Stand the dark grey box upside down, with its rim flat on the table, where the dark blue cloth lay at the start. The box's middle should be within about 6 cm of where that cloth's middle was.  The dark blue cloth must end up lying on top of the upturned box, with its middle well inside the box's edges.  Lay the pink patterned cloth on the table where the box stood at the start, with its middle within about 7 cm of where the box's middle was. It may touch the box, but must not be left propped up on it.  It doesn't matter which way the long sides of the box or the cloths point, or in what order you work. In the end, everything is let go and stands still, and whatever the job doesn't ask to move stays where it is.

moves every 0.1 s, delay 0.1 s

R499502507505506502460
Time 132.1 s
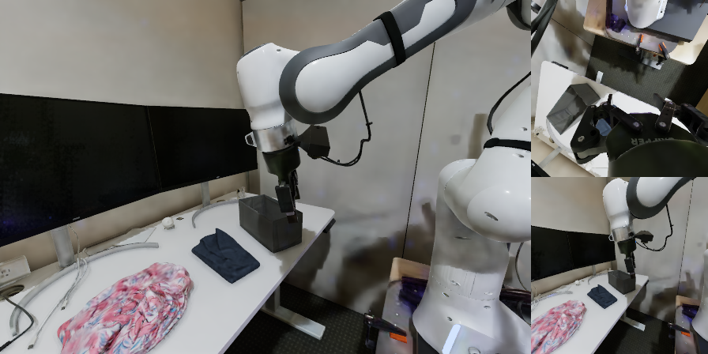C513 R514552374526595518481524405089e608451335

R497504514510512504460
R496506521515517505462
R495508525517520506472
R494509526518521507481
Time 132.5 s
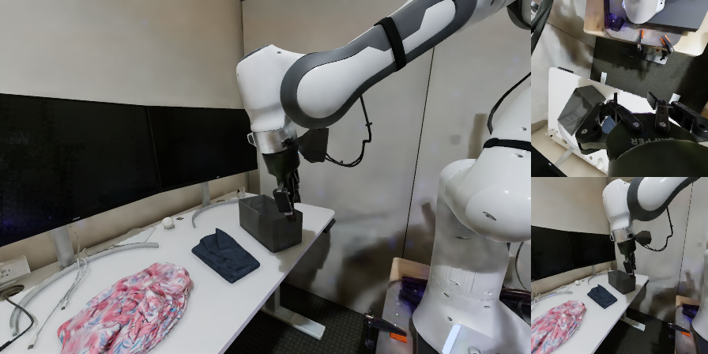C513 R513552377525594524470531410063e607451334

R493509527518521507490
R493508527518521507500
R493508527518521507500
R493508527518521507500
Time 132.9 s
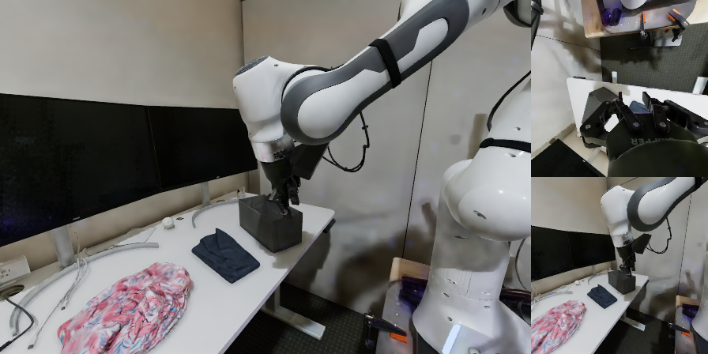C513 R512554384526590534450543425049e604451333

R493508526518521508500
R492508526518521508500
R491507526518521508500
R490506526518521507500
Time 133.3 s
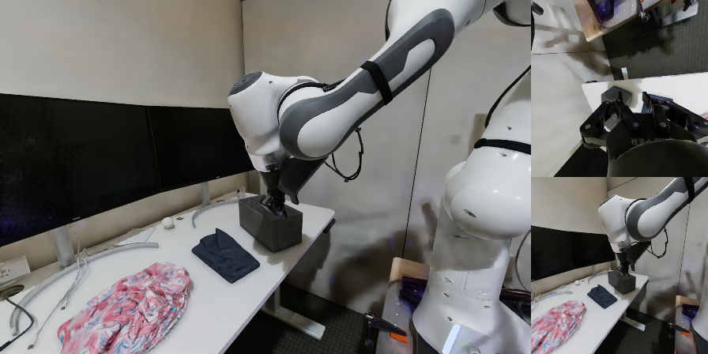C513 R512557391529585545434551446049e598451333

R489506526517521507500
R489506525517521507500
R490506525517522507500
R491505525517522506500
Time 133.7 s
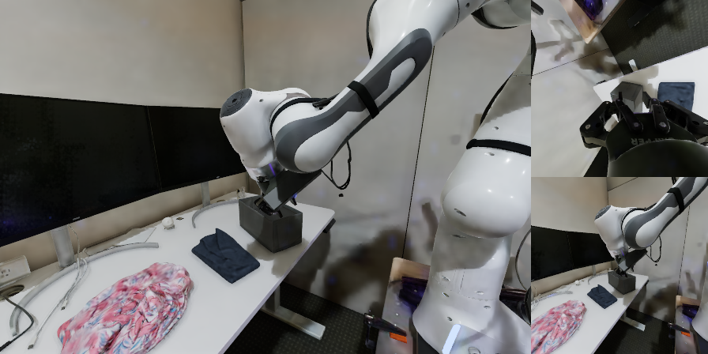C513 R510559398532578553421553470049e592450336

R491504525517523506500
R491504525517523505500
R491504525516523505500
R491505524516522505500
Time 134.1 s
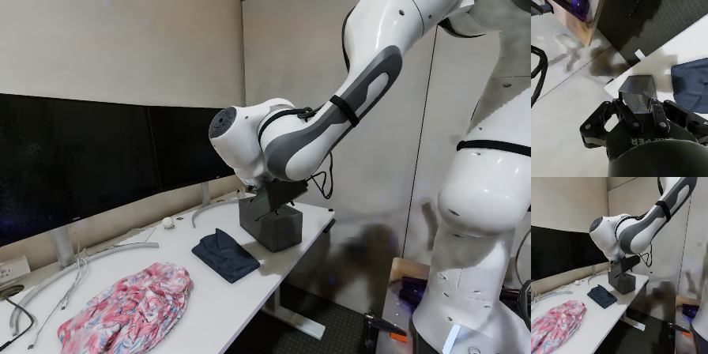C513 R509560405539571559414551497049e583451343

R490506524516522506500
R491506524517522506500
R491506524517523506500
R491506524517523506500
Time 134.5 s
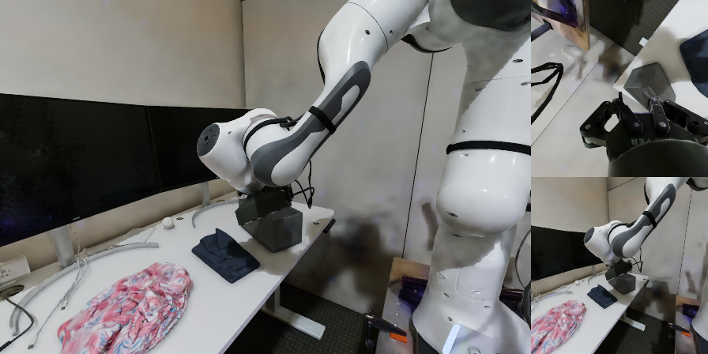C513 R508562412548563561413543523049e575453353

R490507525516523506500
R490507526516523506500
R491507526516523505500
R491507525517523505500
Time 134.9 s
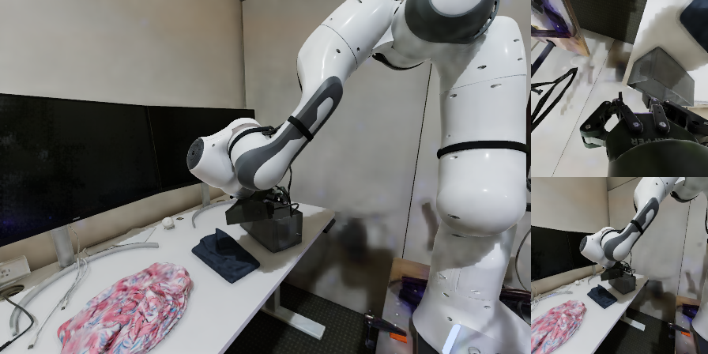C513 R507564419557557560418531548049e566457363

R491507524517522505500
R490507521517521505500
R491505519515519504500
R492503516513516503500
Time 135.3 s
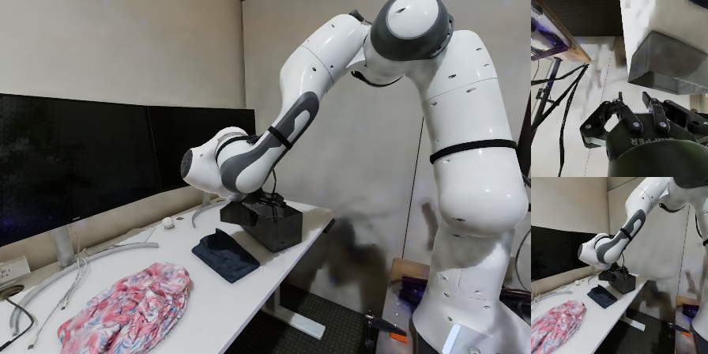C513 R506566426565552555429517568049e559463372

R493501511509511501500
R494500509508509501500
R495499508508509501500
R495498509508510501500
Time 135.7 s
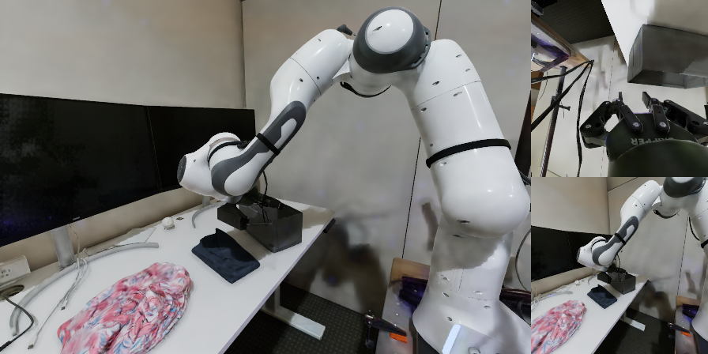C513 R505568429570549552437509577049e554467376

R495498510508510501500
R495499510508510501500
R496499507506507500500
R497499504504505499500
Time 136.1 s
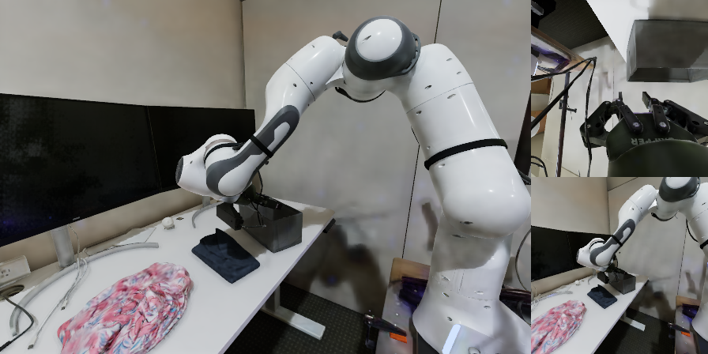C513 R505568432573547549443502582049e551470377

R498498502502503499500
R498497501
R499496500
R499495500
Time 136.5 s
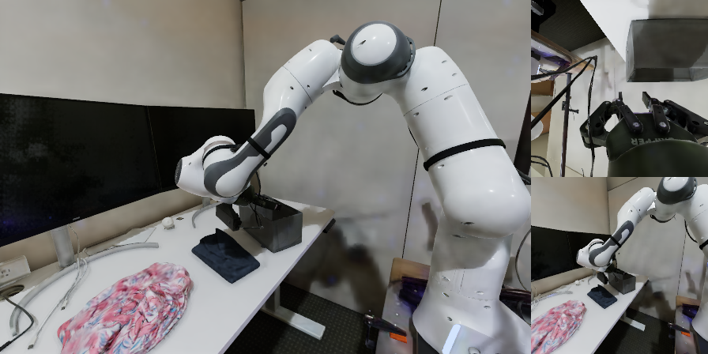C513 R504569432574547549445500583049e550471378

R499497500
hold
hold
hold
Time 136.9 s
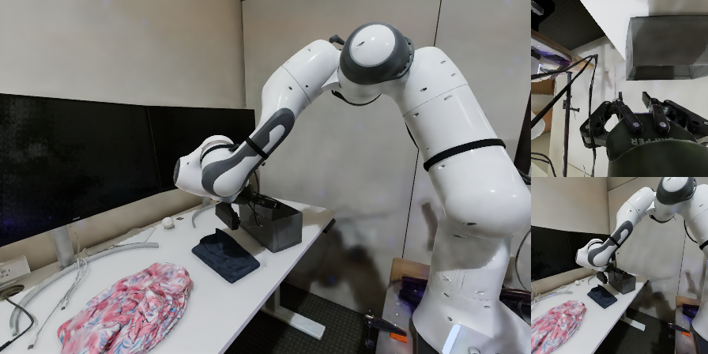C513 R504568433575546549446500584049e549472378

hold
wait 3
R509511503
R518522508500499500500
R523530511
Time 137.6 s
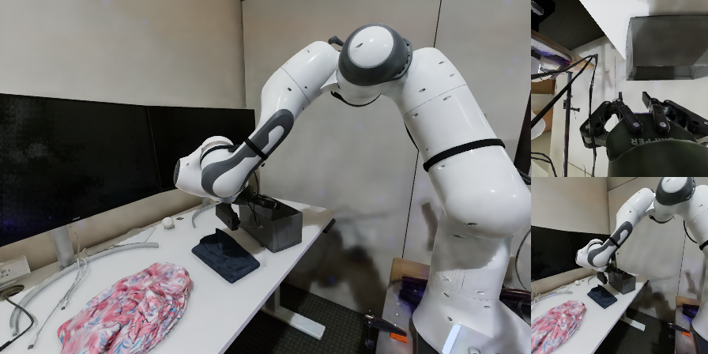C513 R504569433575545548446500584049e549472378

R524535512
R521534513499497502500
R517529512500496502500
R514524511500495502500e504496499
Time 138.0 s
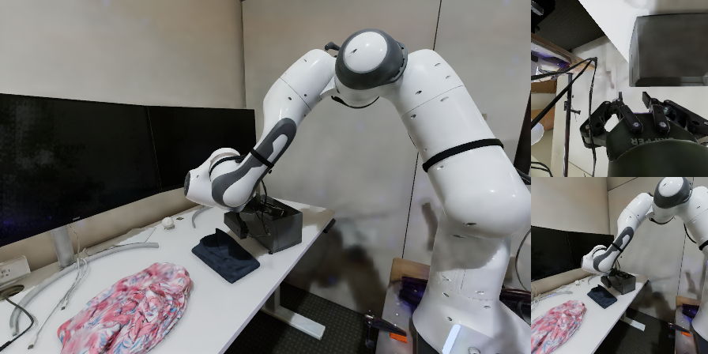C513 R511577435577544547447501585049e549473380

R509517509500496502500e503495496
R507514508500496502500
R504512505500496502500
R503512504500496502500
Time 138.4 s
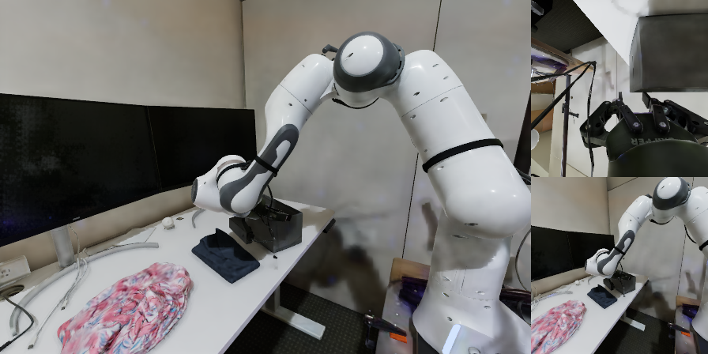C513 R514581437577544547447501585049e549474381

R503513504500496502500
R504514505500496502500
R504515505500496502500
R503513505500496502500e500497494
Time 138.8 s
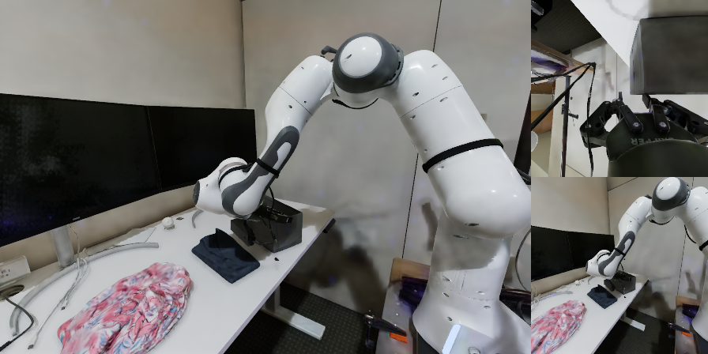C513 R515584438576544547447501585049e548474381

R502510504500496502460e500496494
R500507503500496502460
R500505501499496502460
R500505500499497502463
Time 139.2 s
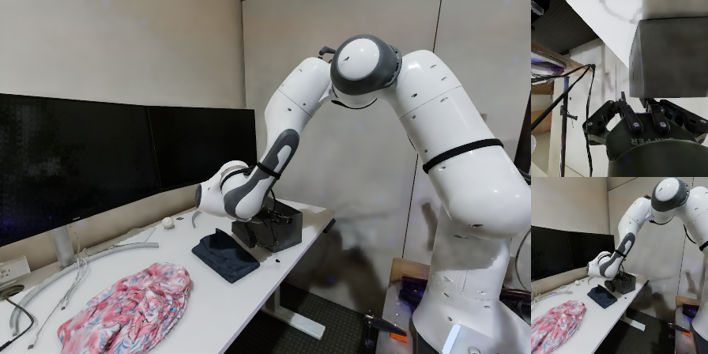C513 R515585439576544548446501584033e547475380

R501504501499497502472
R502503501499497502482
R502500501500498501491
R502500500500498501495
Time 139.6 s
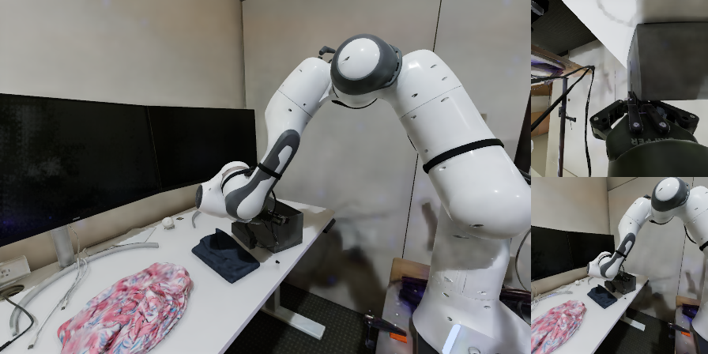C513 R515586439575545549445500584006e548474380

R502500500500499500495
R501500500500499500495
hold
hold
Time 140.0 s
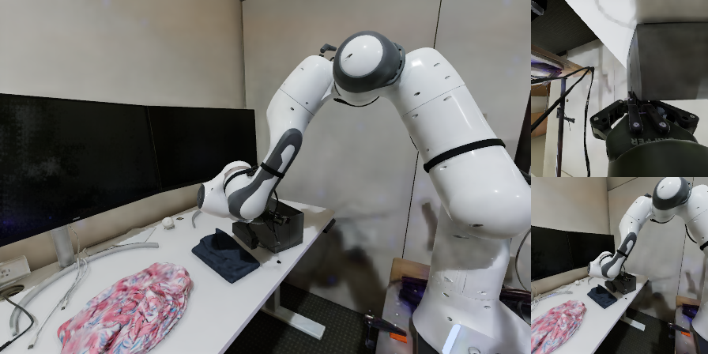C513 R516586439574545550444500583005e548473379

hold
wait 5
R503482502495500507495
R507465504491500514495
R511452505486501520495
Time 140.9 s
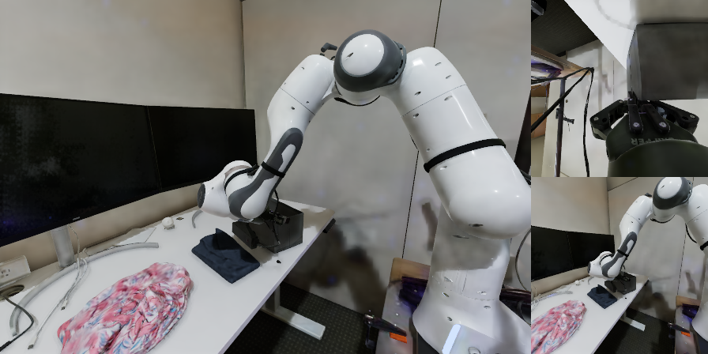C513 R515586439572548550443500582005e551471378

R516441503484501522495
R518444499484501523495
R518453495485501523495
R517470491485500523495
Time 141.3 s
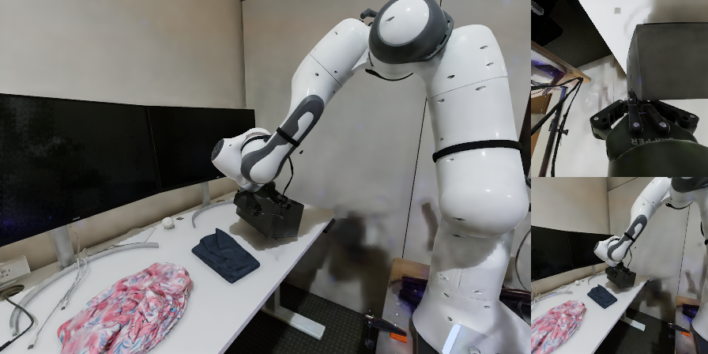C513 R517573442560569540445499583005e565460371

R515483490485500522495
R514493490484501522495
R513498491484501522495
R511501492484501523495
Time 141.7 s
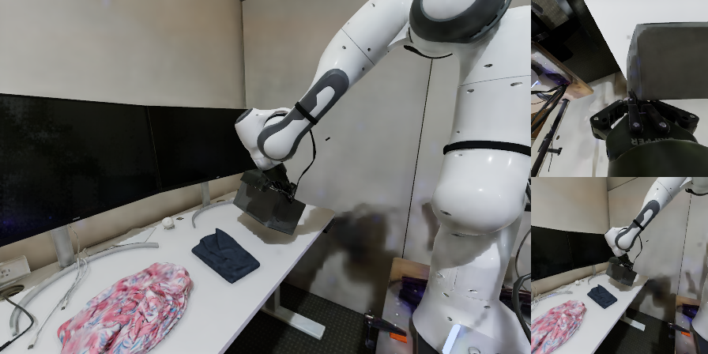C513 R519568441541587528445499584005e578453362

R509502492485501523495
R507504491485502523495
R506506490485502523495
R504508489485501523495
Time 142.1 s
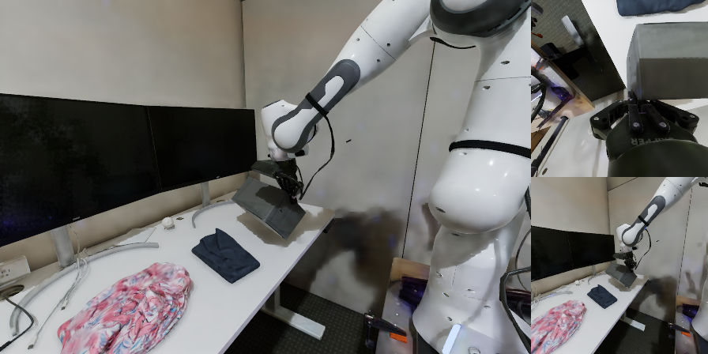C513 R521570439519597513447499585005e585451357

R503510489485501523495
R502510488486501523495
R501510488486501523495
R499510487486501524495
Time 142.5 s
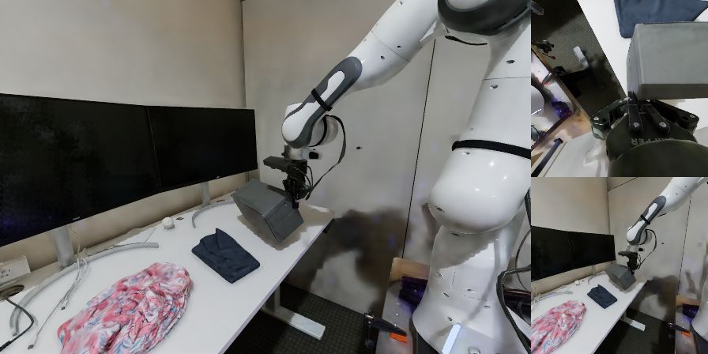C513 R522573437496600499448499586005e589450355

R496509486486501524495
R494509485486501524495
R491510485486501524495
R489511484486500524495
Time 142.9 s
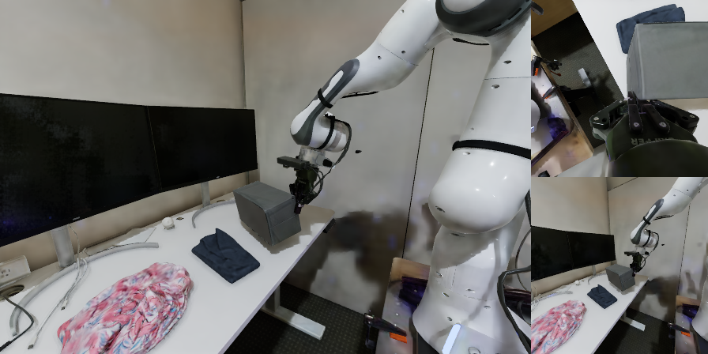C513 R523577433472595486451498587005e590450356

R487512484485500524495
R486512483484499525495
R484512484483499525495
R482512485483499526495
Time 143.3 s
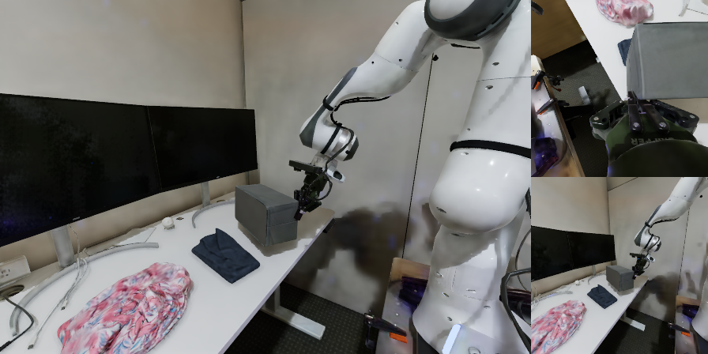C513 R522581429451584476453497588005e590451361

R482512486483499526495
R481514489484500527495
R480514492484500528495
R479517496484500528495
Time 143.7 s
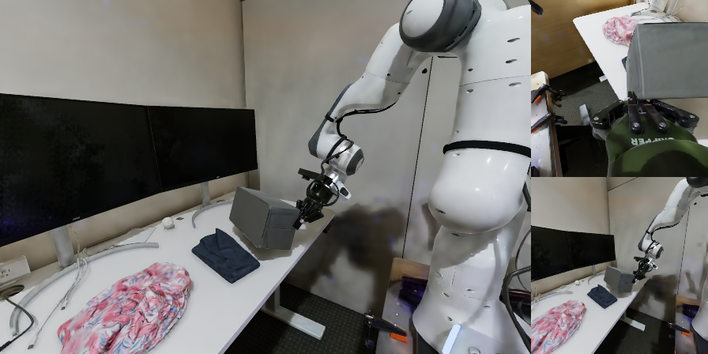C513 R520587423433566466454499589005e586453370

R479520498484500529495
R479523500485500529495
R479526501485500529495
R479527503485501528495
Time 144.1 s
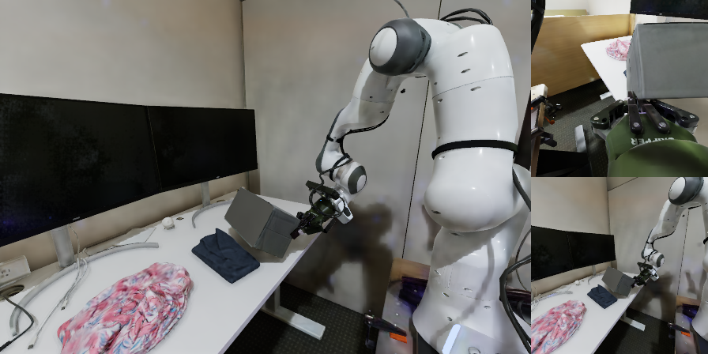C513 R517593419420543459454500589005e580461386

R479526504486501527495
R479523505487500525495
R480519506488500523495
R481516507489500521495
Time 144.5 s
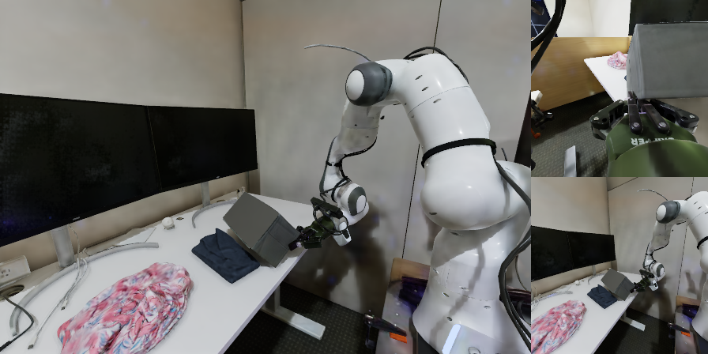C513 R514602417413521455454500589005e575475404

R483516506489501520495
R485513506492501515495
R487509506494501511495
R489507506496501507495
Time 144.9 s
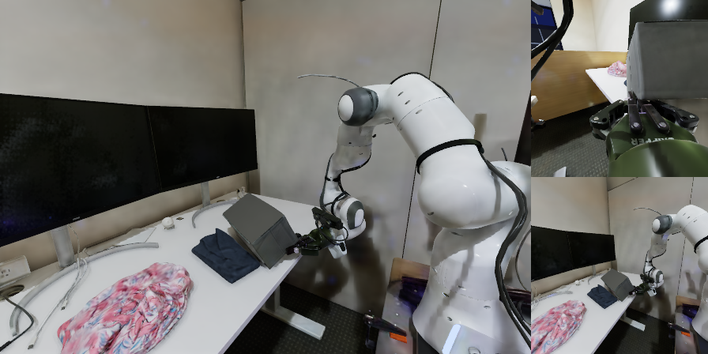C513 R512605417411505454454500589005e575487413

R490505506498501504495
R490504506498501503523
R491504506499501503523
R492504505498501502523
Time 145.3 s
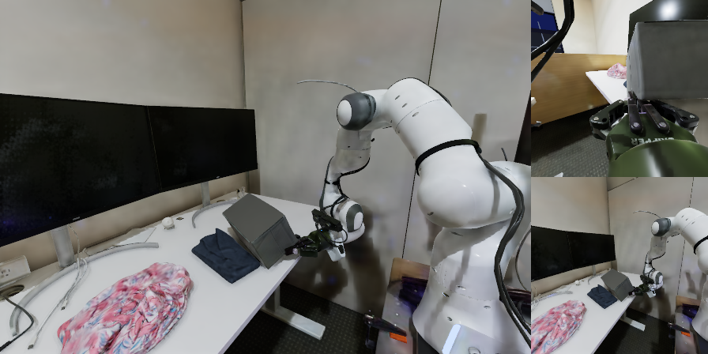C513 R511606418411502454454500589007e575490415

R495502503498501502520
R498499502499501501511
R500496502
R501493501
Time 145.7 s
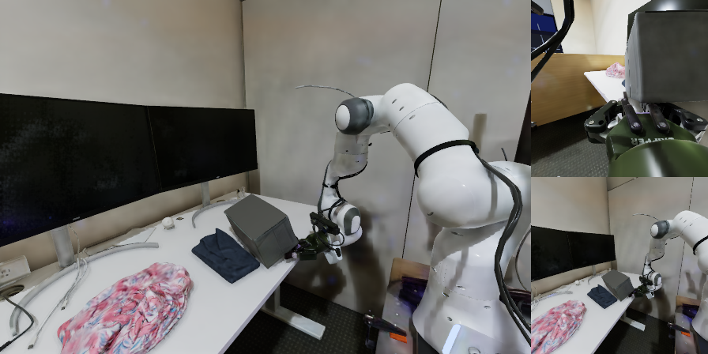C513 R509608418411500455455500589029e575493417

R501493500
R501493499
R501493498
R501494498
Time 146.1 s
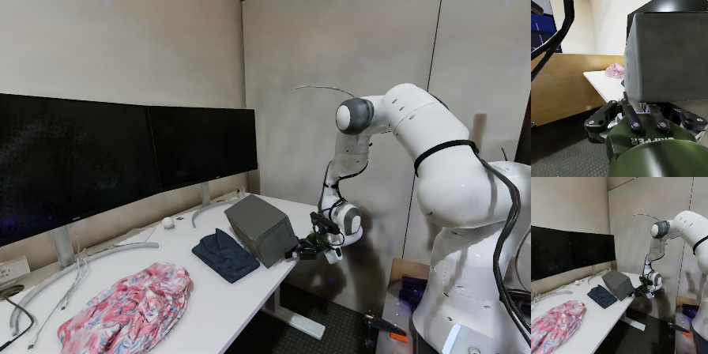C513 R509608419411500455455500589029e575493417

R501494498
R501496497
R509503501503499493500
R517509506506499486500
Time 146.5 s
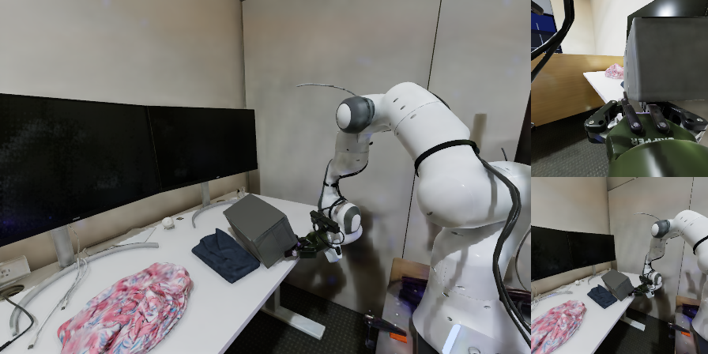C513 R509607419411500455455499589029e575492416

R524516510510499479500
R528518512512498475500
R529517511512497474500
R529516510511496475500
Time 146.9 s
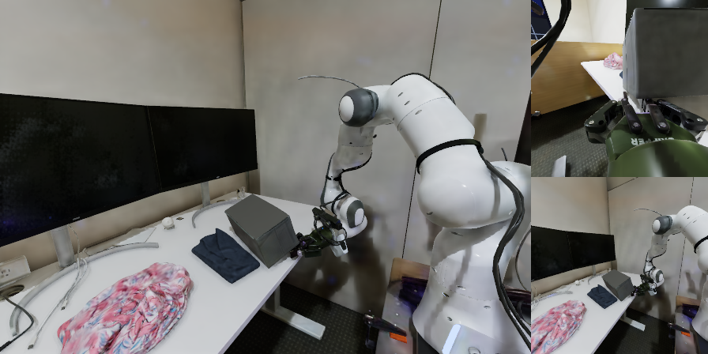C513 R515610423411517457456499590029e576486413

R531513511508497481500
R534510513505497487500
R538504515503498490500
R541500517503498491500e504492495
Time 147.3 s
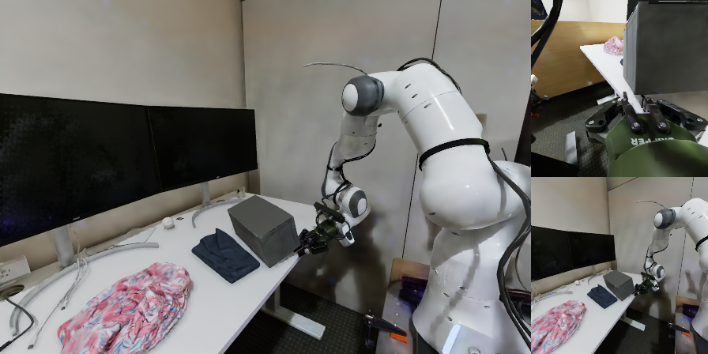C513 R523612427416533458455499589029e576479408

R537477518506499486500e507468471
R531455517508499482500
R517437513511498477540
R505427508514498473540
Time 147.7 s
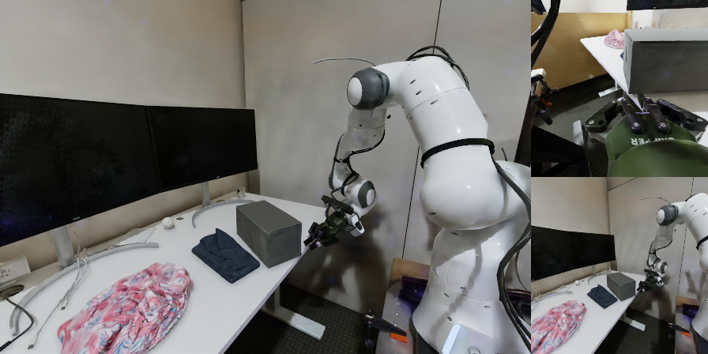C513 R534607432420544459455500589030e579473401

R494426503515499472540
R489428500516500472540
R484437497517499474540
R481446496517499475532
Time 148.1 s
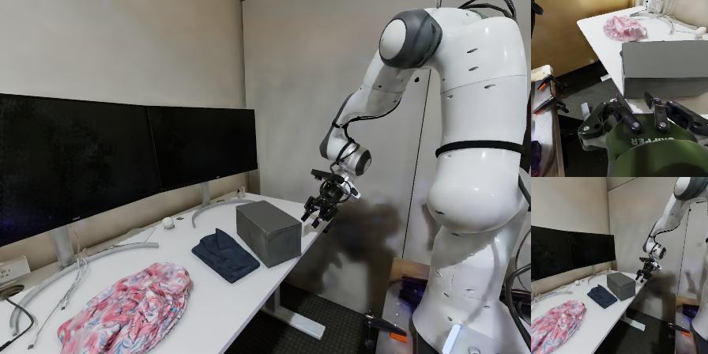C513 R532586435436568464452502588061e586456377

R472461493517497476523
R465474491517496477514
R471487494514496483505
R468496494513495485500
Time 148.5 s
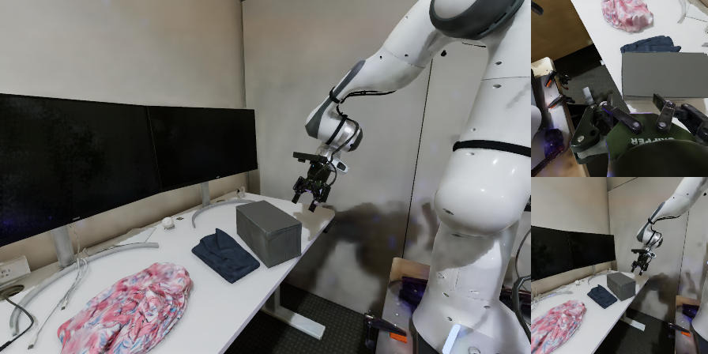C513 R524573431455585473449500586089e593450359

R466502495513494485500
R466503496512494486500
R458502494512492486500
R454500494513492486500
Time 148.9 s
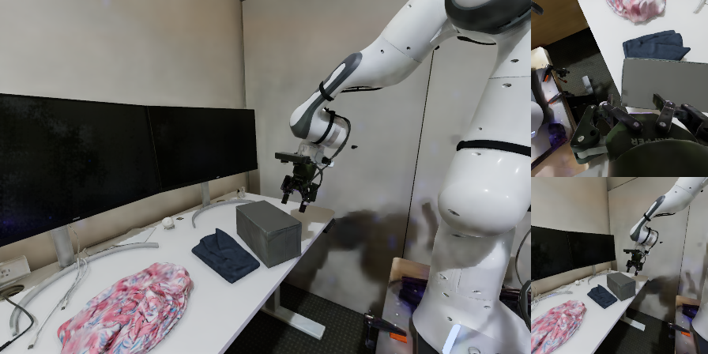C513 R516572427469593480444499583089e592450355

R455500498512492487500
R451502498512492487500
R448504498512492486500
R448505499511492487500
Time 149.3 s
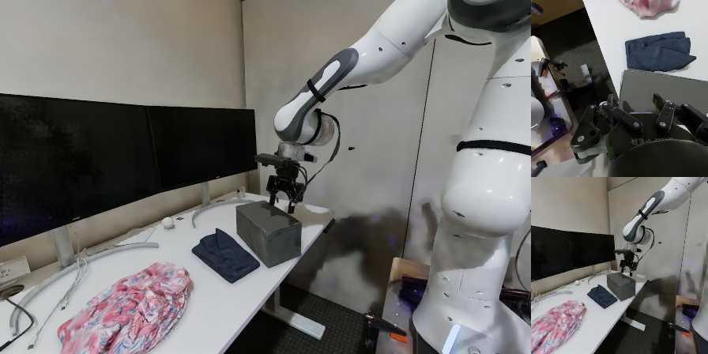C513 R506571422484598488437499578089e589450355

R445509496509493489500
R445512493507494491500
R446514492505495492500
R455513494504496493500
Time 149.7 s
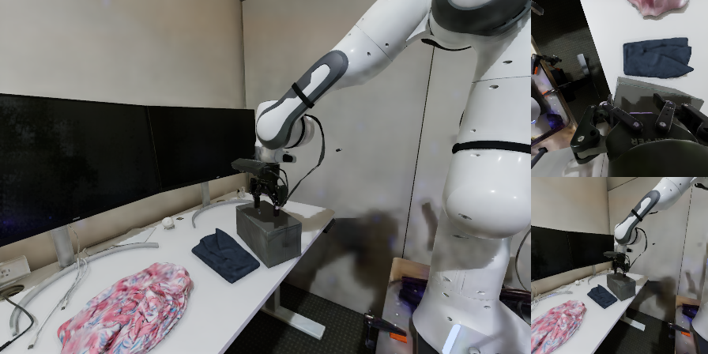C513 R493573418495600497432498574089e582451358

R459513495502497495500
R464513496501498497500
R468512496
R471511496
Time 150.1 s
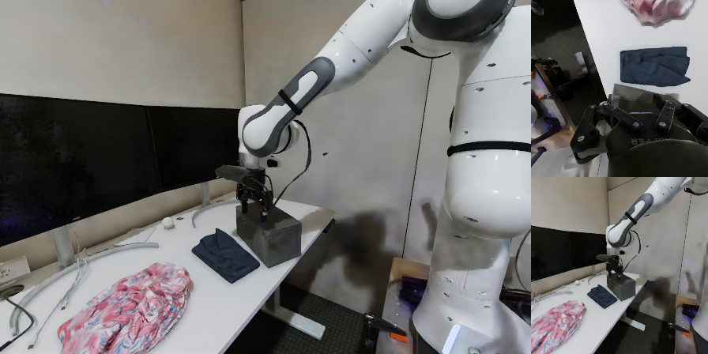C513 R484576415498600500431499572089e576453361

R473510497
R475509498
R476508499
R477508499
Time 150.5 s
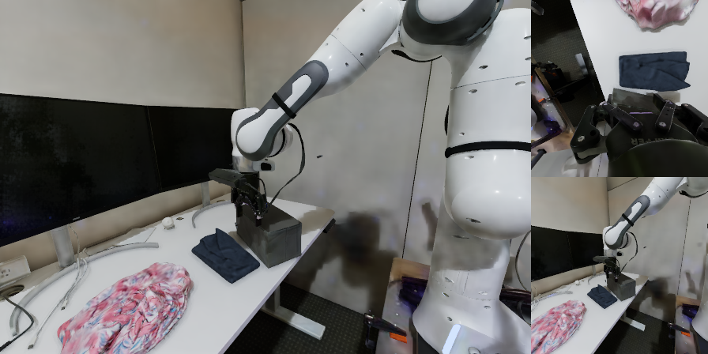C513 R481578413499600499431500573089e573454362

R478508499
R478508499
R480507500
R482506502
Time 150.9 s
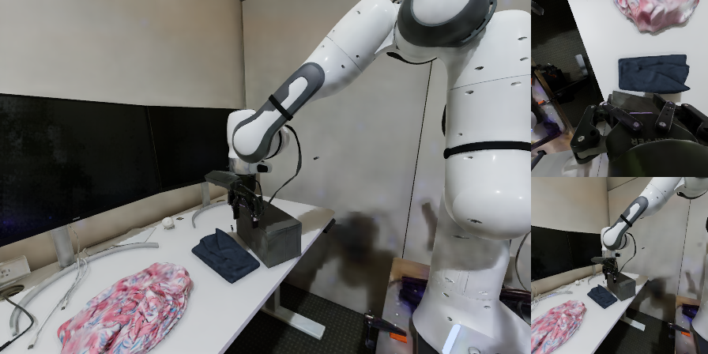C513 R478579412499600499431500573089e571455363

R484505503
R485504503
R487504502
R491503501
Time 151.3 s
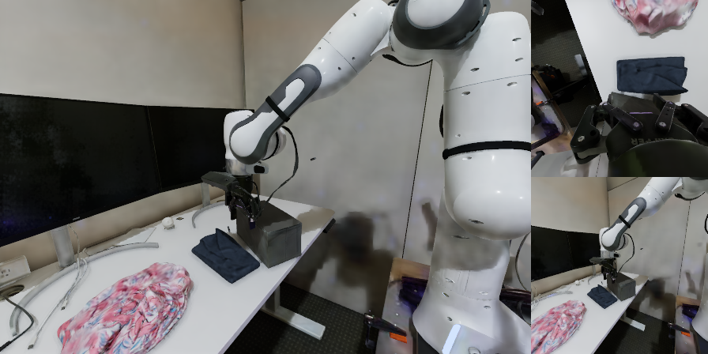C513 R476579412499600500431500572089e569456364

R495502501
hold
R502499501
R503498500
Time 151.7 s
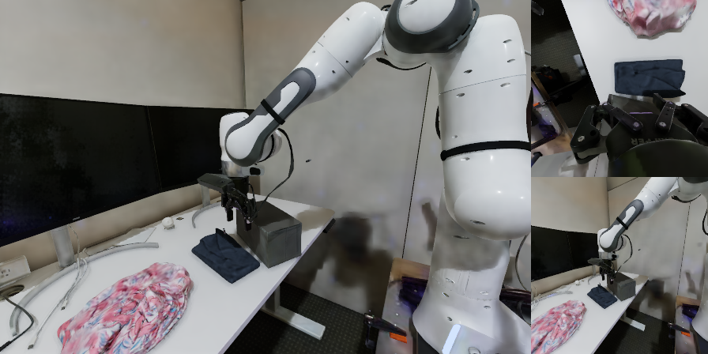C513 R473581412499600500430500572089e567457366

R504498500
R504498500
R504498500
R503498500
R503498499
R503498499
R503498499
R503499499
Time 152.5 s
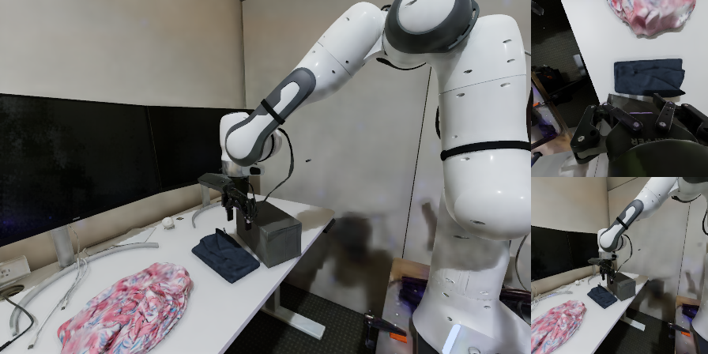C513 R473580413499600500430500572089e567457366

R503499498
R502500498
R502501498
hold
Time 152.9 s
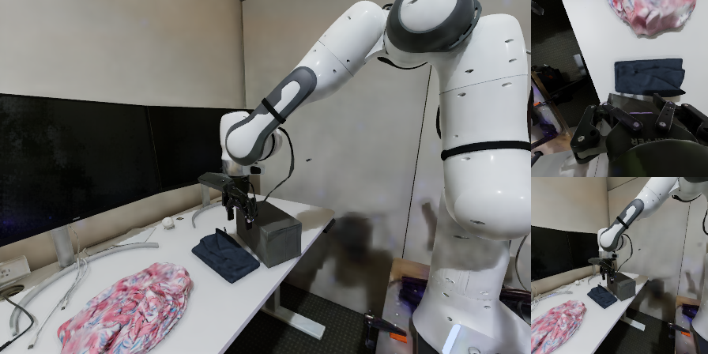C513 R474580413500600500430500572089e567457365

hold
hold
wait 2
R497515499503500503500
R496529497505499506500
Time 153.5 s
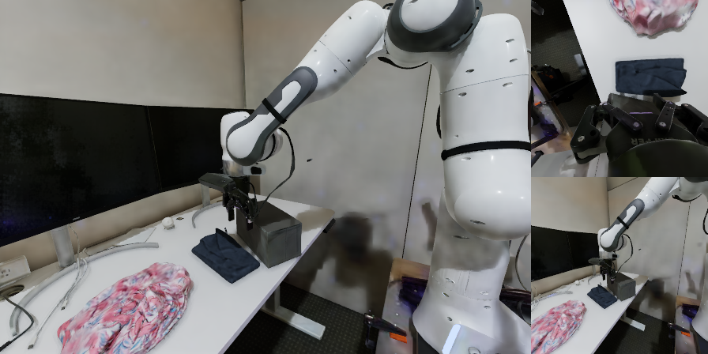C513 R474580412500600500430500572089e567457365

R495539496507499508500
R495548494508500509500
R493552494509500509500
R492550495508500509500
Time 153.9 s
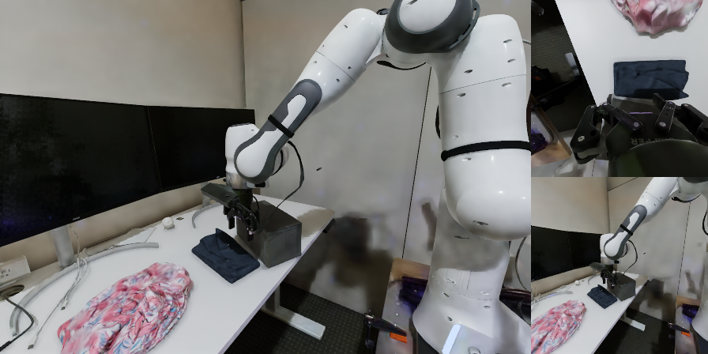C513 R474589411494600507429491570089e566458365

R491551495508500509500
R491552496507500509500
R491540497505500507500
R492535497502500505500
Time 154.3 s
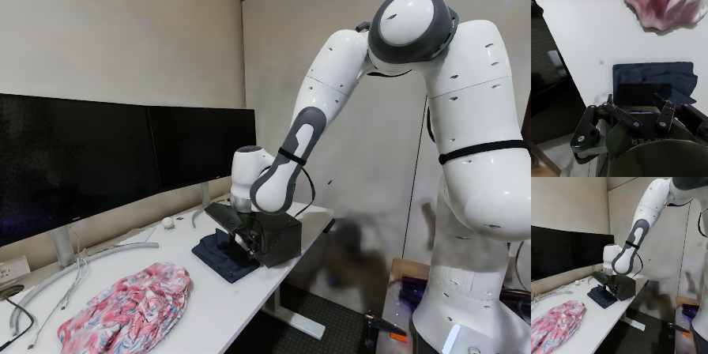C513 R474603409487598516430480568089e560461367

R491530499501501504500
R491530501500501504500
R491532501500501503500
R491526501
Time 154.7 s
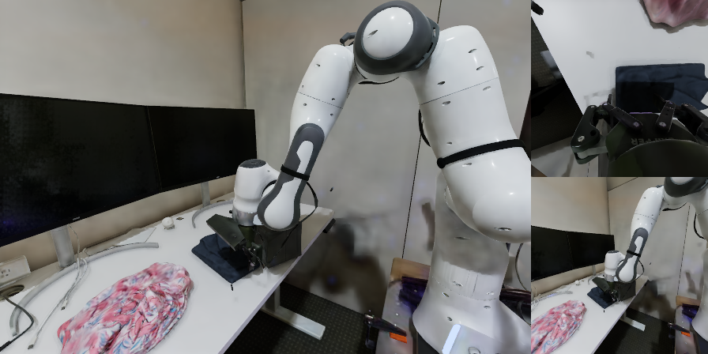C513 R474611409485597517430477568089e554464368

R491518502
R489511502
R489506503
R489505502500500502460
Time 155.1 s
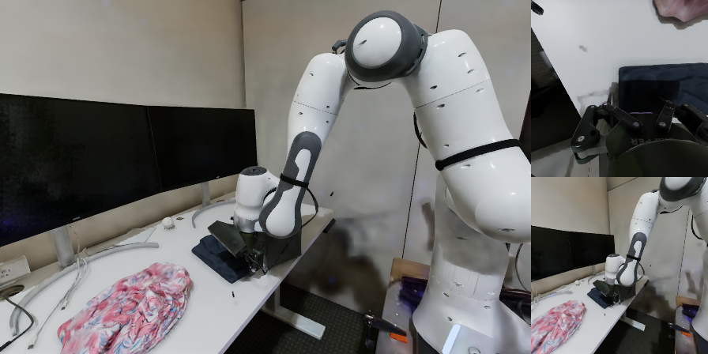C513 R474615408485597517431478568089e551467369

R489505502500500502460
R491506501500500502460
R494507500500500501460
R499508499500500500460
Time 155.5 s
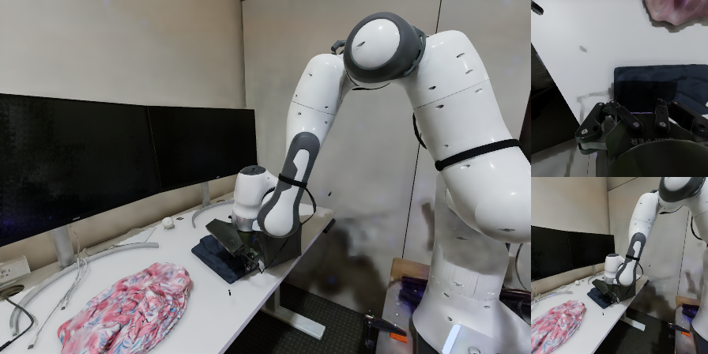C513 R472614409482597517431475568063e551467369

R502510498499500499460
R502509498499500499460
R502509498499500499460
R502509498499500499460
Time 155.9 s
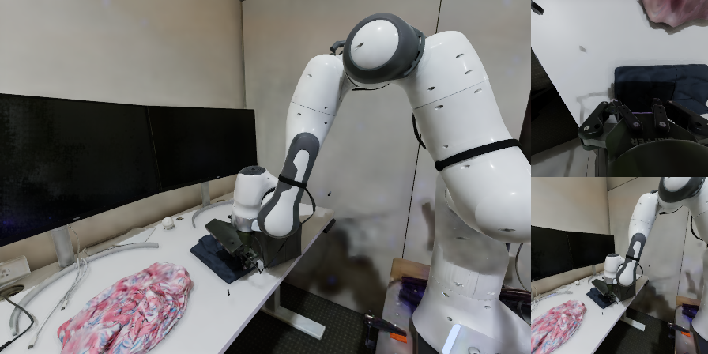C513 R471614409482597518431475568056e550467370

R502509498
R502509498
R502509498
R503509498
R499485502
R495462506
R491439509
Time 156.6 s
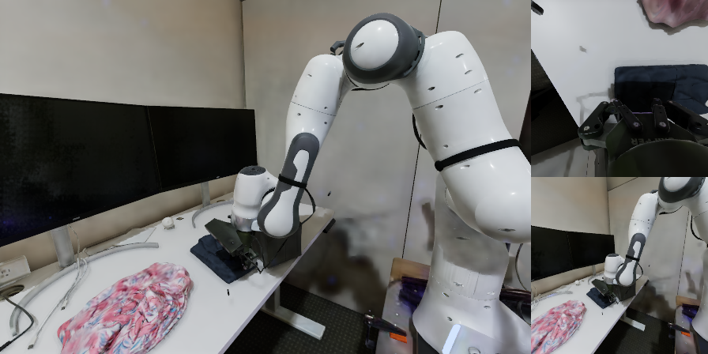C513 R471614410482597518432475568056e551467369

R490418512
R496428509
R498425508
R500425507
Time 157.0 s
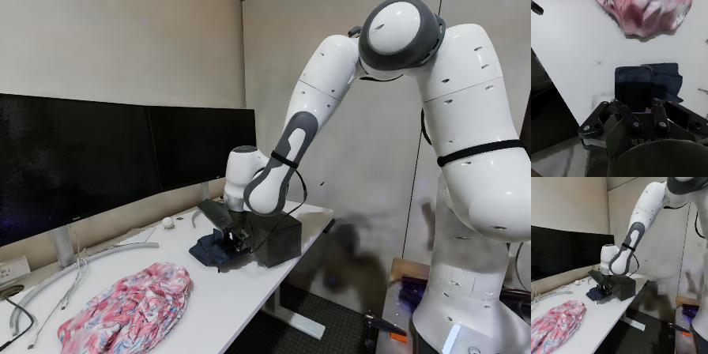C513 R465598414481597518433474569055e558462368

R496419510499498498490
R492413513499498498490
R490410514498498498490
R490410513498498498490
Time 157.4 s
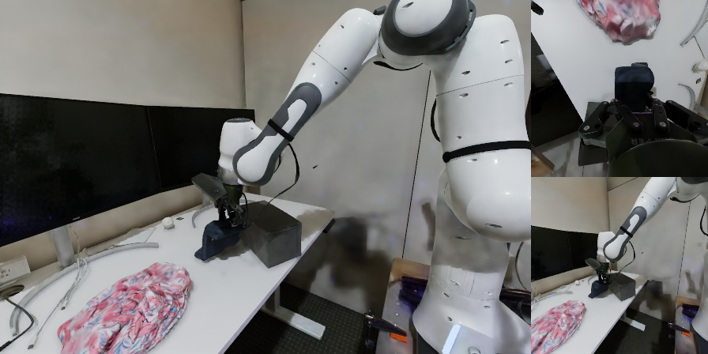C513 R461578419482596519432474569055e565458364

R489411513497498499490
R488412513497498499490
R491413517497499499490
R494414521497500499490
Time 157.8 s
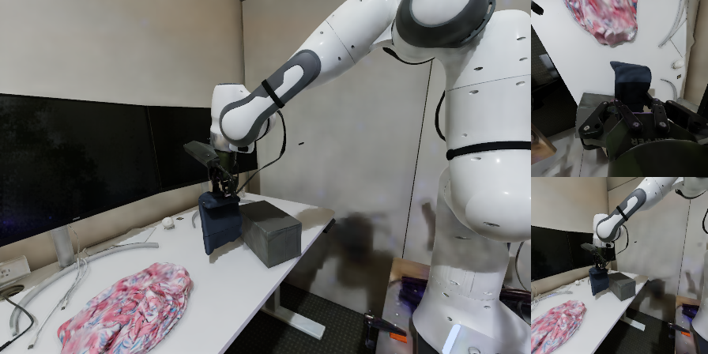C513 R456555425483596520433473569055e569455362

R505425529497502499490
R515436536496504499490
R524454538496505499490
R529467537496506500490
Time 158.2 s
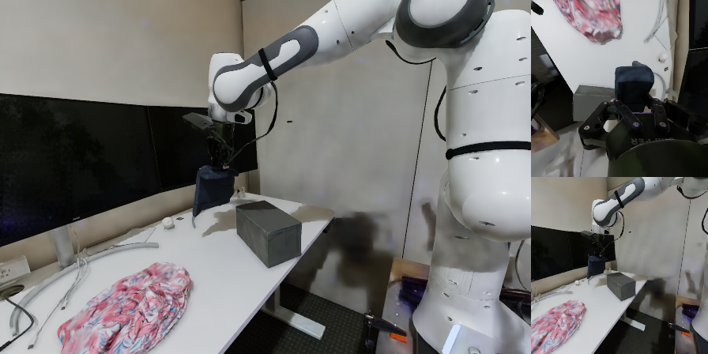C513 R456536436484596522436473572055e570455363

R527477529496505500490
R528482527496505500490
R529483526496505500490
R527484524496504500490
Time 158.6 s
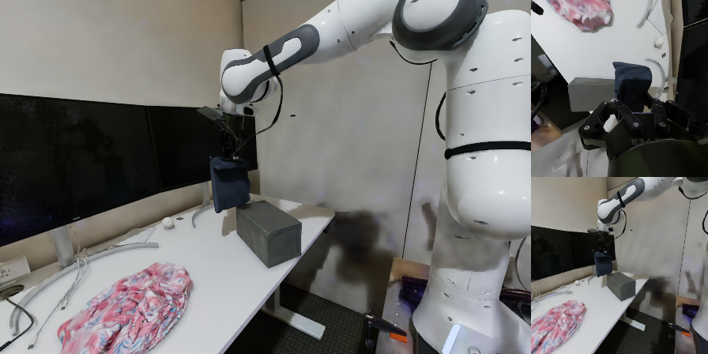C513 R464532448486596523443473578055e572455365

R528483526496505500490
R527483525496505501490
R526483524496504501490
R519485514495502501490
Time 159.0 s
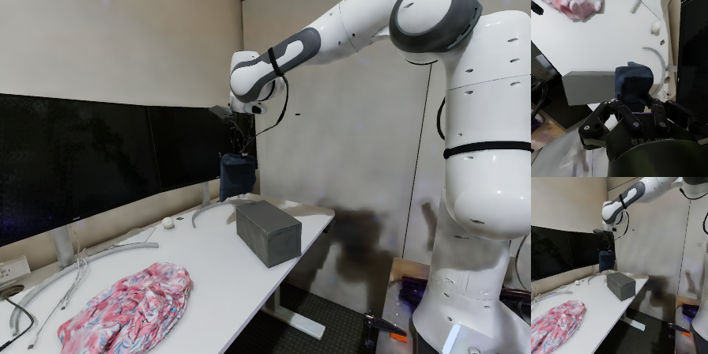C513 R472531458488596524449473582054e572455367

R516486510495502501490
R513486507496501501490
R512486507496501501490
R512486506496501501490
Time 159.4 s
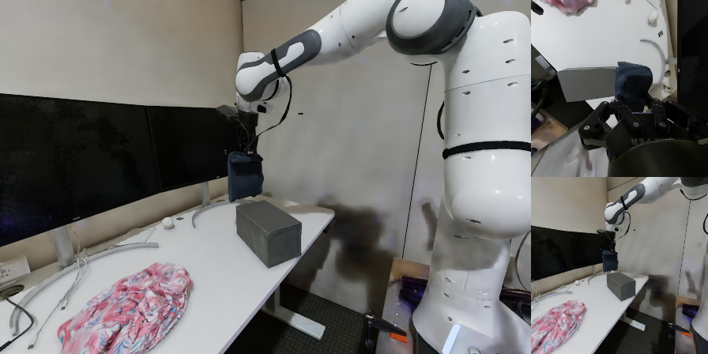C513 R476530464489596525453473584054e573456368

R511486504496500501490
R510486502496500501490
R509487501496500501490
R509487500496499501490
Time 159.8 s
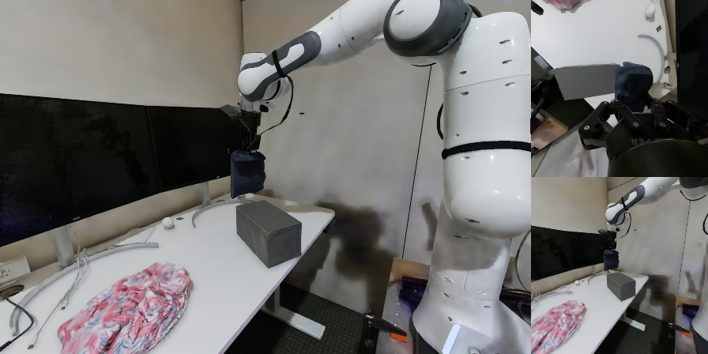C513 R479529468490596525456473585054e573456369

R509487500496500501490
R508487499496499501490
R506487497496499501490
R504487494496498501490
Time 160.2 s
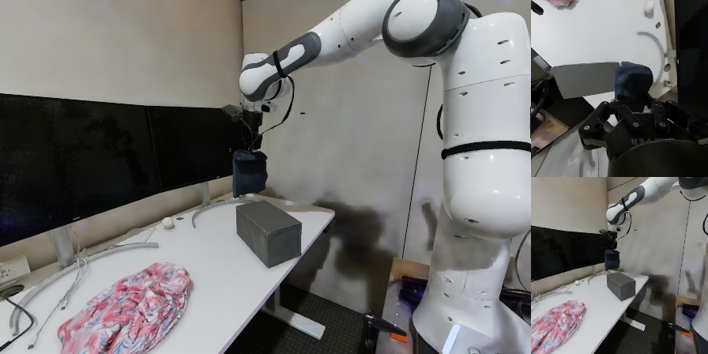C513 R481529470490596525457473586054e573456370

R503488493496498501490
R503488492496498501490
R503488492495498501490
R503489493496498501490
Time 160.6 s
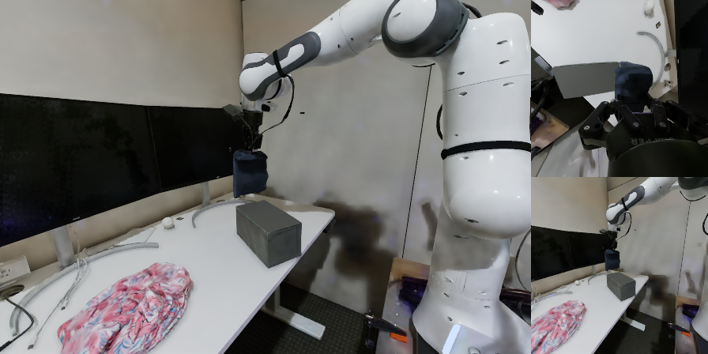C513 R481529470490597524457474587054e573456370

R503491496498498501490
R503495497
R502498496
R501500496
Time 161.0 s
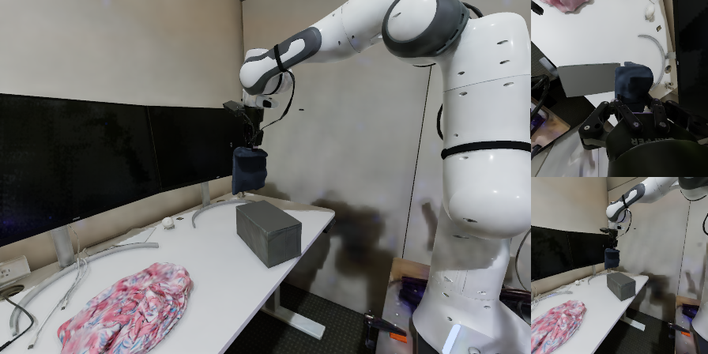C513 R481526469489597522456476586054e573456370

R501501496
R501502497
R502502498
R502502499
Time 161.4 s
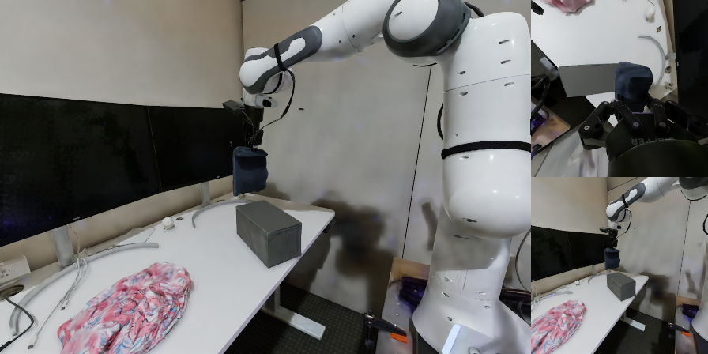C513 R481526469489597521455476586054e573456370

R502501499
hold
hold
hold
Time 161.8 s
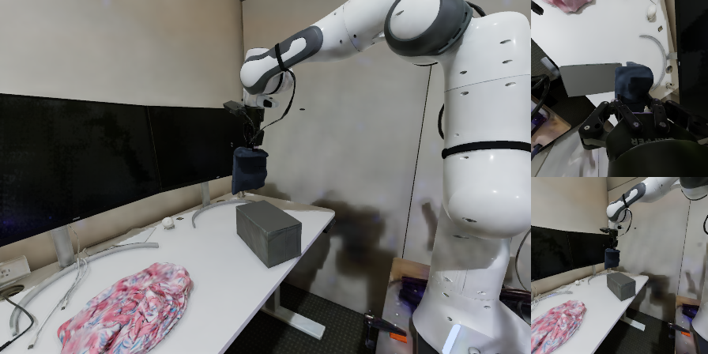C513 R482526468489597521455476586054e574456369

hold
R499500502
R499500502
R499500502
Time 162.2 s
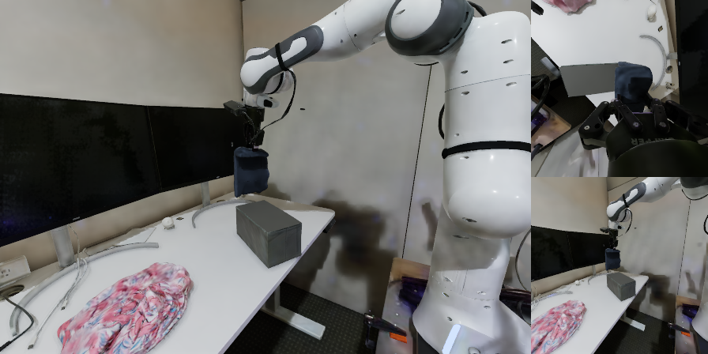C513 R482526468489597521455476586054e574455369

R499500502
R498500502
R498500502
R499500502
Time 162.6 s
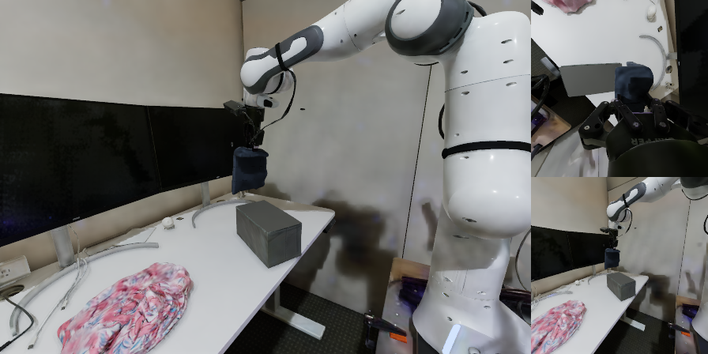C513 R482526468489597521455476586054e574455369

hold
hold
R505512492500499500490
R510523483500498500490
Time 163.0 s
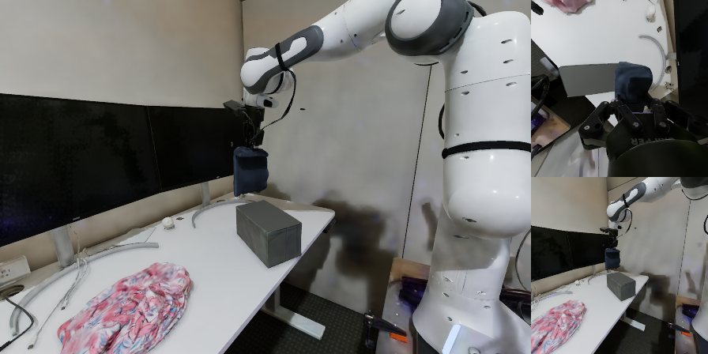C513 R482526468489597522456476586054e574455369

R512528479
R516531473500497499490
R519531470500497499490
R519528470501497500490
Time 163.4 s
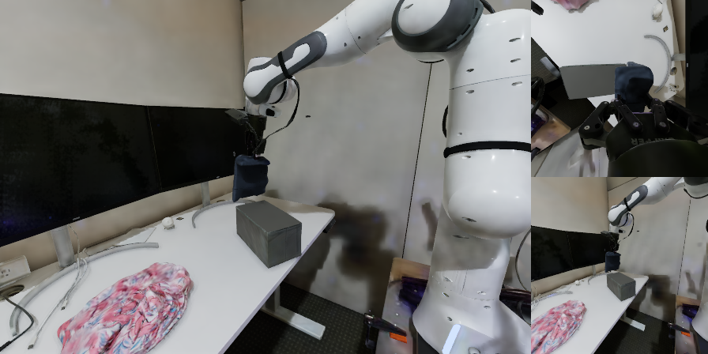C513 R483535464488597521454476586054e576454367

R521529469
R522531468
R522532469
R522534468
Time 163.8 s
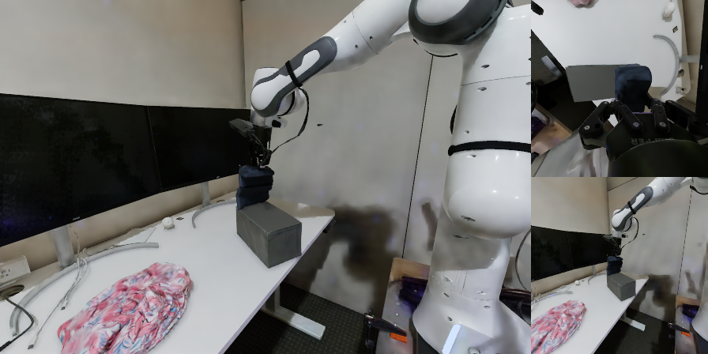C513 R488544456487597520453476585054e580452363

R521534468
R520532469
R520532468
R520532468
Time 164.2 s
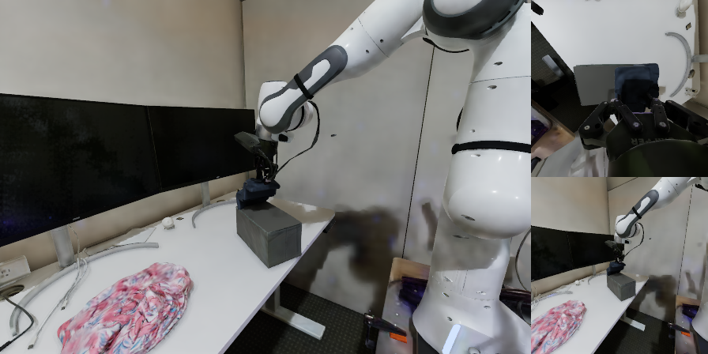C513 R493555448487597520452476585054e584451360

R519531469
R519532469
R519532469
R518530470
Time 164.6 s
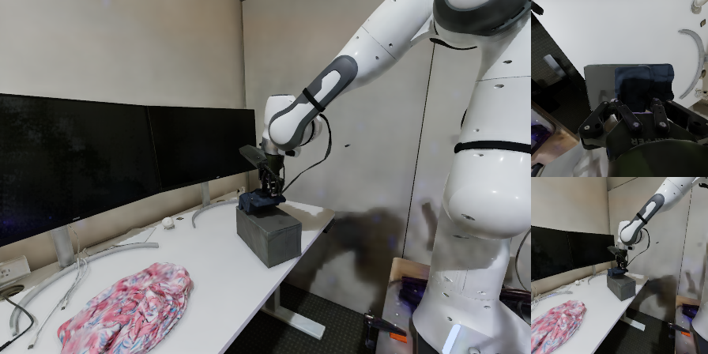C513 R497566440487597521453476585054e586451357

R518531470
R518533471
R517532472
R515530474
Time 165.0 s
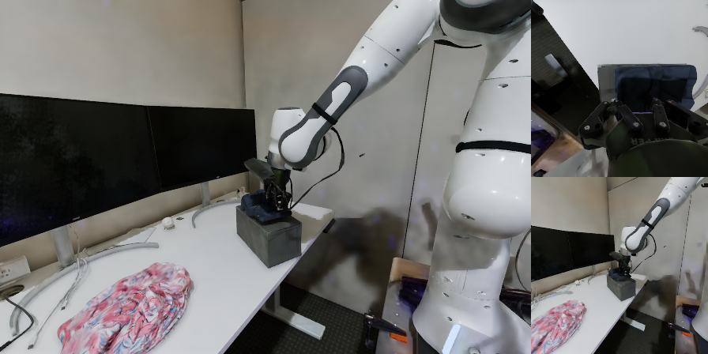C513 R502575432487597521453476585054e587450356

R510519482
R506510489
R505505494500500498535
R505505494499500498535
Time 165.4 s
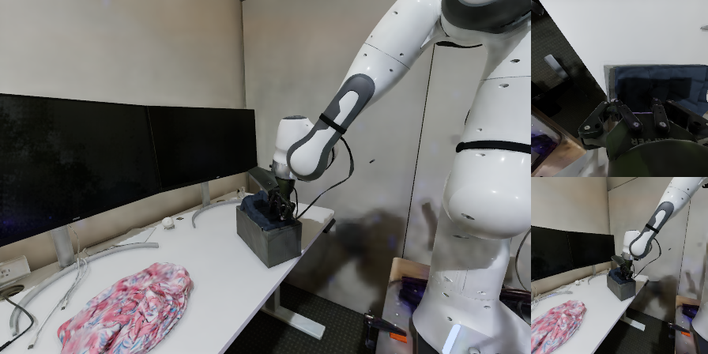C513 R504580428486597522453474584054e587450356

R504505495499500498535
R503504497499500498528
R501501500500500499519
R499499502500500499511
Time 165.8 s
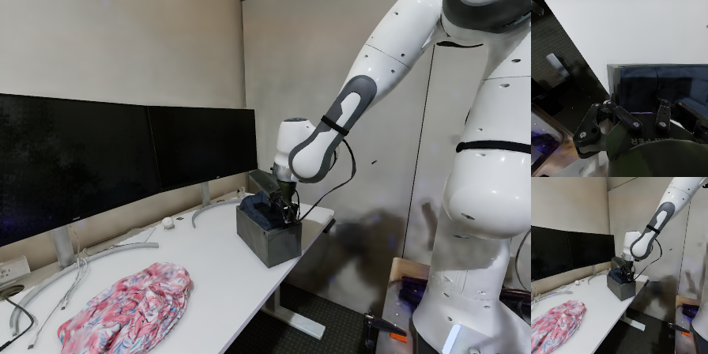C513 R506582426488597521452476584082e587450355

R497497503
R497497503
R497497503
R498497503
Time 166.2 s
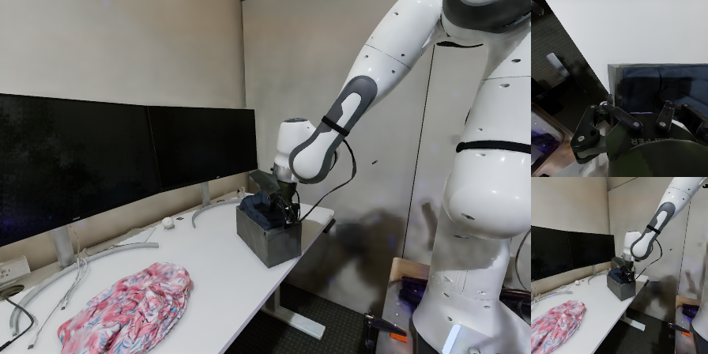C513 R506582426488597521452476584088e587450355

R498498503
R499499502
hold
hold
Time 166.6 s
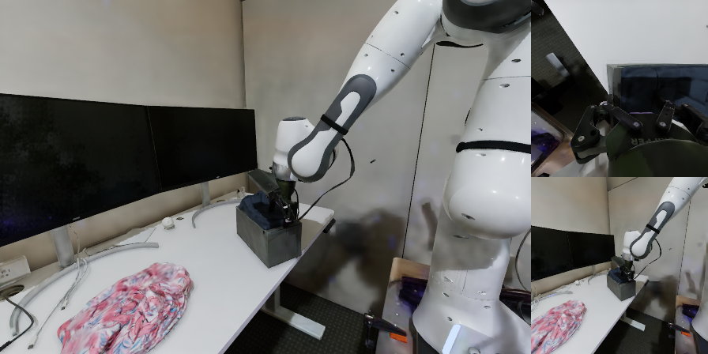C513 R505581426488597521452476584088e587450355

R501478501
R501455501
R507444512494499505500
R514441521489498510500
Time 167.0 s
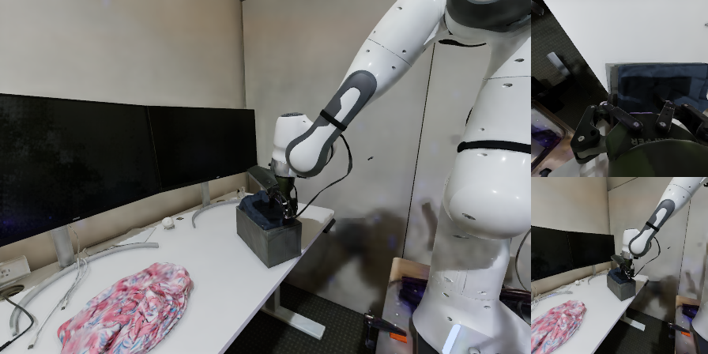C513 R505576428489597521453477585088e589450354

R521457529484496514500
R525476535482495516500
R518490527486495513500
R515498528486495513500
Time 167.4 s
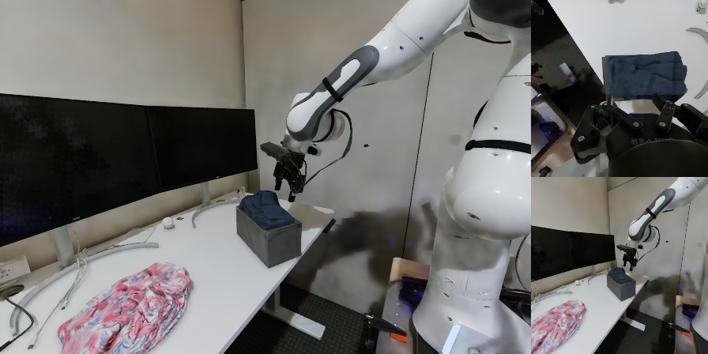C513 R512563437477597507455483588088e597449353

R512500530485495513500
R507501527487496512500
R509504535486496513500
R510507538485496514500
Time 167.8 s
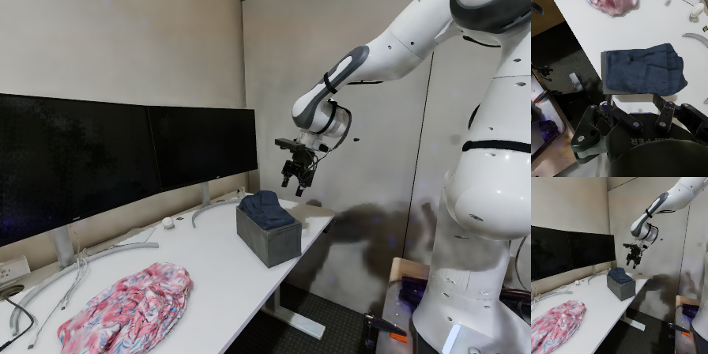C513 R518562444466594492454491588088e596450358

R507507532488497512500
R508517535489497513500
R507527535488497514500
R505527530490498513500
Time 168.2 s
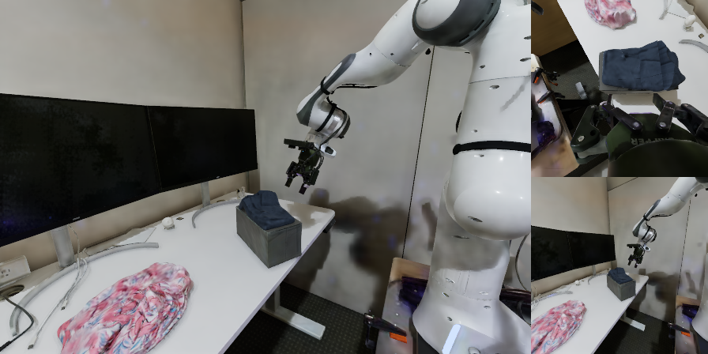C513 R521564451455586478452497588088e589452366

R504537529491499512500
R501543525492499512500
R498549522492499513500
R499540519495499511500
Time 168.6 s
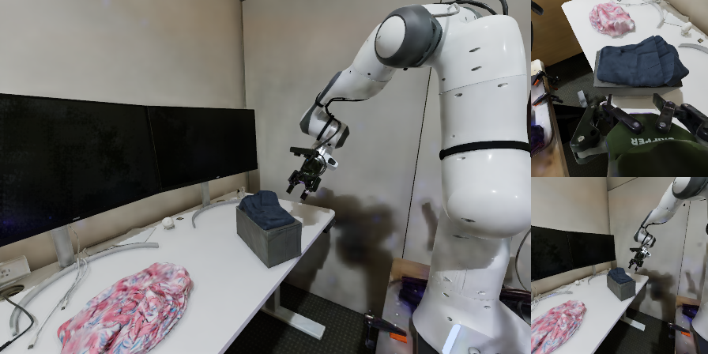C513 R522573456445578468451501587088e579457378

R499542517496500510500
R496543515496501511500
R495545513496501512500
R497539512496501510500
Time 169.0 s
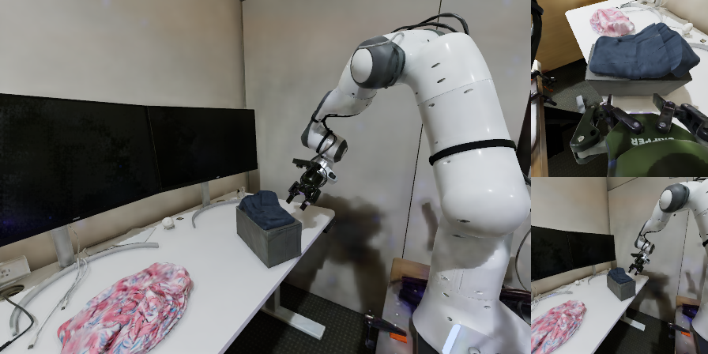C513 R522584459439571463450502586088e572464388

R498538512497501509500
R497532512497502508500
R497528511498502508500
R497524510498502508500
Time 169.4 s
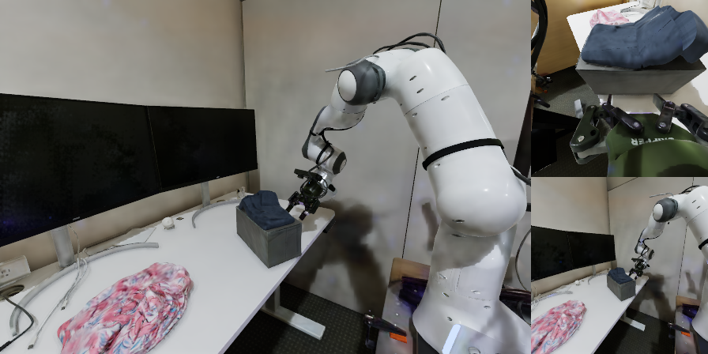C513 R521594460435565460449502586088e568472396

R498521510499502507500
R499518510499502507500
R499515509499502506500
R499514508499503506500
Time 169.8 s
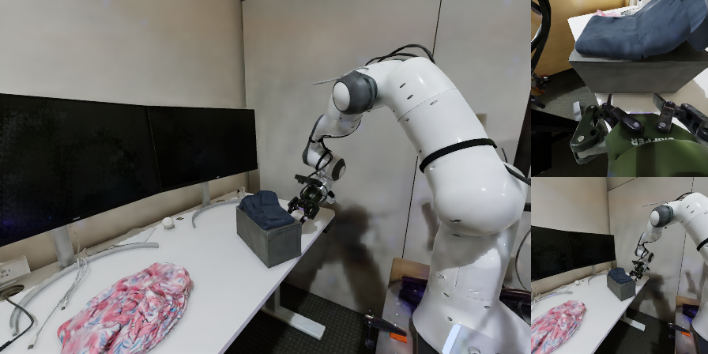C513 R521600461433562458449502586088e566476401

R499514508500503506500
R500514508500503506500
R500511507500503505500
R500509507500503504500
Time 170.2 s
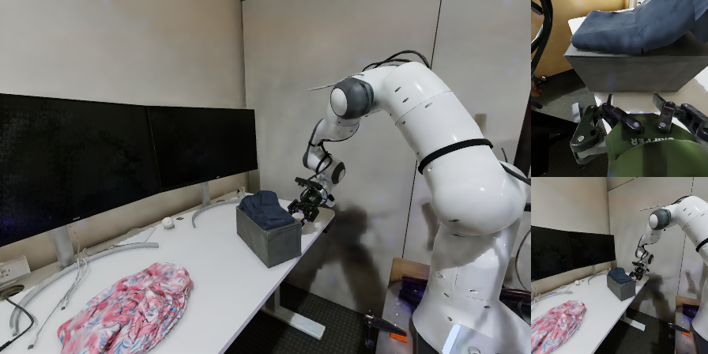C513 R521602461432560458448502586088e566479403

R500506507500503504500
R500504507501503504500
R500503506501503504500
R501503506501503504500
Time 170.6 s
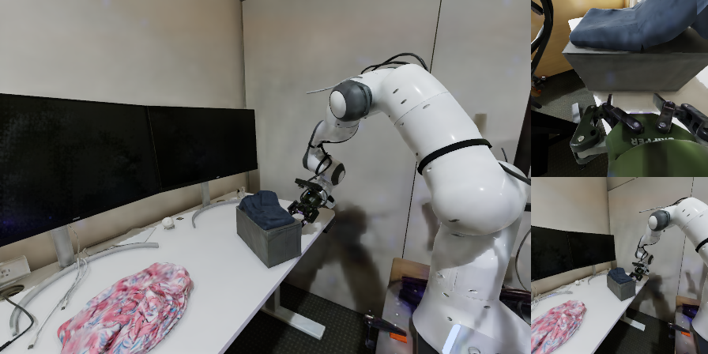C513 R520603462432559457448502586088e566480404

R502504505500503503500
R502504504
R501503502
hold
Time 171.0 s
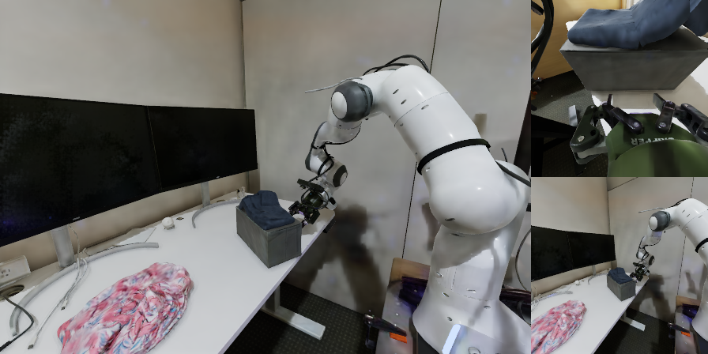C513 R521604463429557459451501587088e567481405

R498500500
R498499500
hold
hold
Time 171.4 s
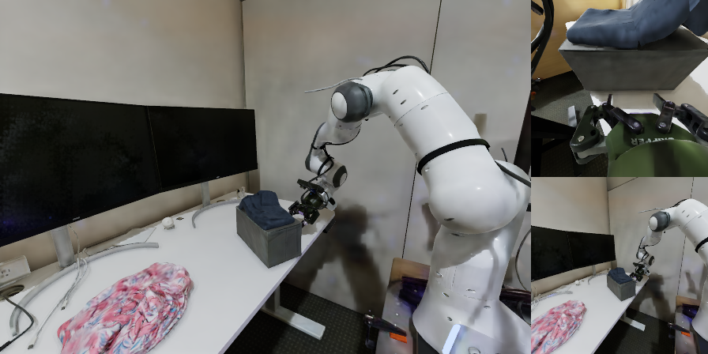C513 R521604463428557459451500587088e567481406

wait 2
R489507494
R477513489500499499500
R467517484
R463520481
R464516480
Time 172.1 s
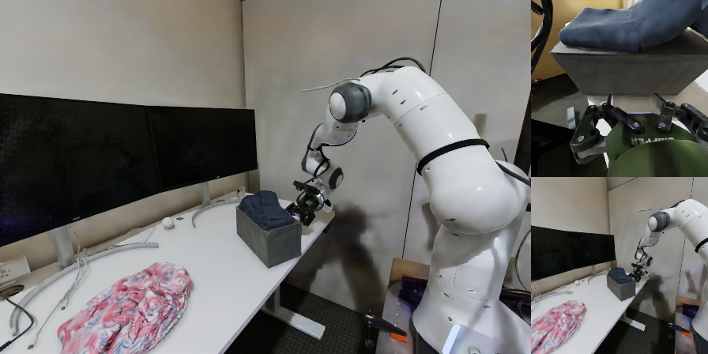C513 R514606461428556458450500586088e565482405

R467510480
R468505479
R466502477
R463500474
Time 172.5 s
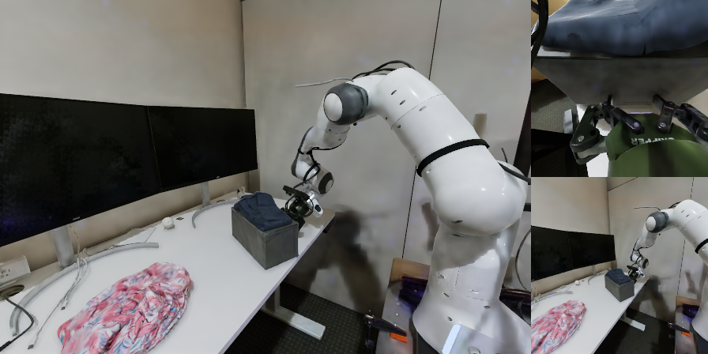C513 R503609455429556458448499586088e560483403

R461499471
R468497474
R468496474
R468495474
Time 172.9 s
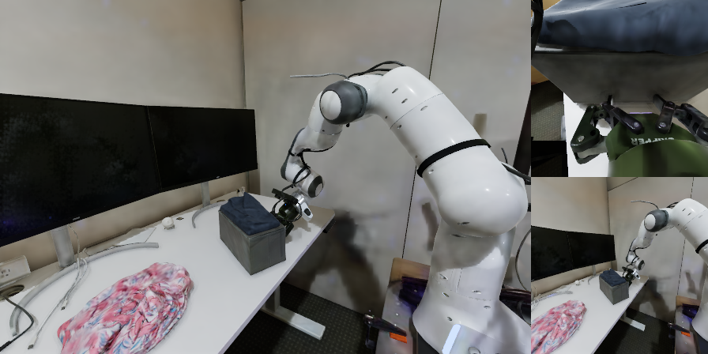C513 R491611449429556457448500585089e556483400

R473494477
R470495475
R468495473
R477495479
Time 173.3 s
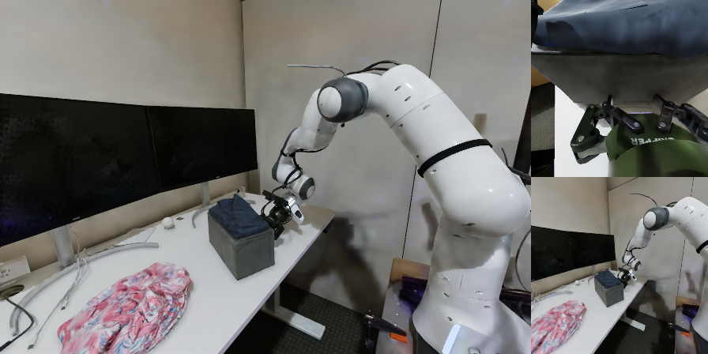C513 R481610443429556457448500586089e554482397

R477496478
R476496479
R483496484
R491496488
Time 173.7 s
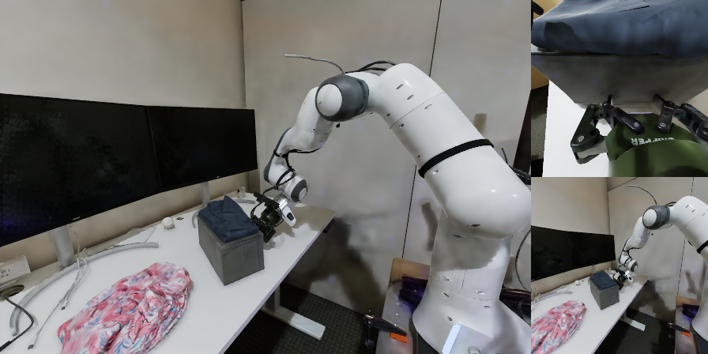C513 R473610438429556457448500586089e551482395

R511479502501501498500
R528463513
R531442514503499494500
R530425509505497491500
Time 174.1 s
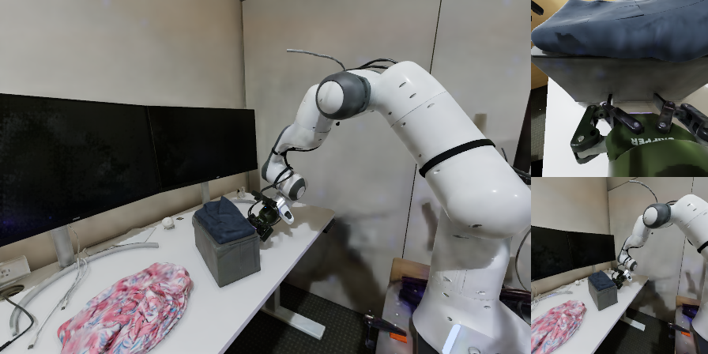C513 R473607439430558459449499586089e552480393

R522415499506495489500
R515411492507494488500
R512415487507494487500
R511420486508494486500
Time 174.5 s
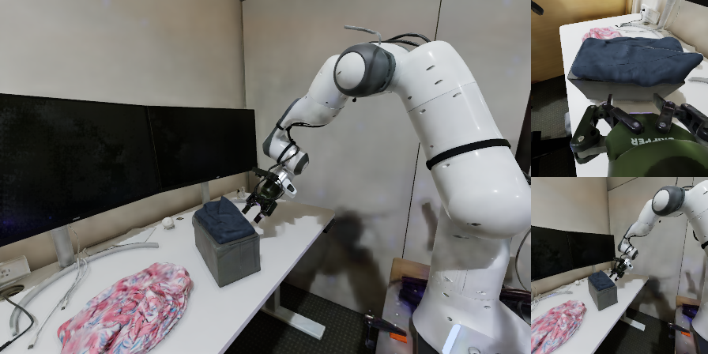C513 R477584443437566459444498583089e561468385

R506426482510492486500
R501430479512490486500
R489442471514487488500
R480453466515484489500
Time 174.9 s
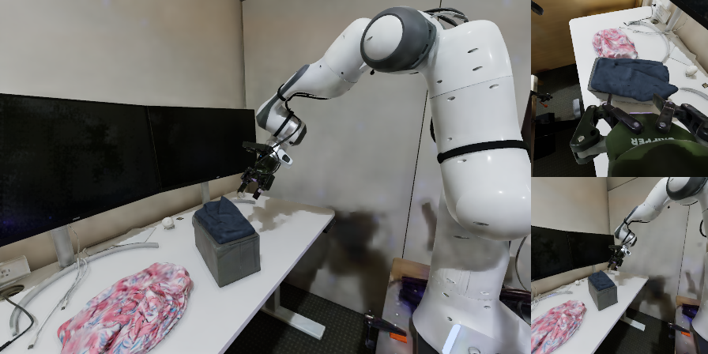C513 R476562439450578462436497577089e568459374

R475471463514483491500
R472485463513483493500
R475495470511486494500
R475500473511486495500
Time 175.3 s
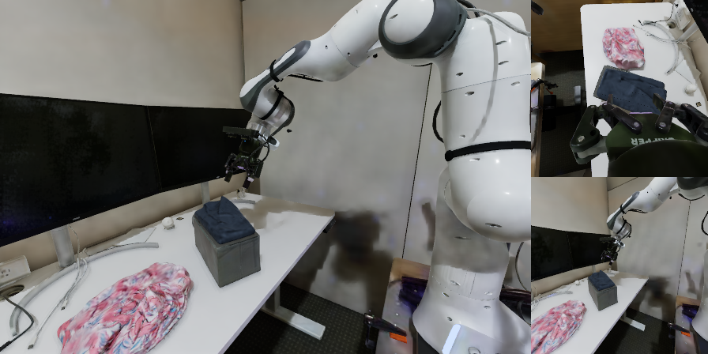C513 R467551428463586465423492564089e570456368

R474501474511486496500
R473502476511487497500
R469503475511487497500
R468504474512486497500
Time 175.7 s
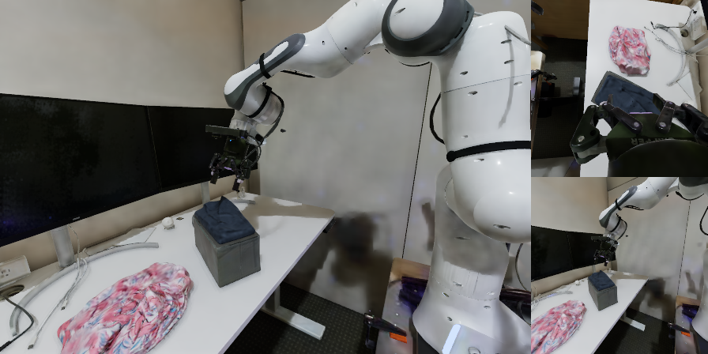C513 R459550418470590468414489551089e568457366

R468504476511486497500
R467505475512486497500
R466506475512486497500
R467506476512487497500
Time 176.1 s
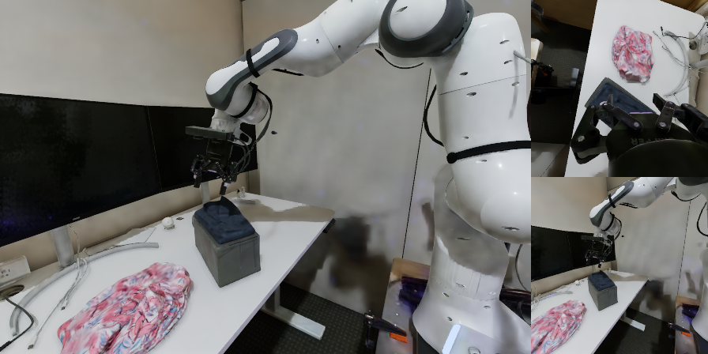C513 R450551408476593473408487536089e564458364

R466507475512486497500
R465508474512486497500
R466509475511486498500
R465511475511486498500
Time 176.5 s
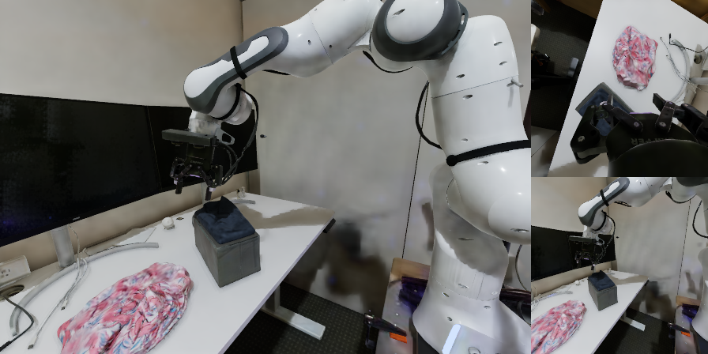C513 R441552398482596479403486520089e558460362

R465512475512486498500
R465512475512486498500
R464513474512486498500
R464513473512486498500
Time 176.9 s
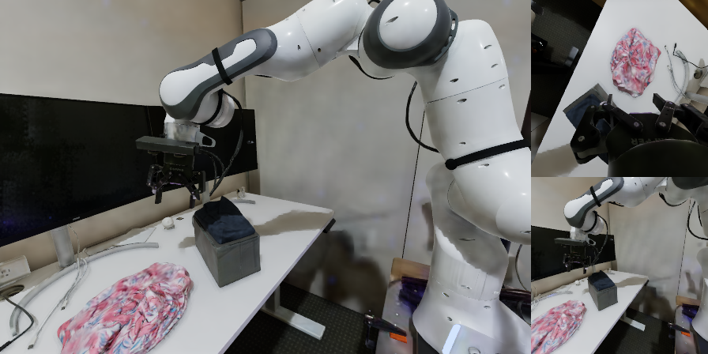C513 R432555389486598486401486504089e552464360

R465513475511487498500
R473510484509490498500e477518499
R477509488507491498500e480517500
R481507492507493498500
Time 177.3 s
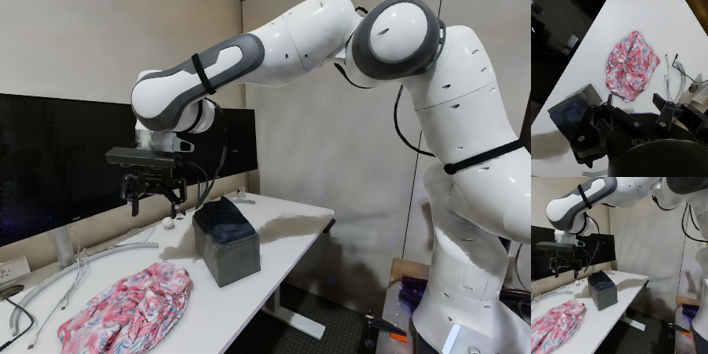C513 R423559379488599493401488490089e545469357

R483505493506493498500
R486505494505494498500
R489504494505495498500
R492504495504495497500
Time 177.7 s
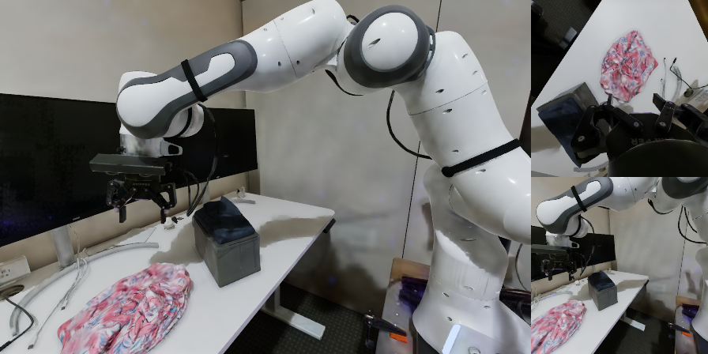C513 R418560376488599497402488483089e542472357

R493503495504496497500
R494503496504496497500
R494503496504496497500
R495503496504496497500
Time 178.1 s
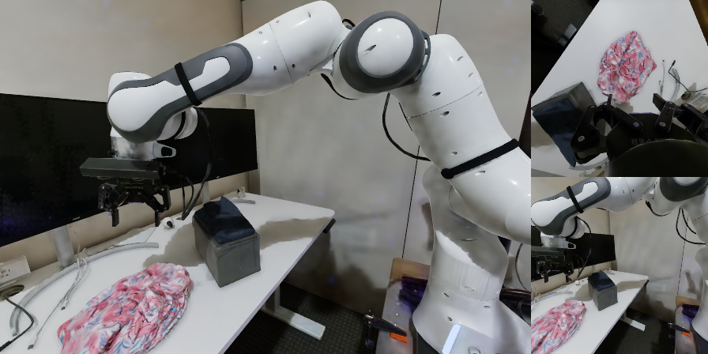C513 R415561374489599498403489480088e539474356

R497502498503497497500
R499501500503497497500
R501500502503498498500
R502500503503498498500
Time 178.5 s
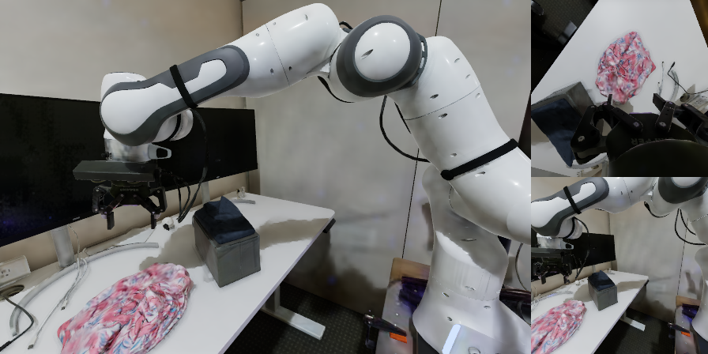C513 R413562372489599499403489478088e538475356

R503500503502498498500
R503500503502498498500
R502500502502499498500
hold
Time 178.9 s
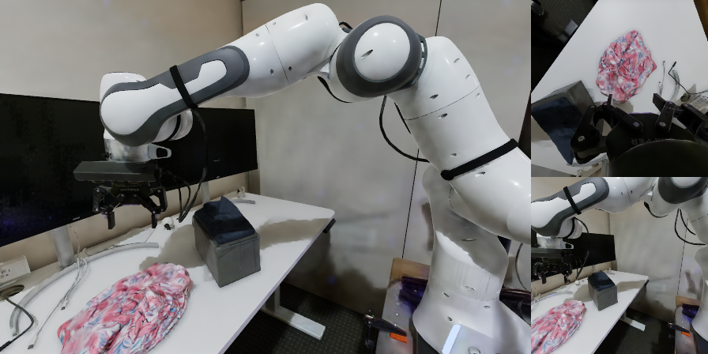C513 R414562373490599501403490477088e538475356

hold
hold
hold
hold
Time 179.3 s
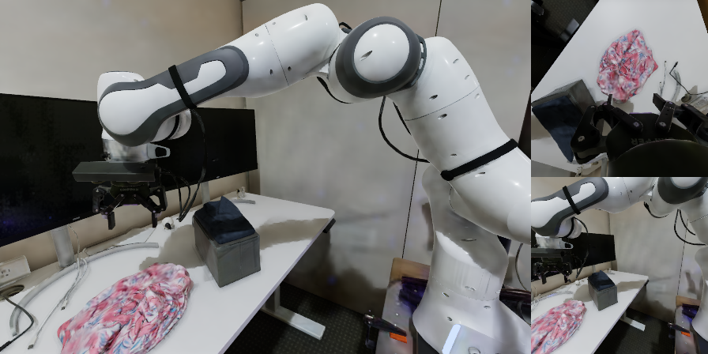C513 R414562373491600502403492476088e538475355

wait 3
R508512497500500499500
R516524492499501497500
R523536488499501496500
R520531489
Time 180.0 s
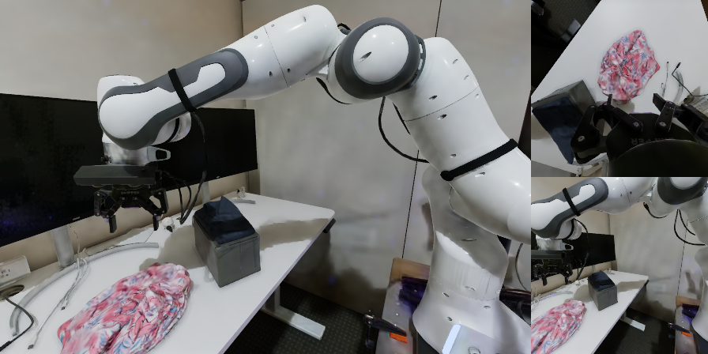C513 R416565372493600501403494476088e537476355

R521532488499502499500
R521533488500503500500
R525537486500503500500
R521528489
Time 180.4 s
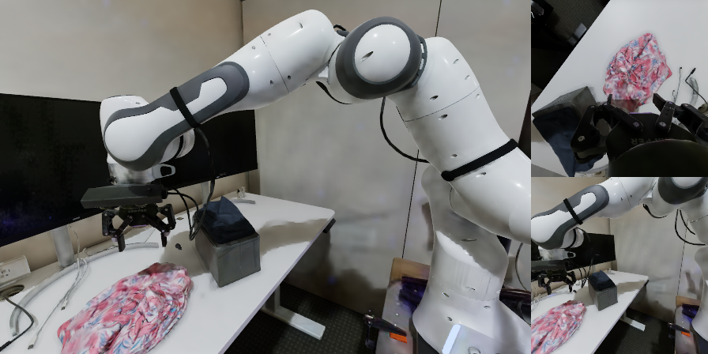C513 R421575369498600501403498477088e537476354

R523529489500503500500
R523530489
R525534488500503500500
R522537490
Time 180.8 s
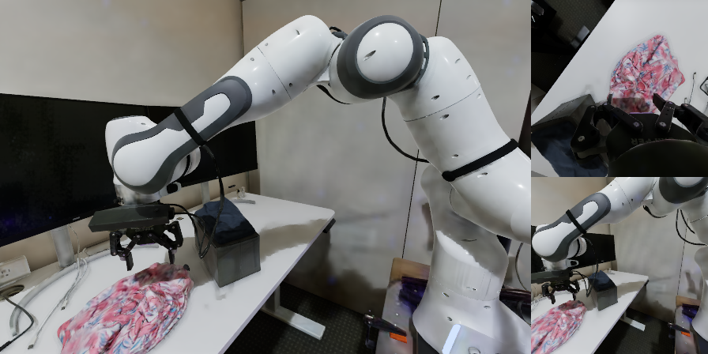C513 R426585366501600500403501478088e537476354

R516537492
R510537496
R505538497500502503500
R502539498500502503500
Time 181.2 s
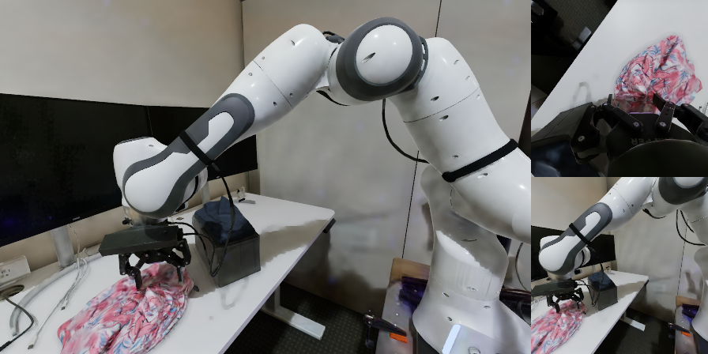C513 R431596364503600500402503478088e536477353

R501539498500502503500
R500528498500502503500
R500516498500502503500
R500506498499501503500
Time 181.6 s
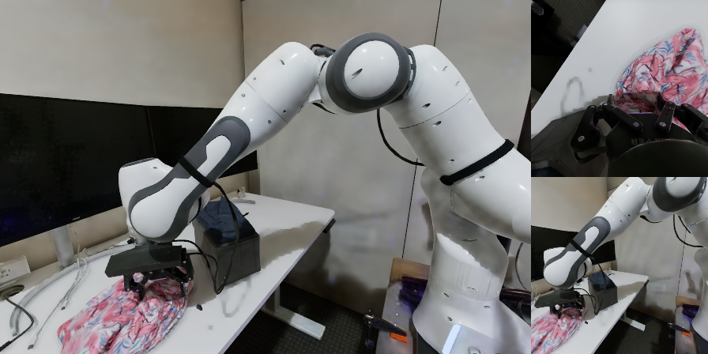C513 R431606364503600500402503478088e533481353

R499500498499501503500
R499498498499501503460
R499498498499501503460
R501499498499501502460
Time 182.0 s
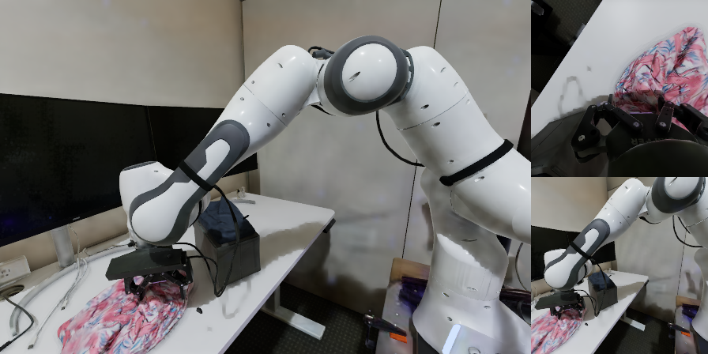C513 R431607364502600501402502478082e532482353

R503500497499501501460
R505500497499501501460
R506500498499501500460
R505501498499501500460
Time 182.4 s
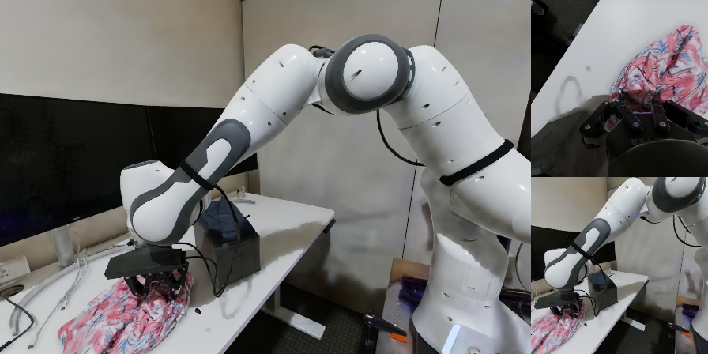C513 R430607364500600501402500479051e533481353

R503501498499501499460
R502501499499501499460
R502501499
hold
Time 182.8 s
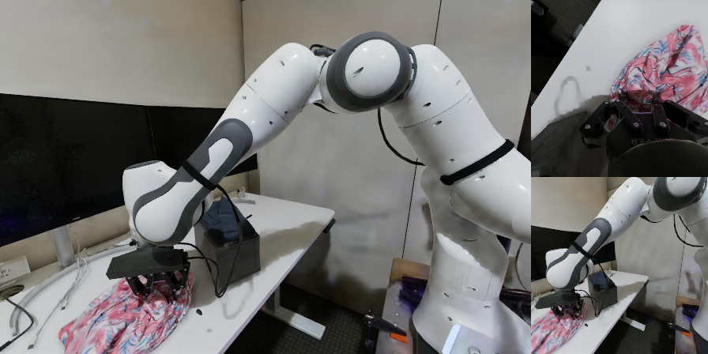C513 R431607364500600500402500480051e533481353

hold
hold
R501484499
R501468499
R501451499
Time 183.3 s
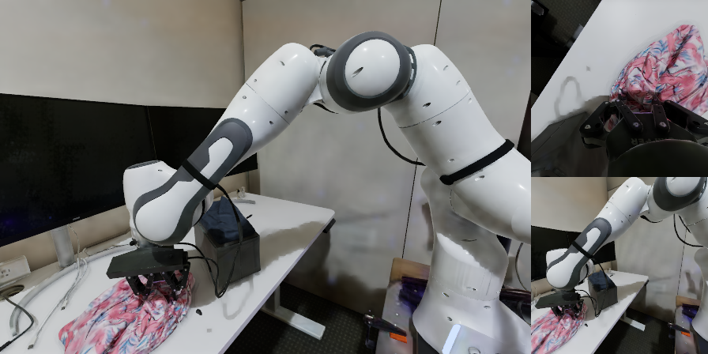C513 R431606364500600500402500480051e534480353

R500438500
R499428501
R498423501
R498419502
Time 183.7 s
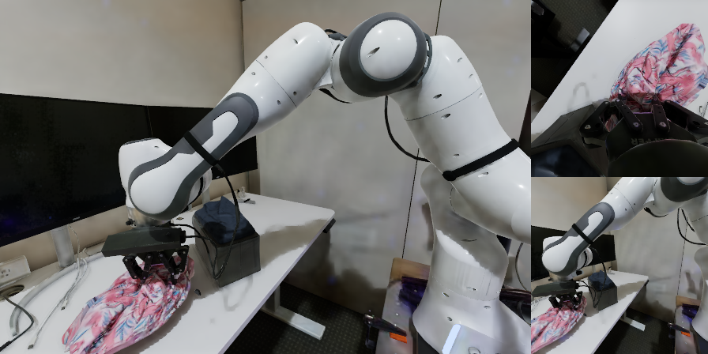C513 R432593363501600499402501480050e538474353

R497416502
R496415503
R495414504
R495414506
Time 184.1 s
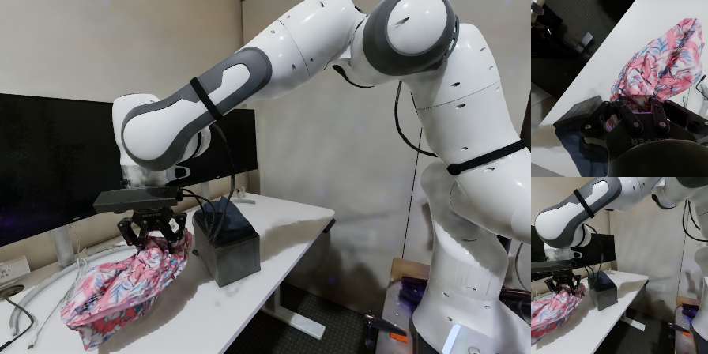C513 R433571363501600499402501480049e546468352

R496414508
R496415510
R497415511
R497416512
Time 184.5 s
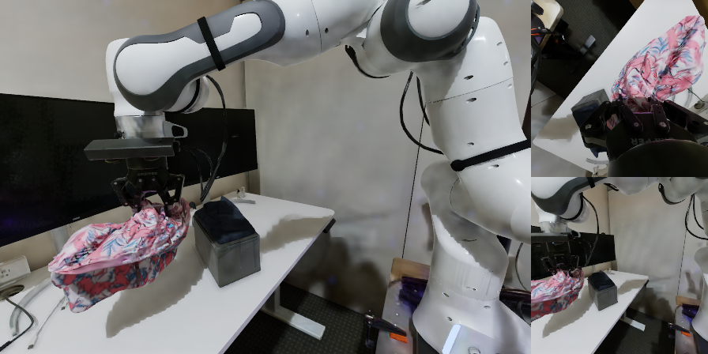C513 R434548363501600499402501480048e551463352

R497416513
R497416514
R496416514
R494438512
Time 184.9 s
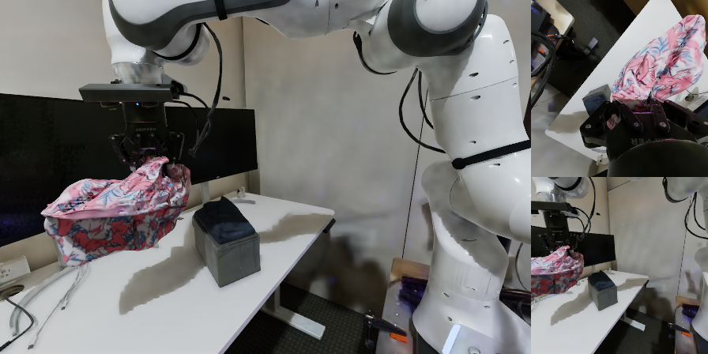C513 R435526365501600498402501481048e554462353

R492461510
R490482508
R490493507
R490496507
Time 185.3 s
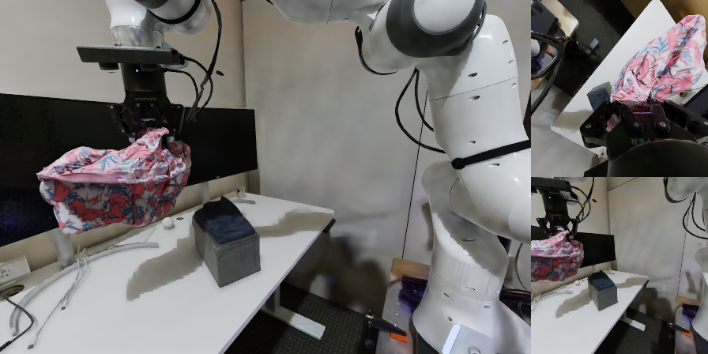C513 R436514366501600498402500481048e553462353

R491494507
R491491507
R492489506502499502490
R494488505502499502490
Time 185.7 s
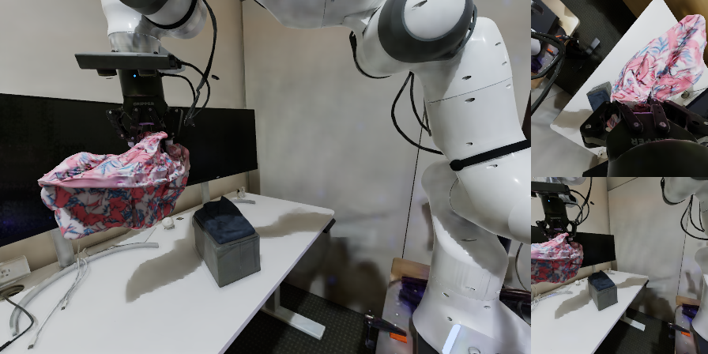C513 R435516367502600499402502480048e551464353

R497490502
R499494501
hold
hold
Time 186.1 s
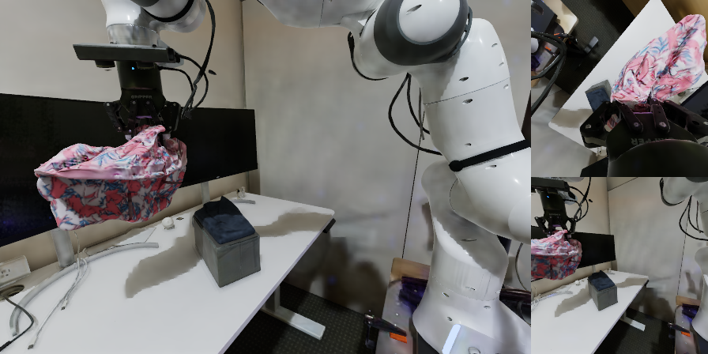C513 R433512368500600499402500480048e550464353

R501503500
R501502500
R501501500
hold
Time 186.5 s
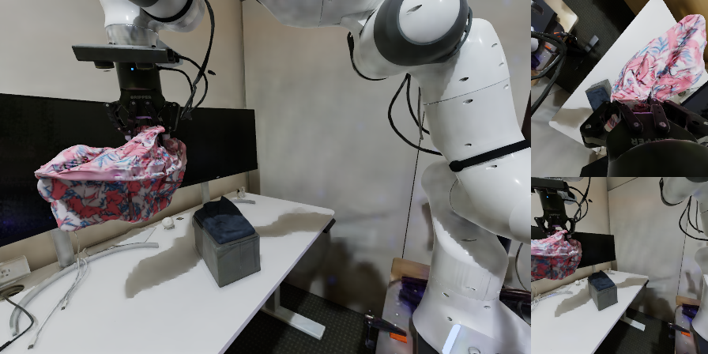C513 R433513368501600500402501479048e550464353

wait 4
R508500513500501501490
R515500526500502501490
R522500538500503501490
R519500532
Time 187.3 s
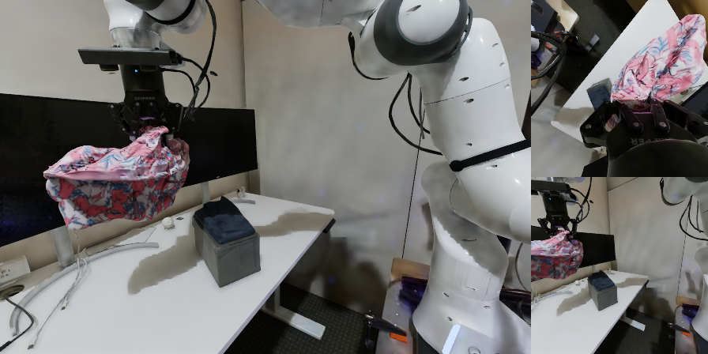C513 R435513372502600501402502481048e551464354

R520499534500502503490
R520500534500502504490
R522501538500502504490
R519501530500501503490
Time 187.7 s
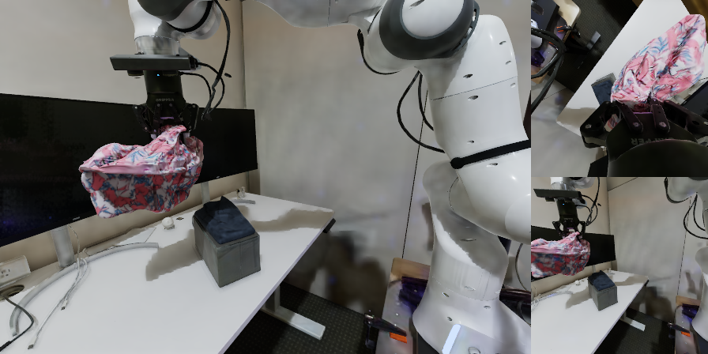C513 R441513383501600502401502484048e555461356

R520501531500501503490
R520501532501501504490
R521501537501501504490
R518501530501501504490
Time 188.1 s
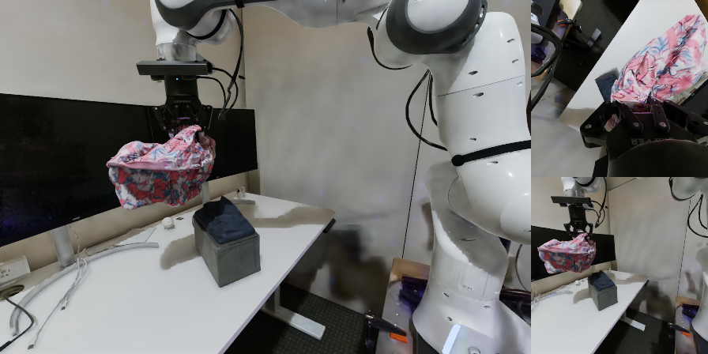C513 R447513393501600502401501487048e560459357

R519501532500501503490
R519501533501501503490
R521501538501501504490
R516501530501501504490
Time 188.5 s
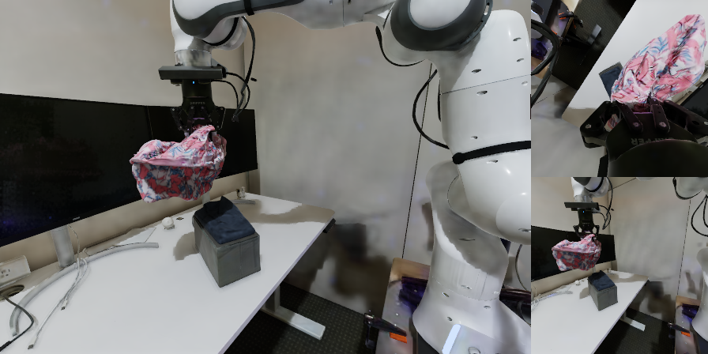C513 R452513404500600503401501489048e564457359

R517500531501501504490
R518500532501501504490
R520500537501502504490
R516500530501501503490
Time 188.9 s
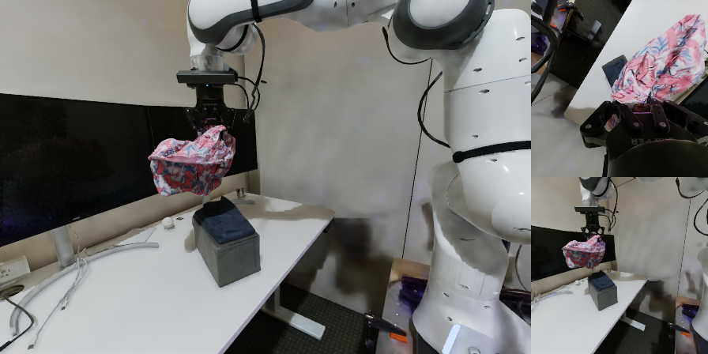C513 R458513414499600504400500492048e566456360

R516500532501501503490
R516500533501501504490
R518500538501501504490
R515501531501501504490
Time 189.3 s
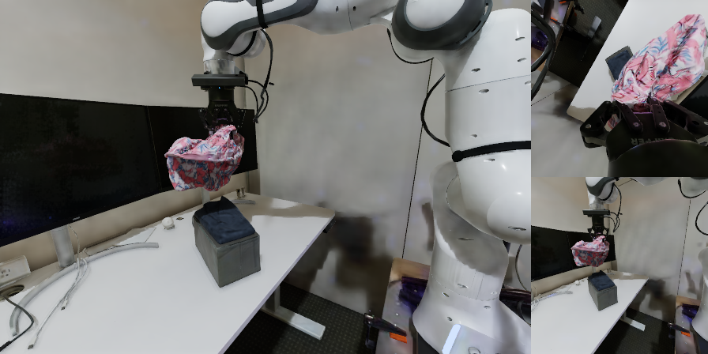C513 R464513424499600504400499494048e568456362

R516500532501501504490
R515500533501501504460
R517500537501501504461
R513500529501501504465
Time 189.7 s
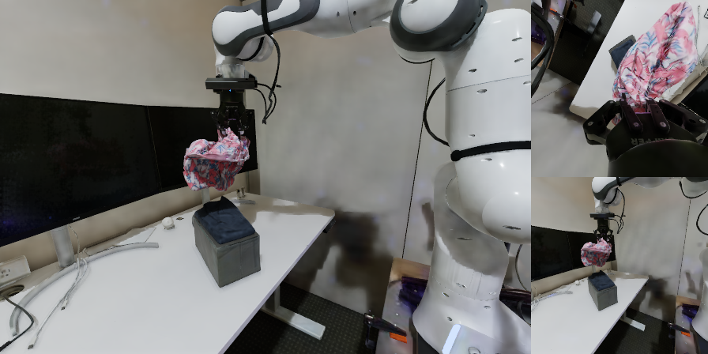C513 R470513435499600506400499496035e570456363

R513500531501501504465
R513501533501501504465
R515501538501502504490
R511502531500501504490
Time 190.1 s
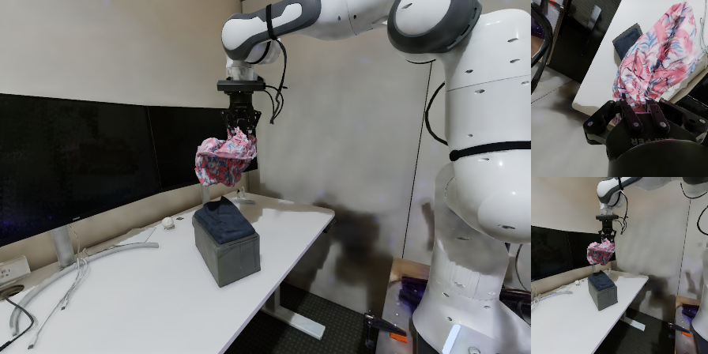C513 R476513445498600507400498499035e571456365

R510502533500501504490
R509503535500501505490
R510502541500502505490
R505502534500502505490
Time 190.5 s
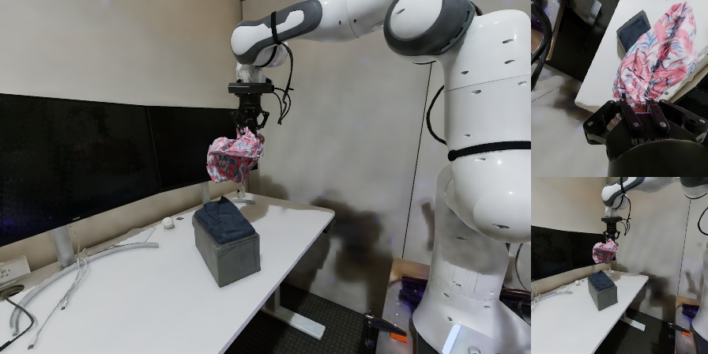C513 R483513454498600508400498501035e571456367

R506501536500502505490
R505501539501501505490
R507501544501502505490
R504501537501501504490
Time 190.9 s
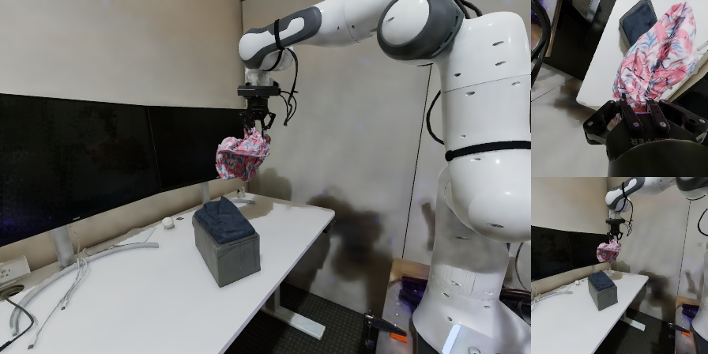C513 R489514464497600509400497504035e571456369

R504506538501501505490
R504510539502501505490
R507514543503502506490
R504512535502501505490
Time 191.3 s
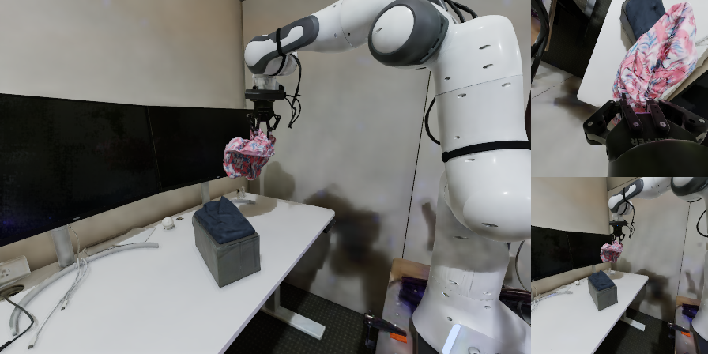C513 R494515474496599510400495506035e570458373

R505519532503501506490
R504526529504501507490
R506533529505501508490
R507542523505501508490
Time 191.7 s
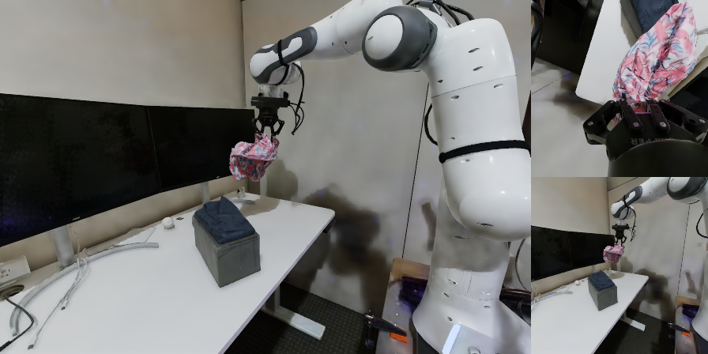C513 R498521484494599514401493508035e570459375

R506547517505501508490
R505548511505500508490
R502549504506500509490
R501548499506499509490
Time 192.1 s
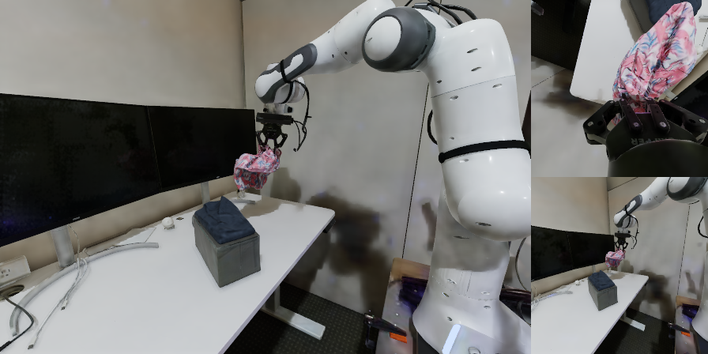C513 R500534490490598520401489508035e570459375

R502547496506499509490
R501546492506499509490
R500545489506499509490
R499544487506499509490
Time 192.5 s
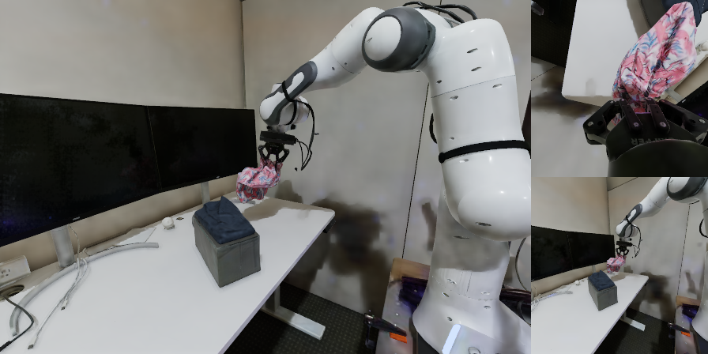C513 R502550492486595526402484507035e570459375

R499543486505499509490
R500544486505499508490
R502544487504499507490
R505544485503500505490
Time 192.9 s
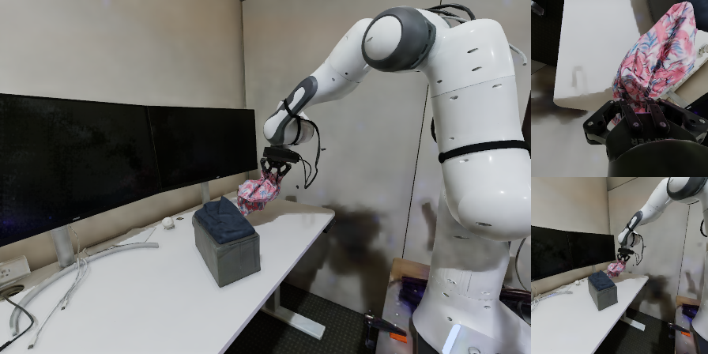C513 R503564489481593531403478506035e569459375

R508544484501500503490
R508538485
R511535482498500501490
R513534480497500500490
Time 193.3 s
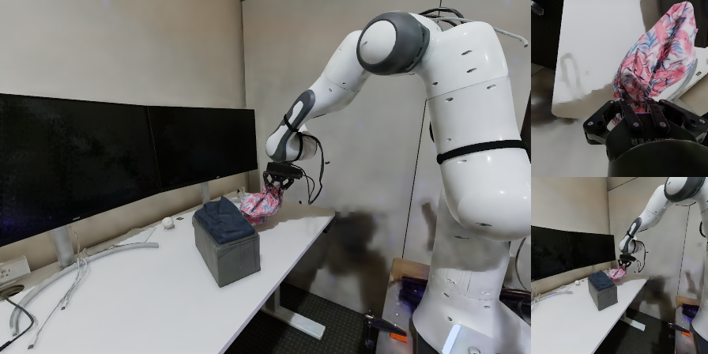C513 R505577484481593530403478505035e567460376

R513529481496500500490
R514530479496501499490
R516533477495501499490
R514532478495501499490e502502507
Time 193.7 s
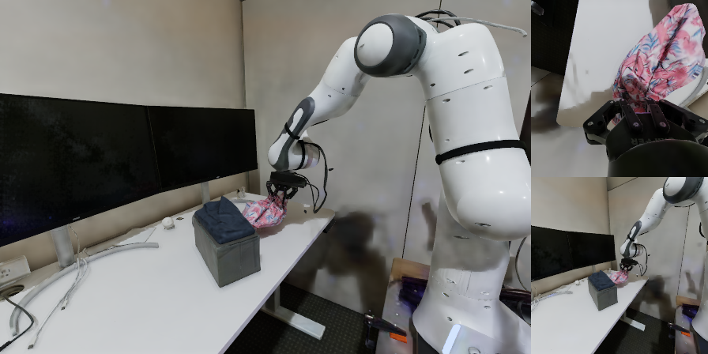C513 R509586478484595526402481506035e566461377

R516534475493500497490
R518535474492500496490
R515527479493500496490
R516526476490500494490
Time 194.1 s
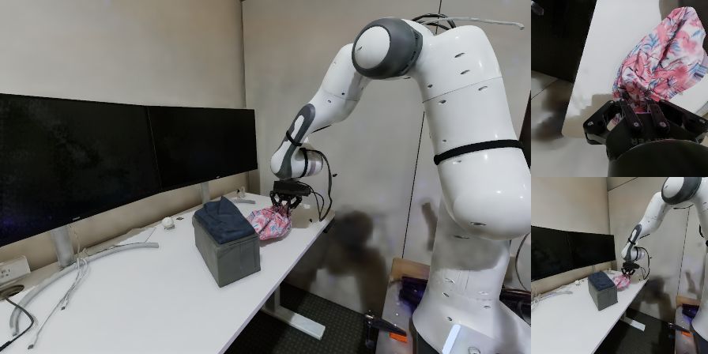C513 R514595471487597520401486508035e566462379

R518527472486500492490
R515522477488501493490
R512518484491501495490
R509515489494502496540
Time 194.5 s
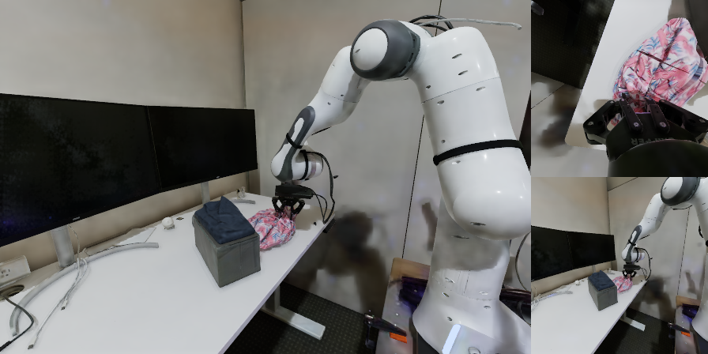C513 R517600466492599512401491507034e565463379

R509515490495502497540
R508515491495502497540
R507513493496502497540
R504510494497501498538
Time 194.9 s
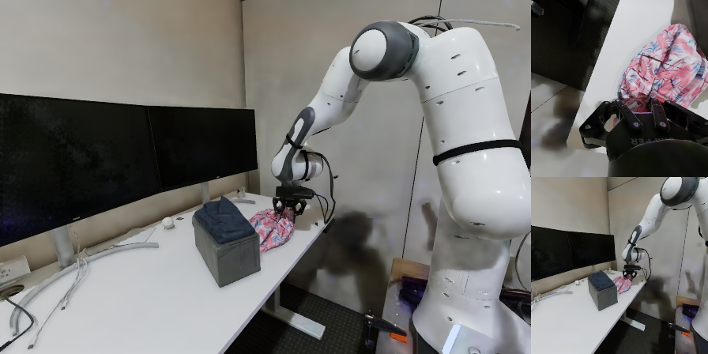C513 R518601465494599509401493508055e565463380

R501507496498501499529
R498503498499500500521
R497500500500500500512
R496496503
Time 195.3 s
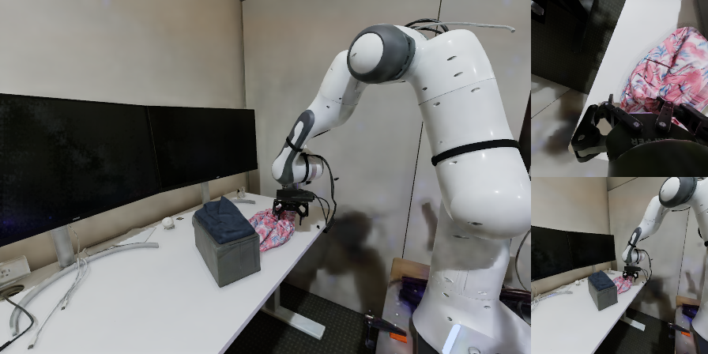C513 R520605463496600506401495509087e564464381

R497493505
R498493505
R499494503
R500495502
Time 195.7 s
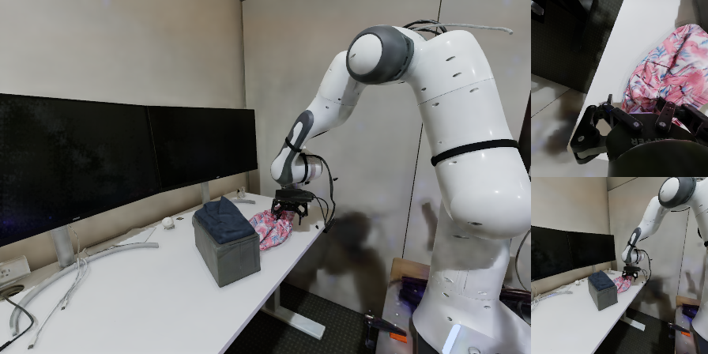C513 R519604463496600507401495509089e564464381

R501496500
R502497500
R502497499
R504476497499500500500
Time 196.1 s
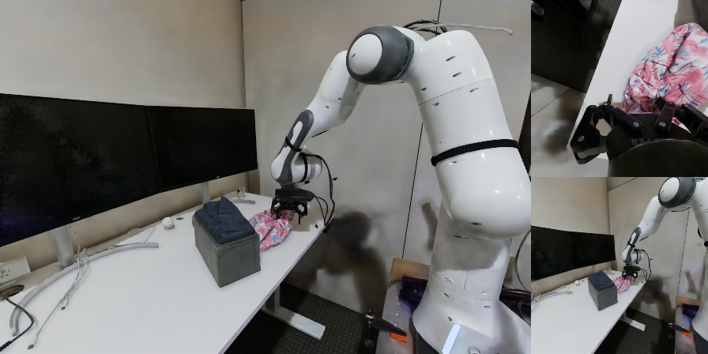C513 R518604464495600507401495509089e564464381

R506456496498500499500
R507437494497500498500
R506426493497500499500
R505423490497500499500
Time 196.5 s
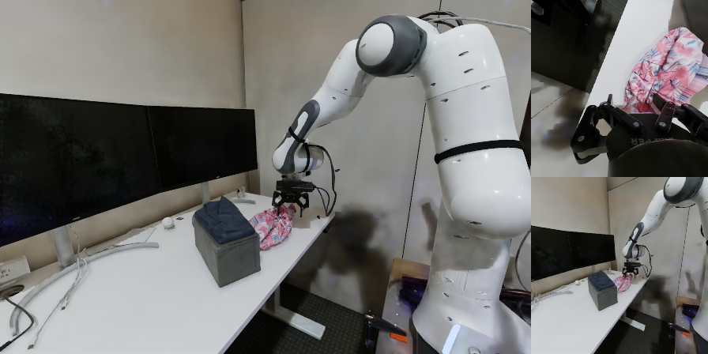C513 R520593464497600505400497509089e569460377

R505425489497500499500
R505428489496500498500
R504430489496500498500
R501453492498500498500
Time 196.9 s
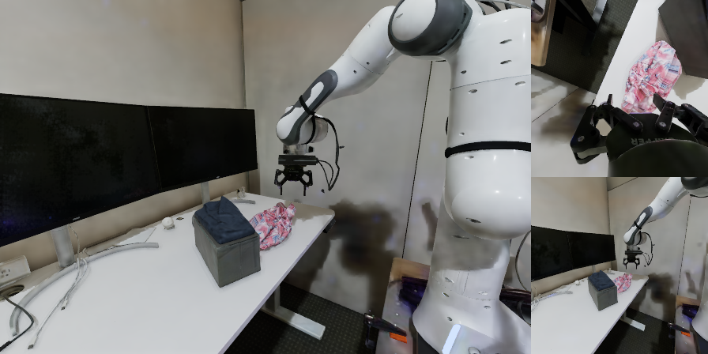C513 R523570462499600502400499510089e580454369

R498475495
R495494496
R494505497
R494507498
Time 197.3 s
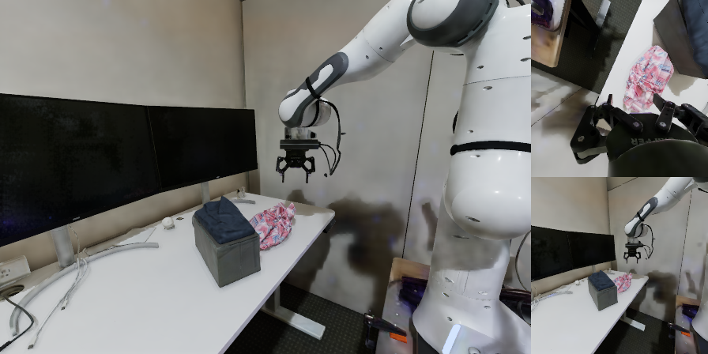C513 R525559461500600501401500510089e585452365

R494506499
R496504501
R498502503
R498500504
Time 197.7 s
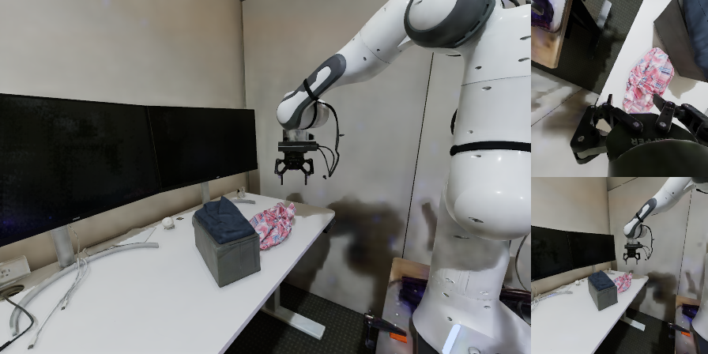C513 R523561460501600500400501510089e584452366

R499498504
R498498503
R498499502
hold
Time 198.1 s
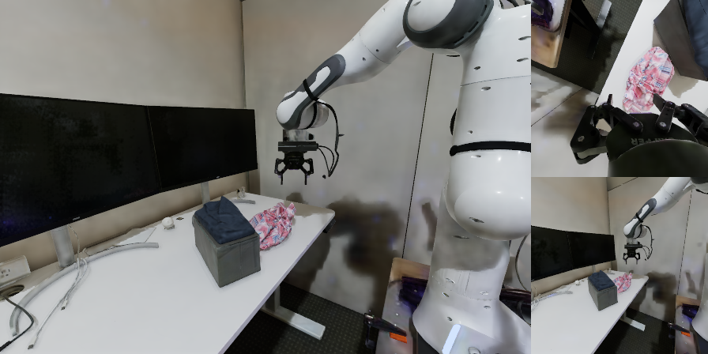C513 R523561461501600500400501510089e584452366

hold
hold
hold
hold
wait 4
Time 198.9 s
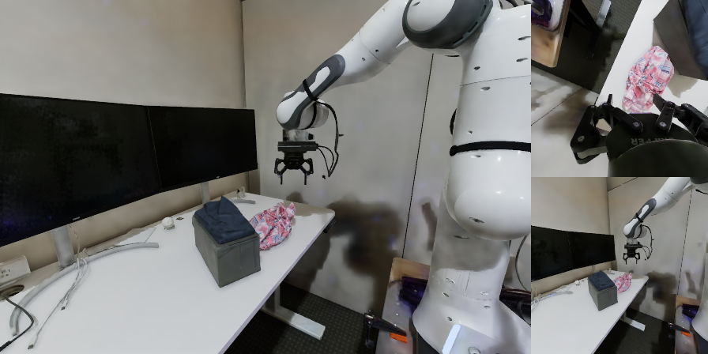C513 R523561461501600501400501510089e584452366

hold
hold
hold
hold
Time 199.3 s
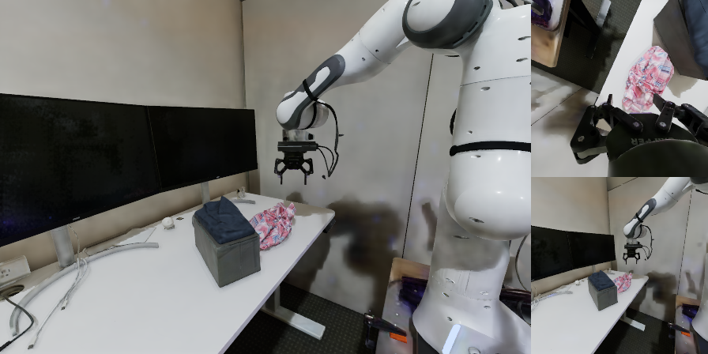C513 R523561461501600501400500510089e584452366

done
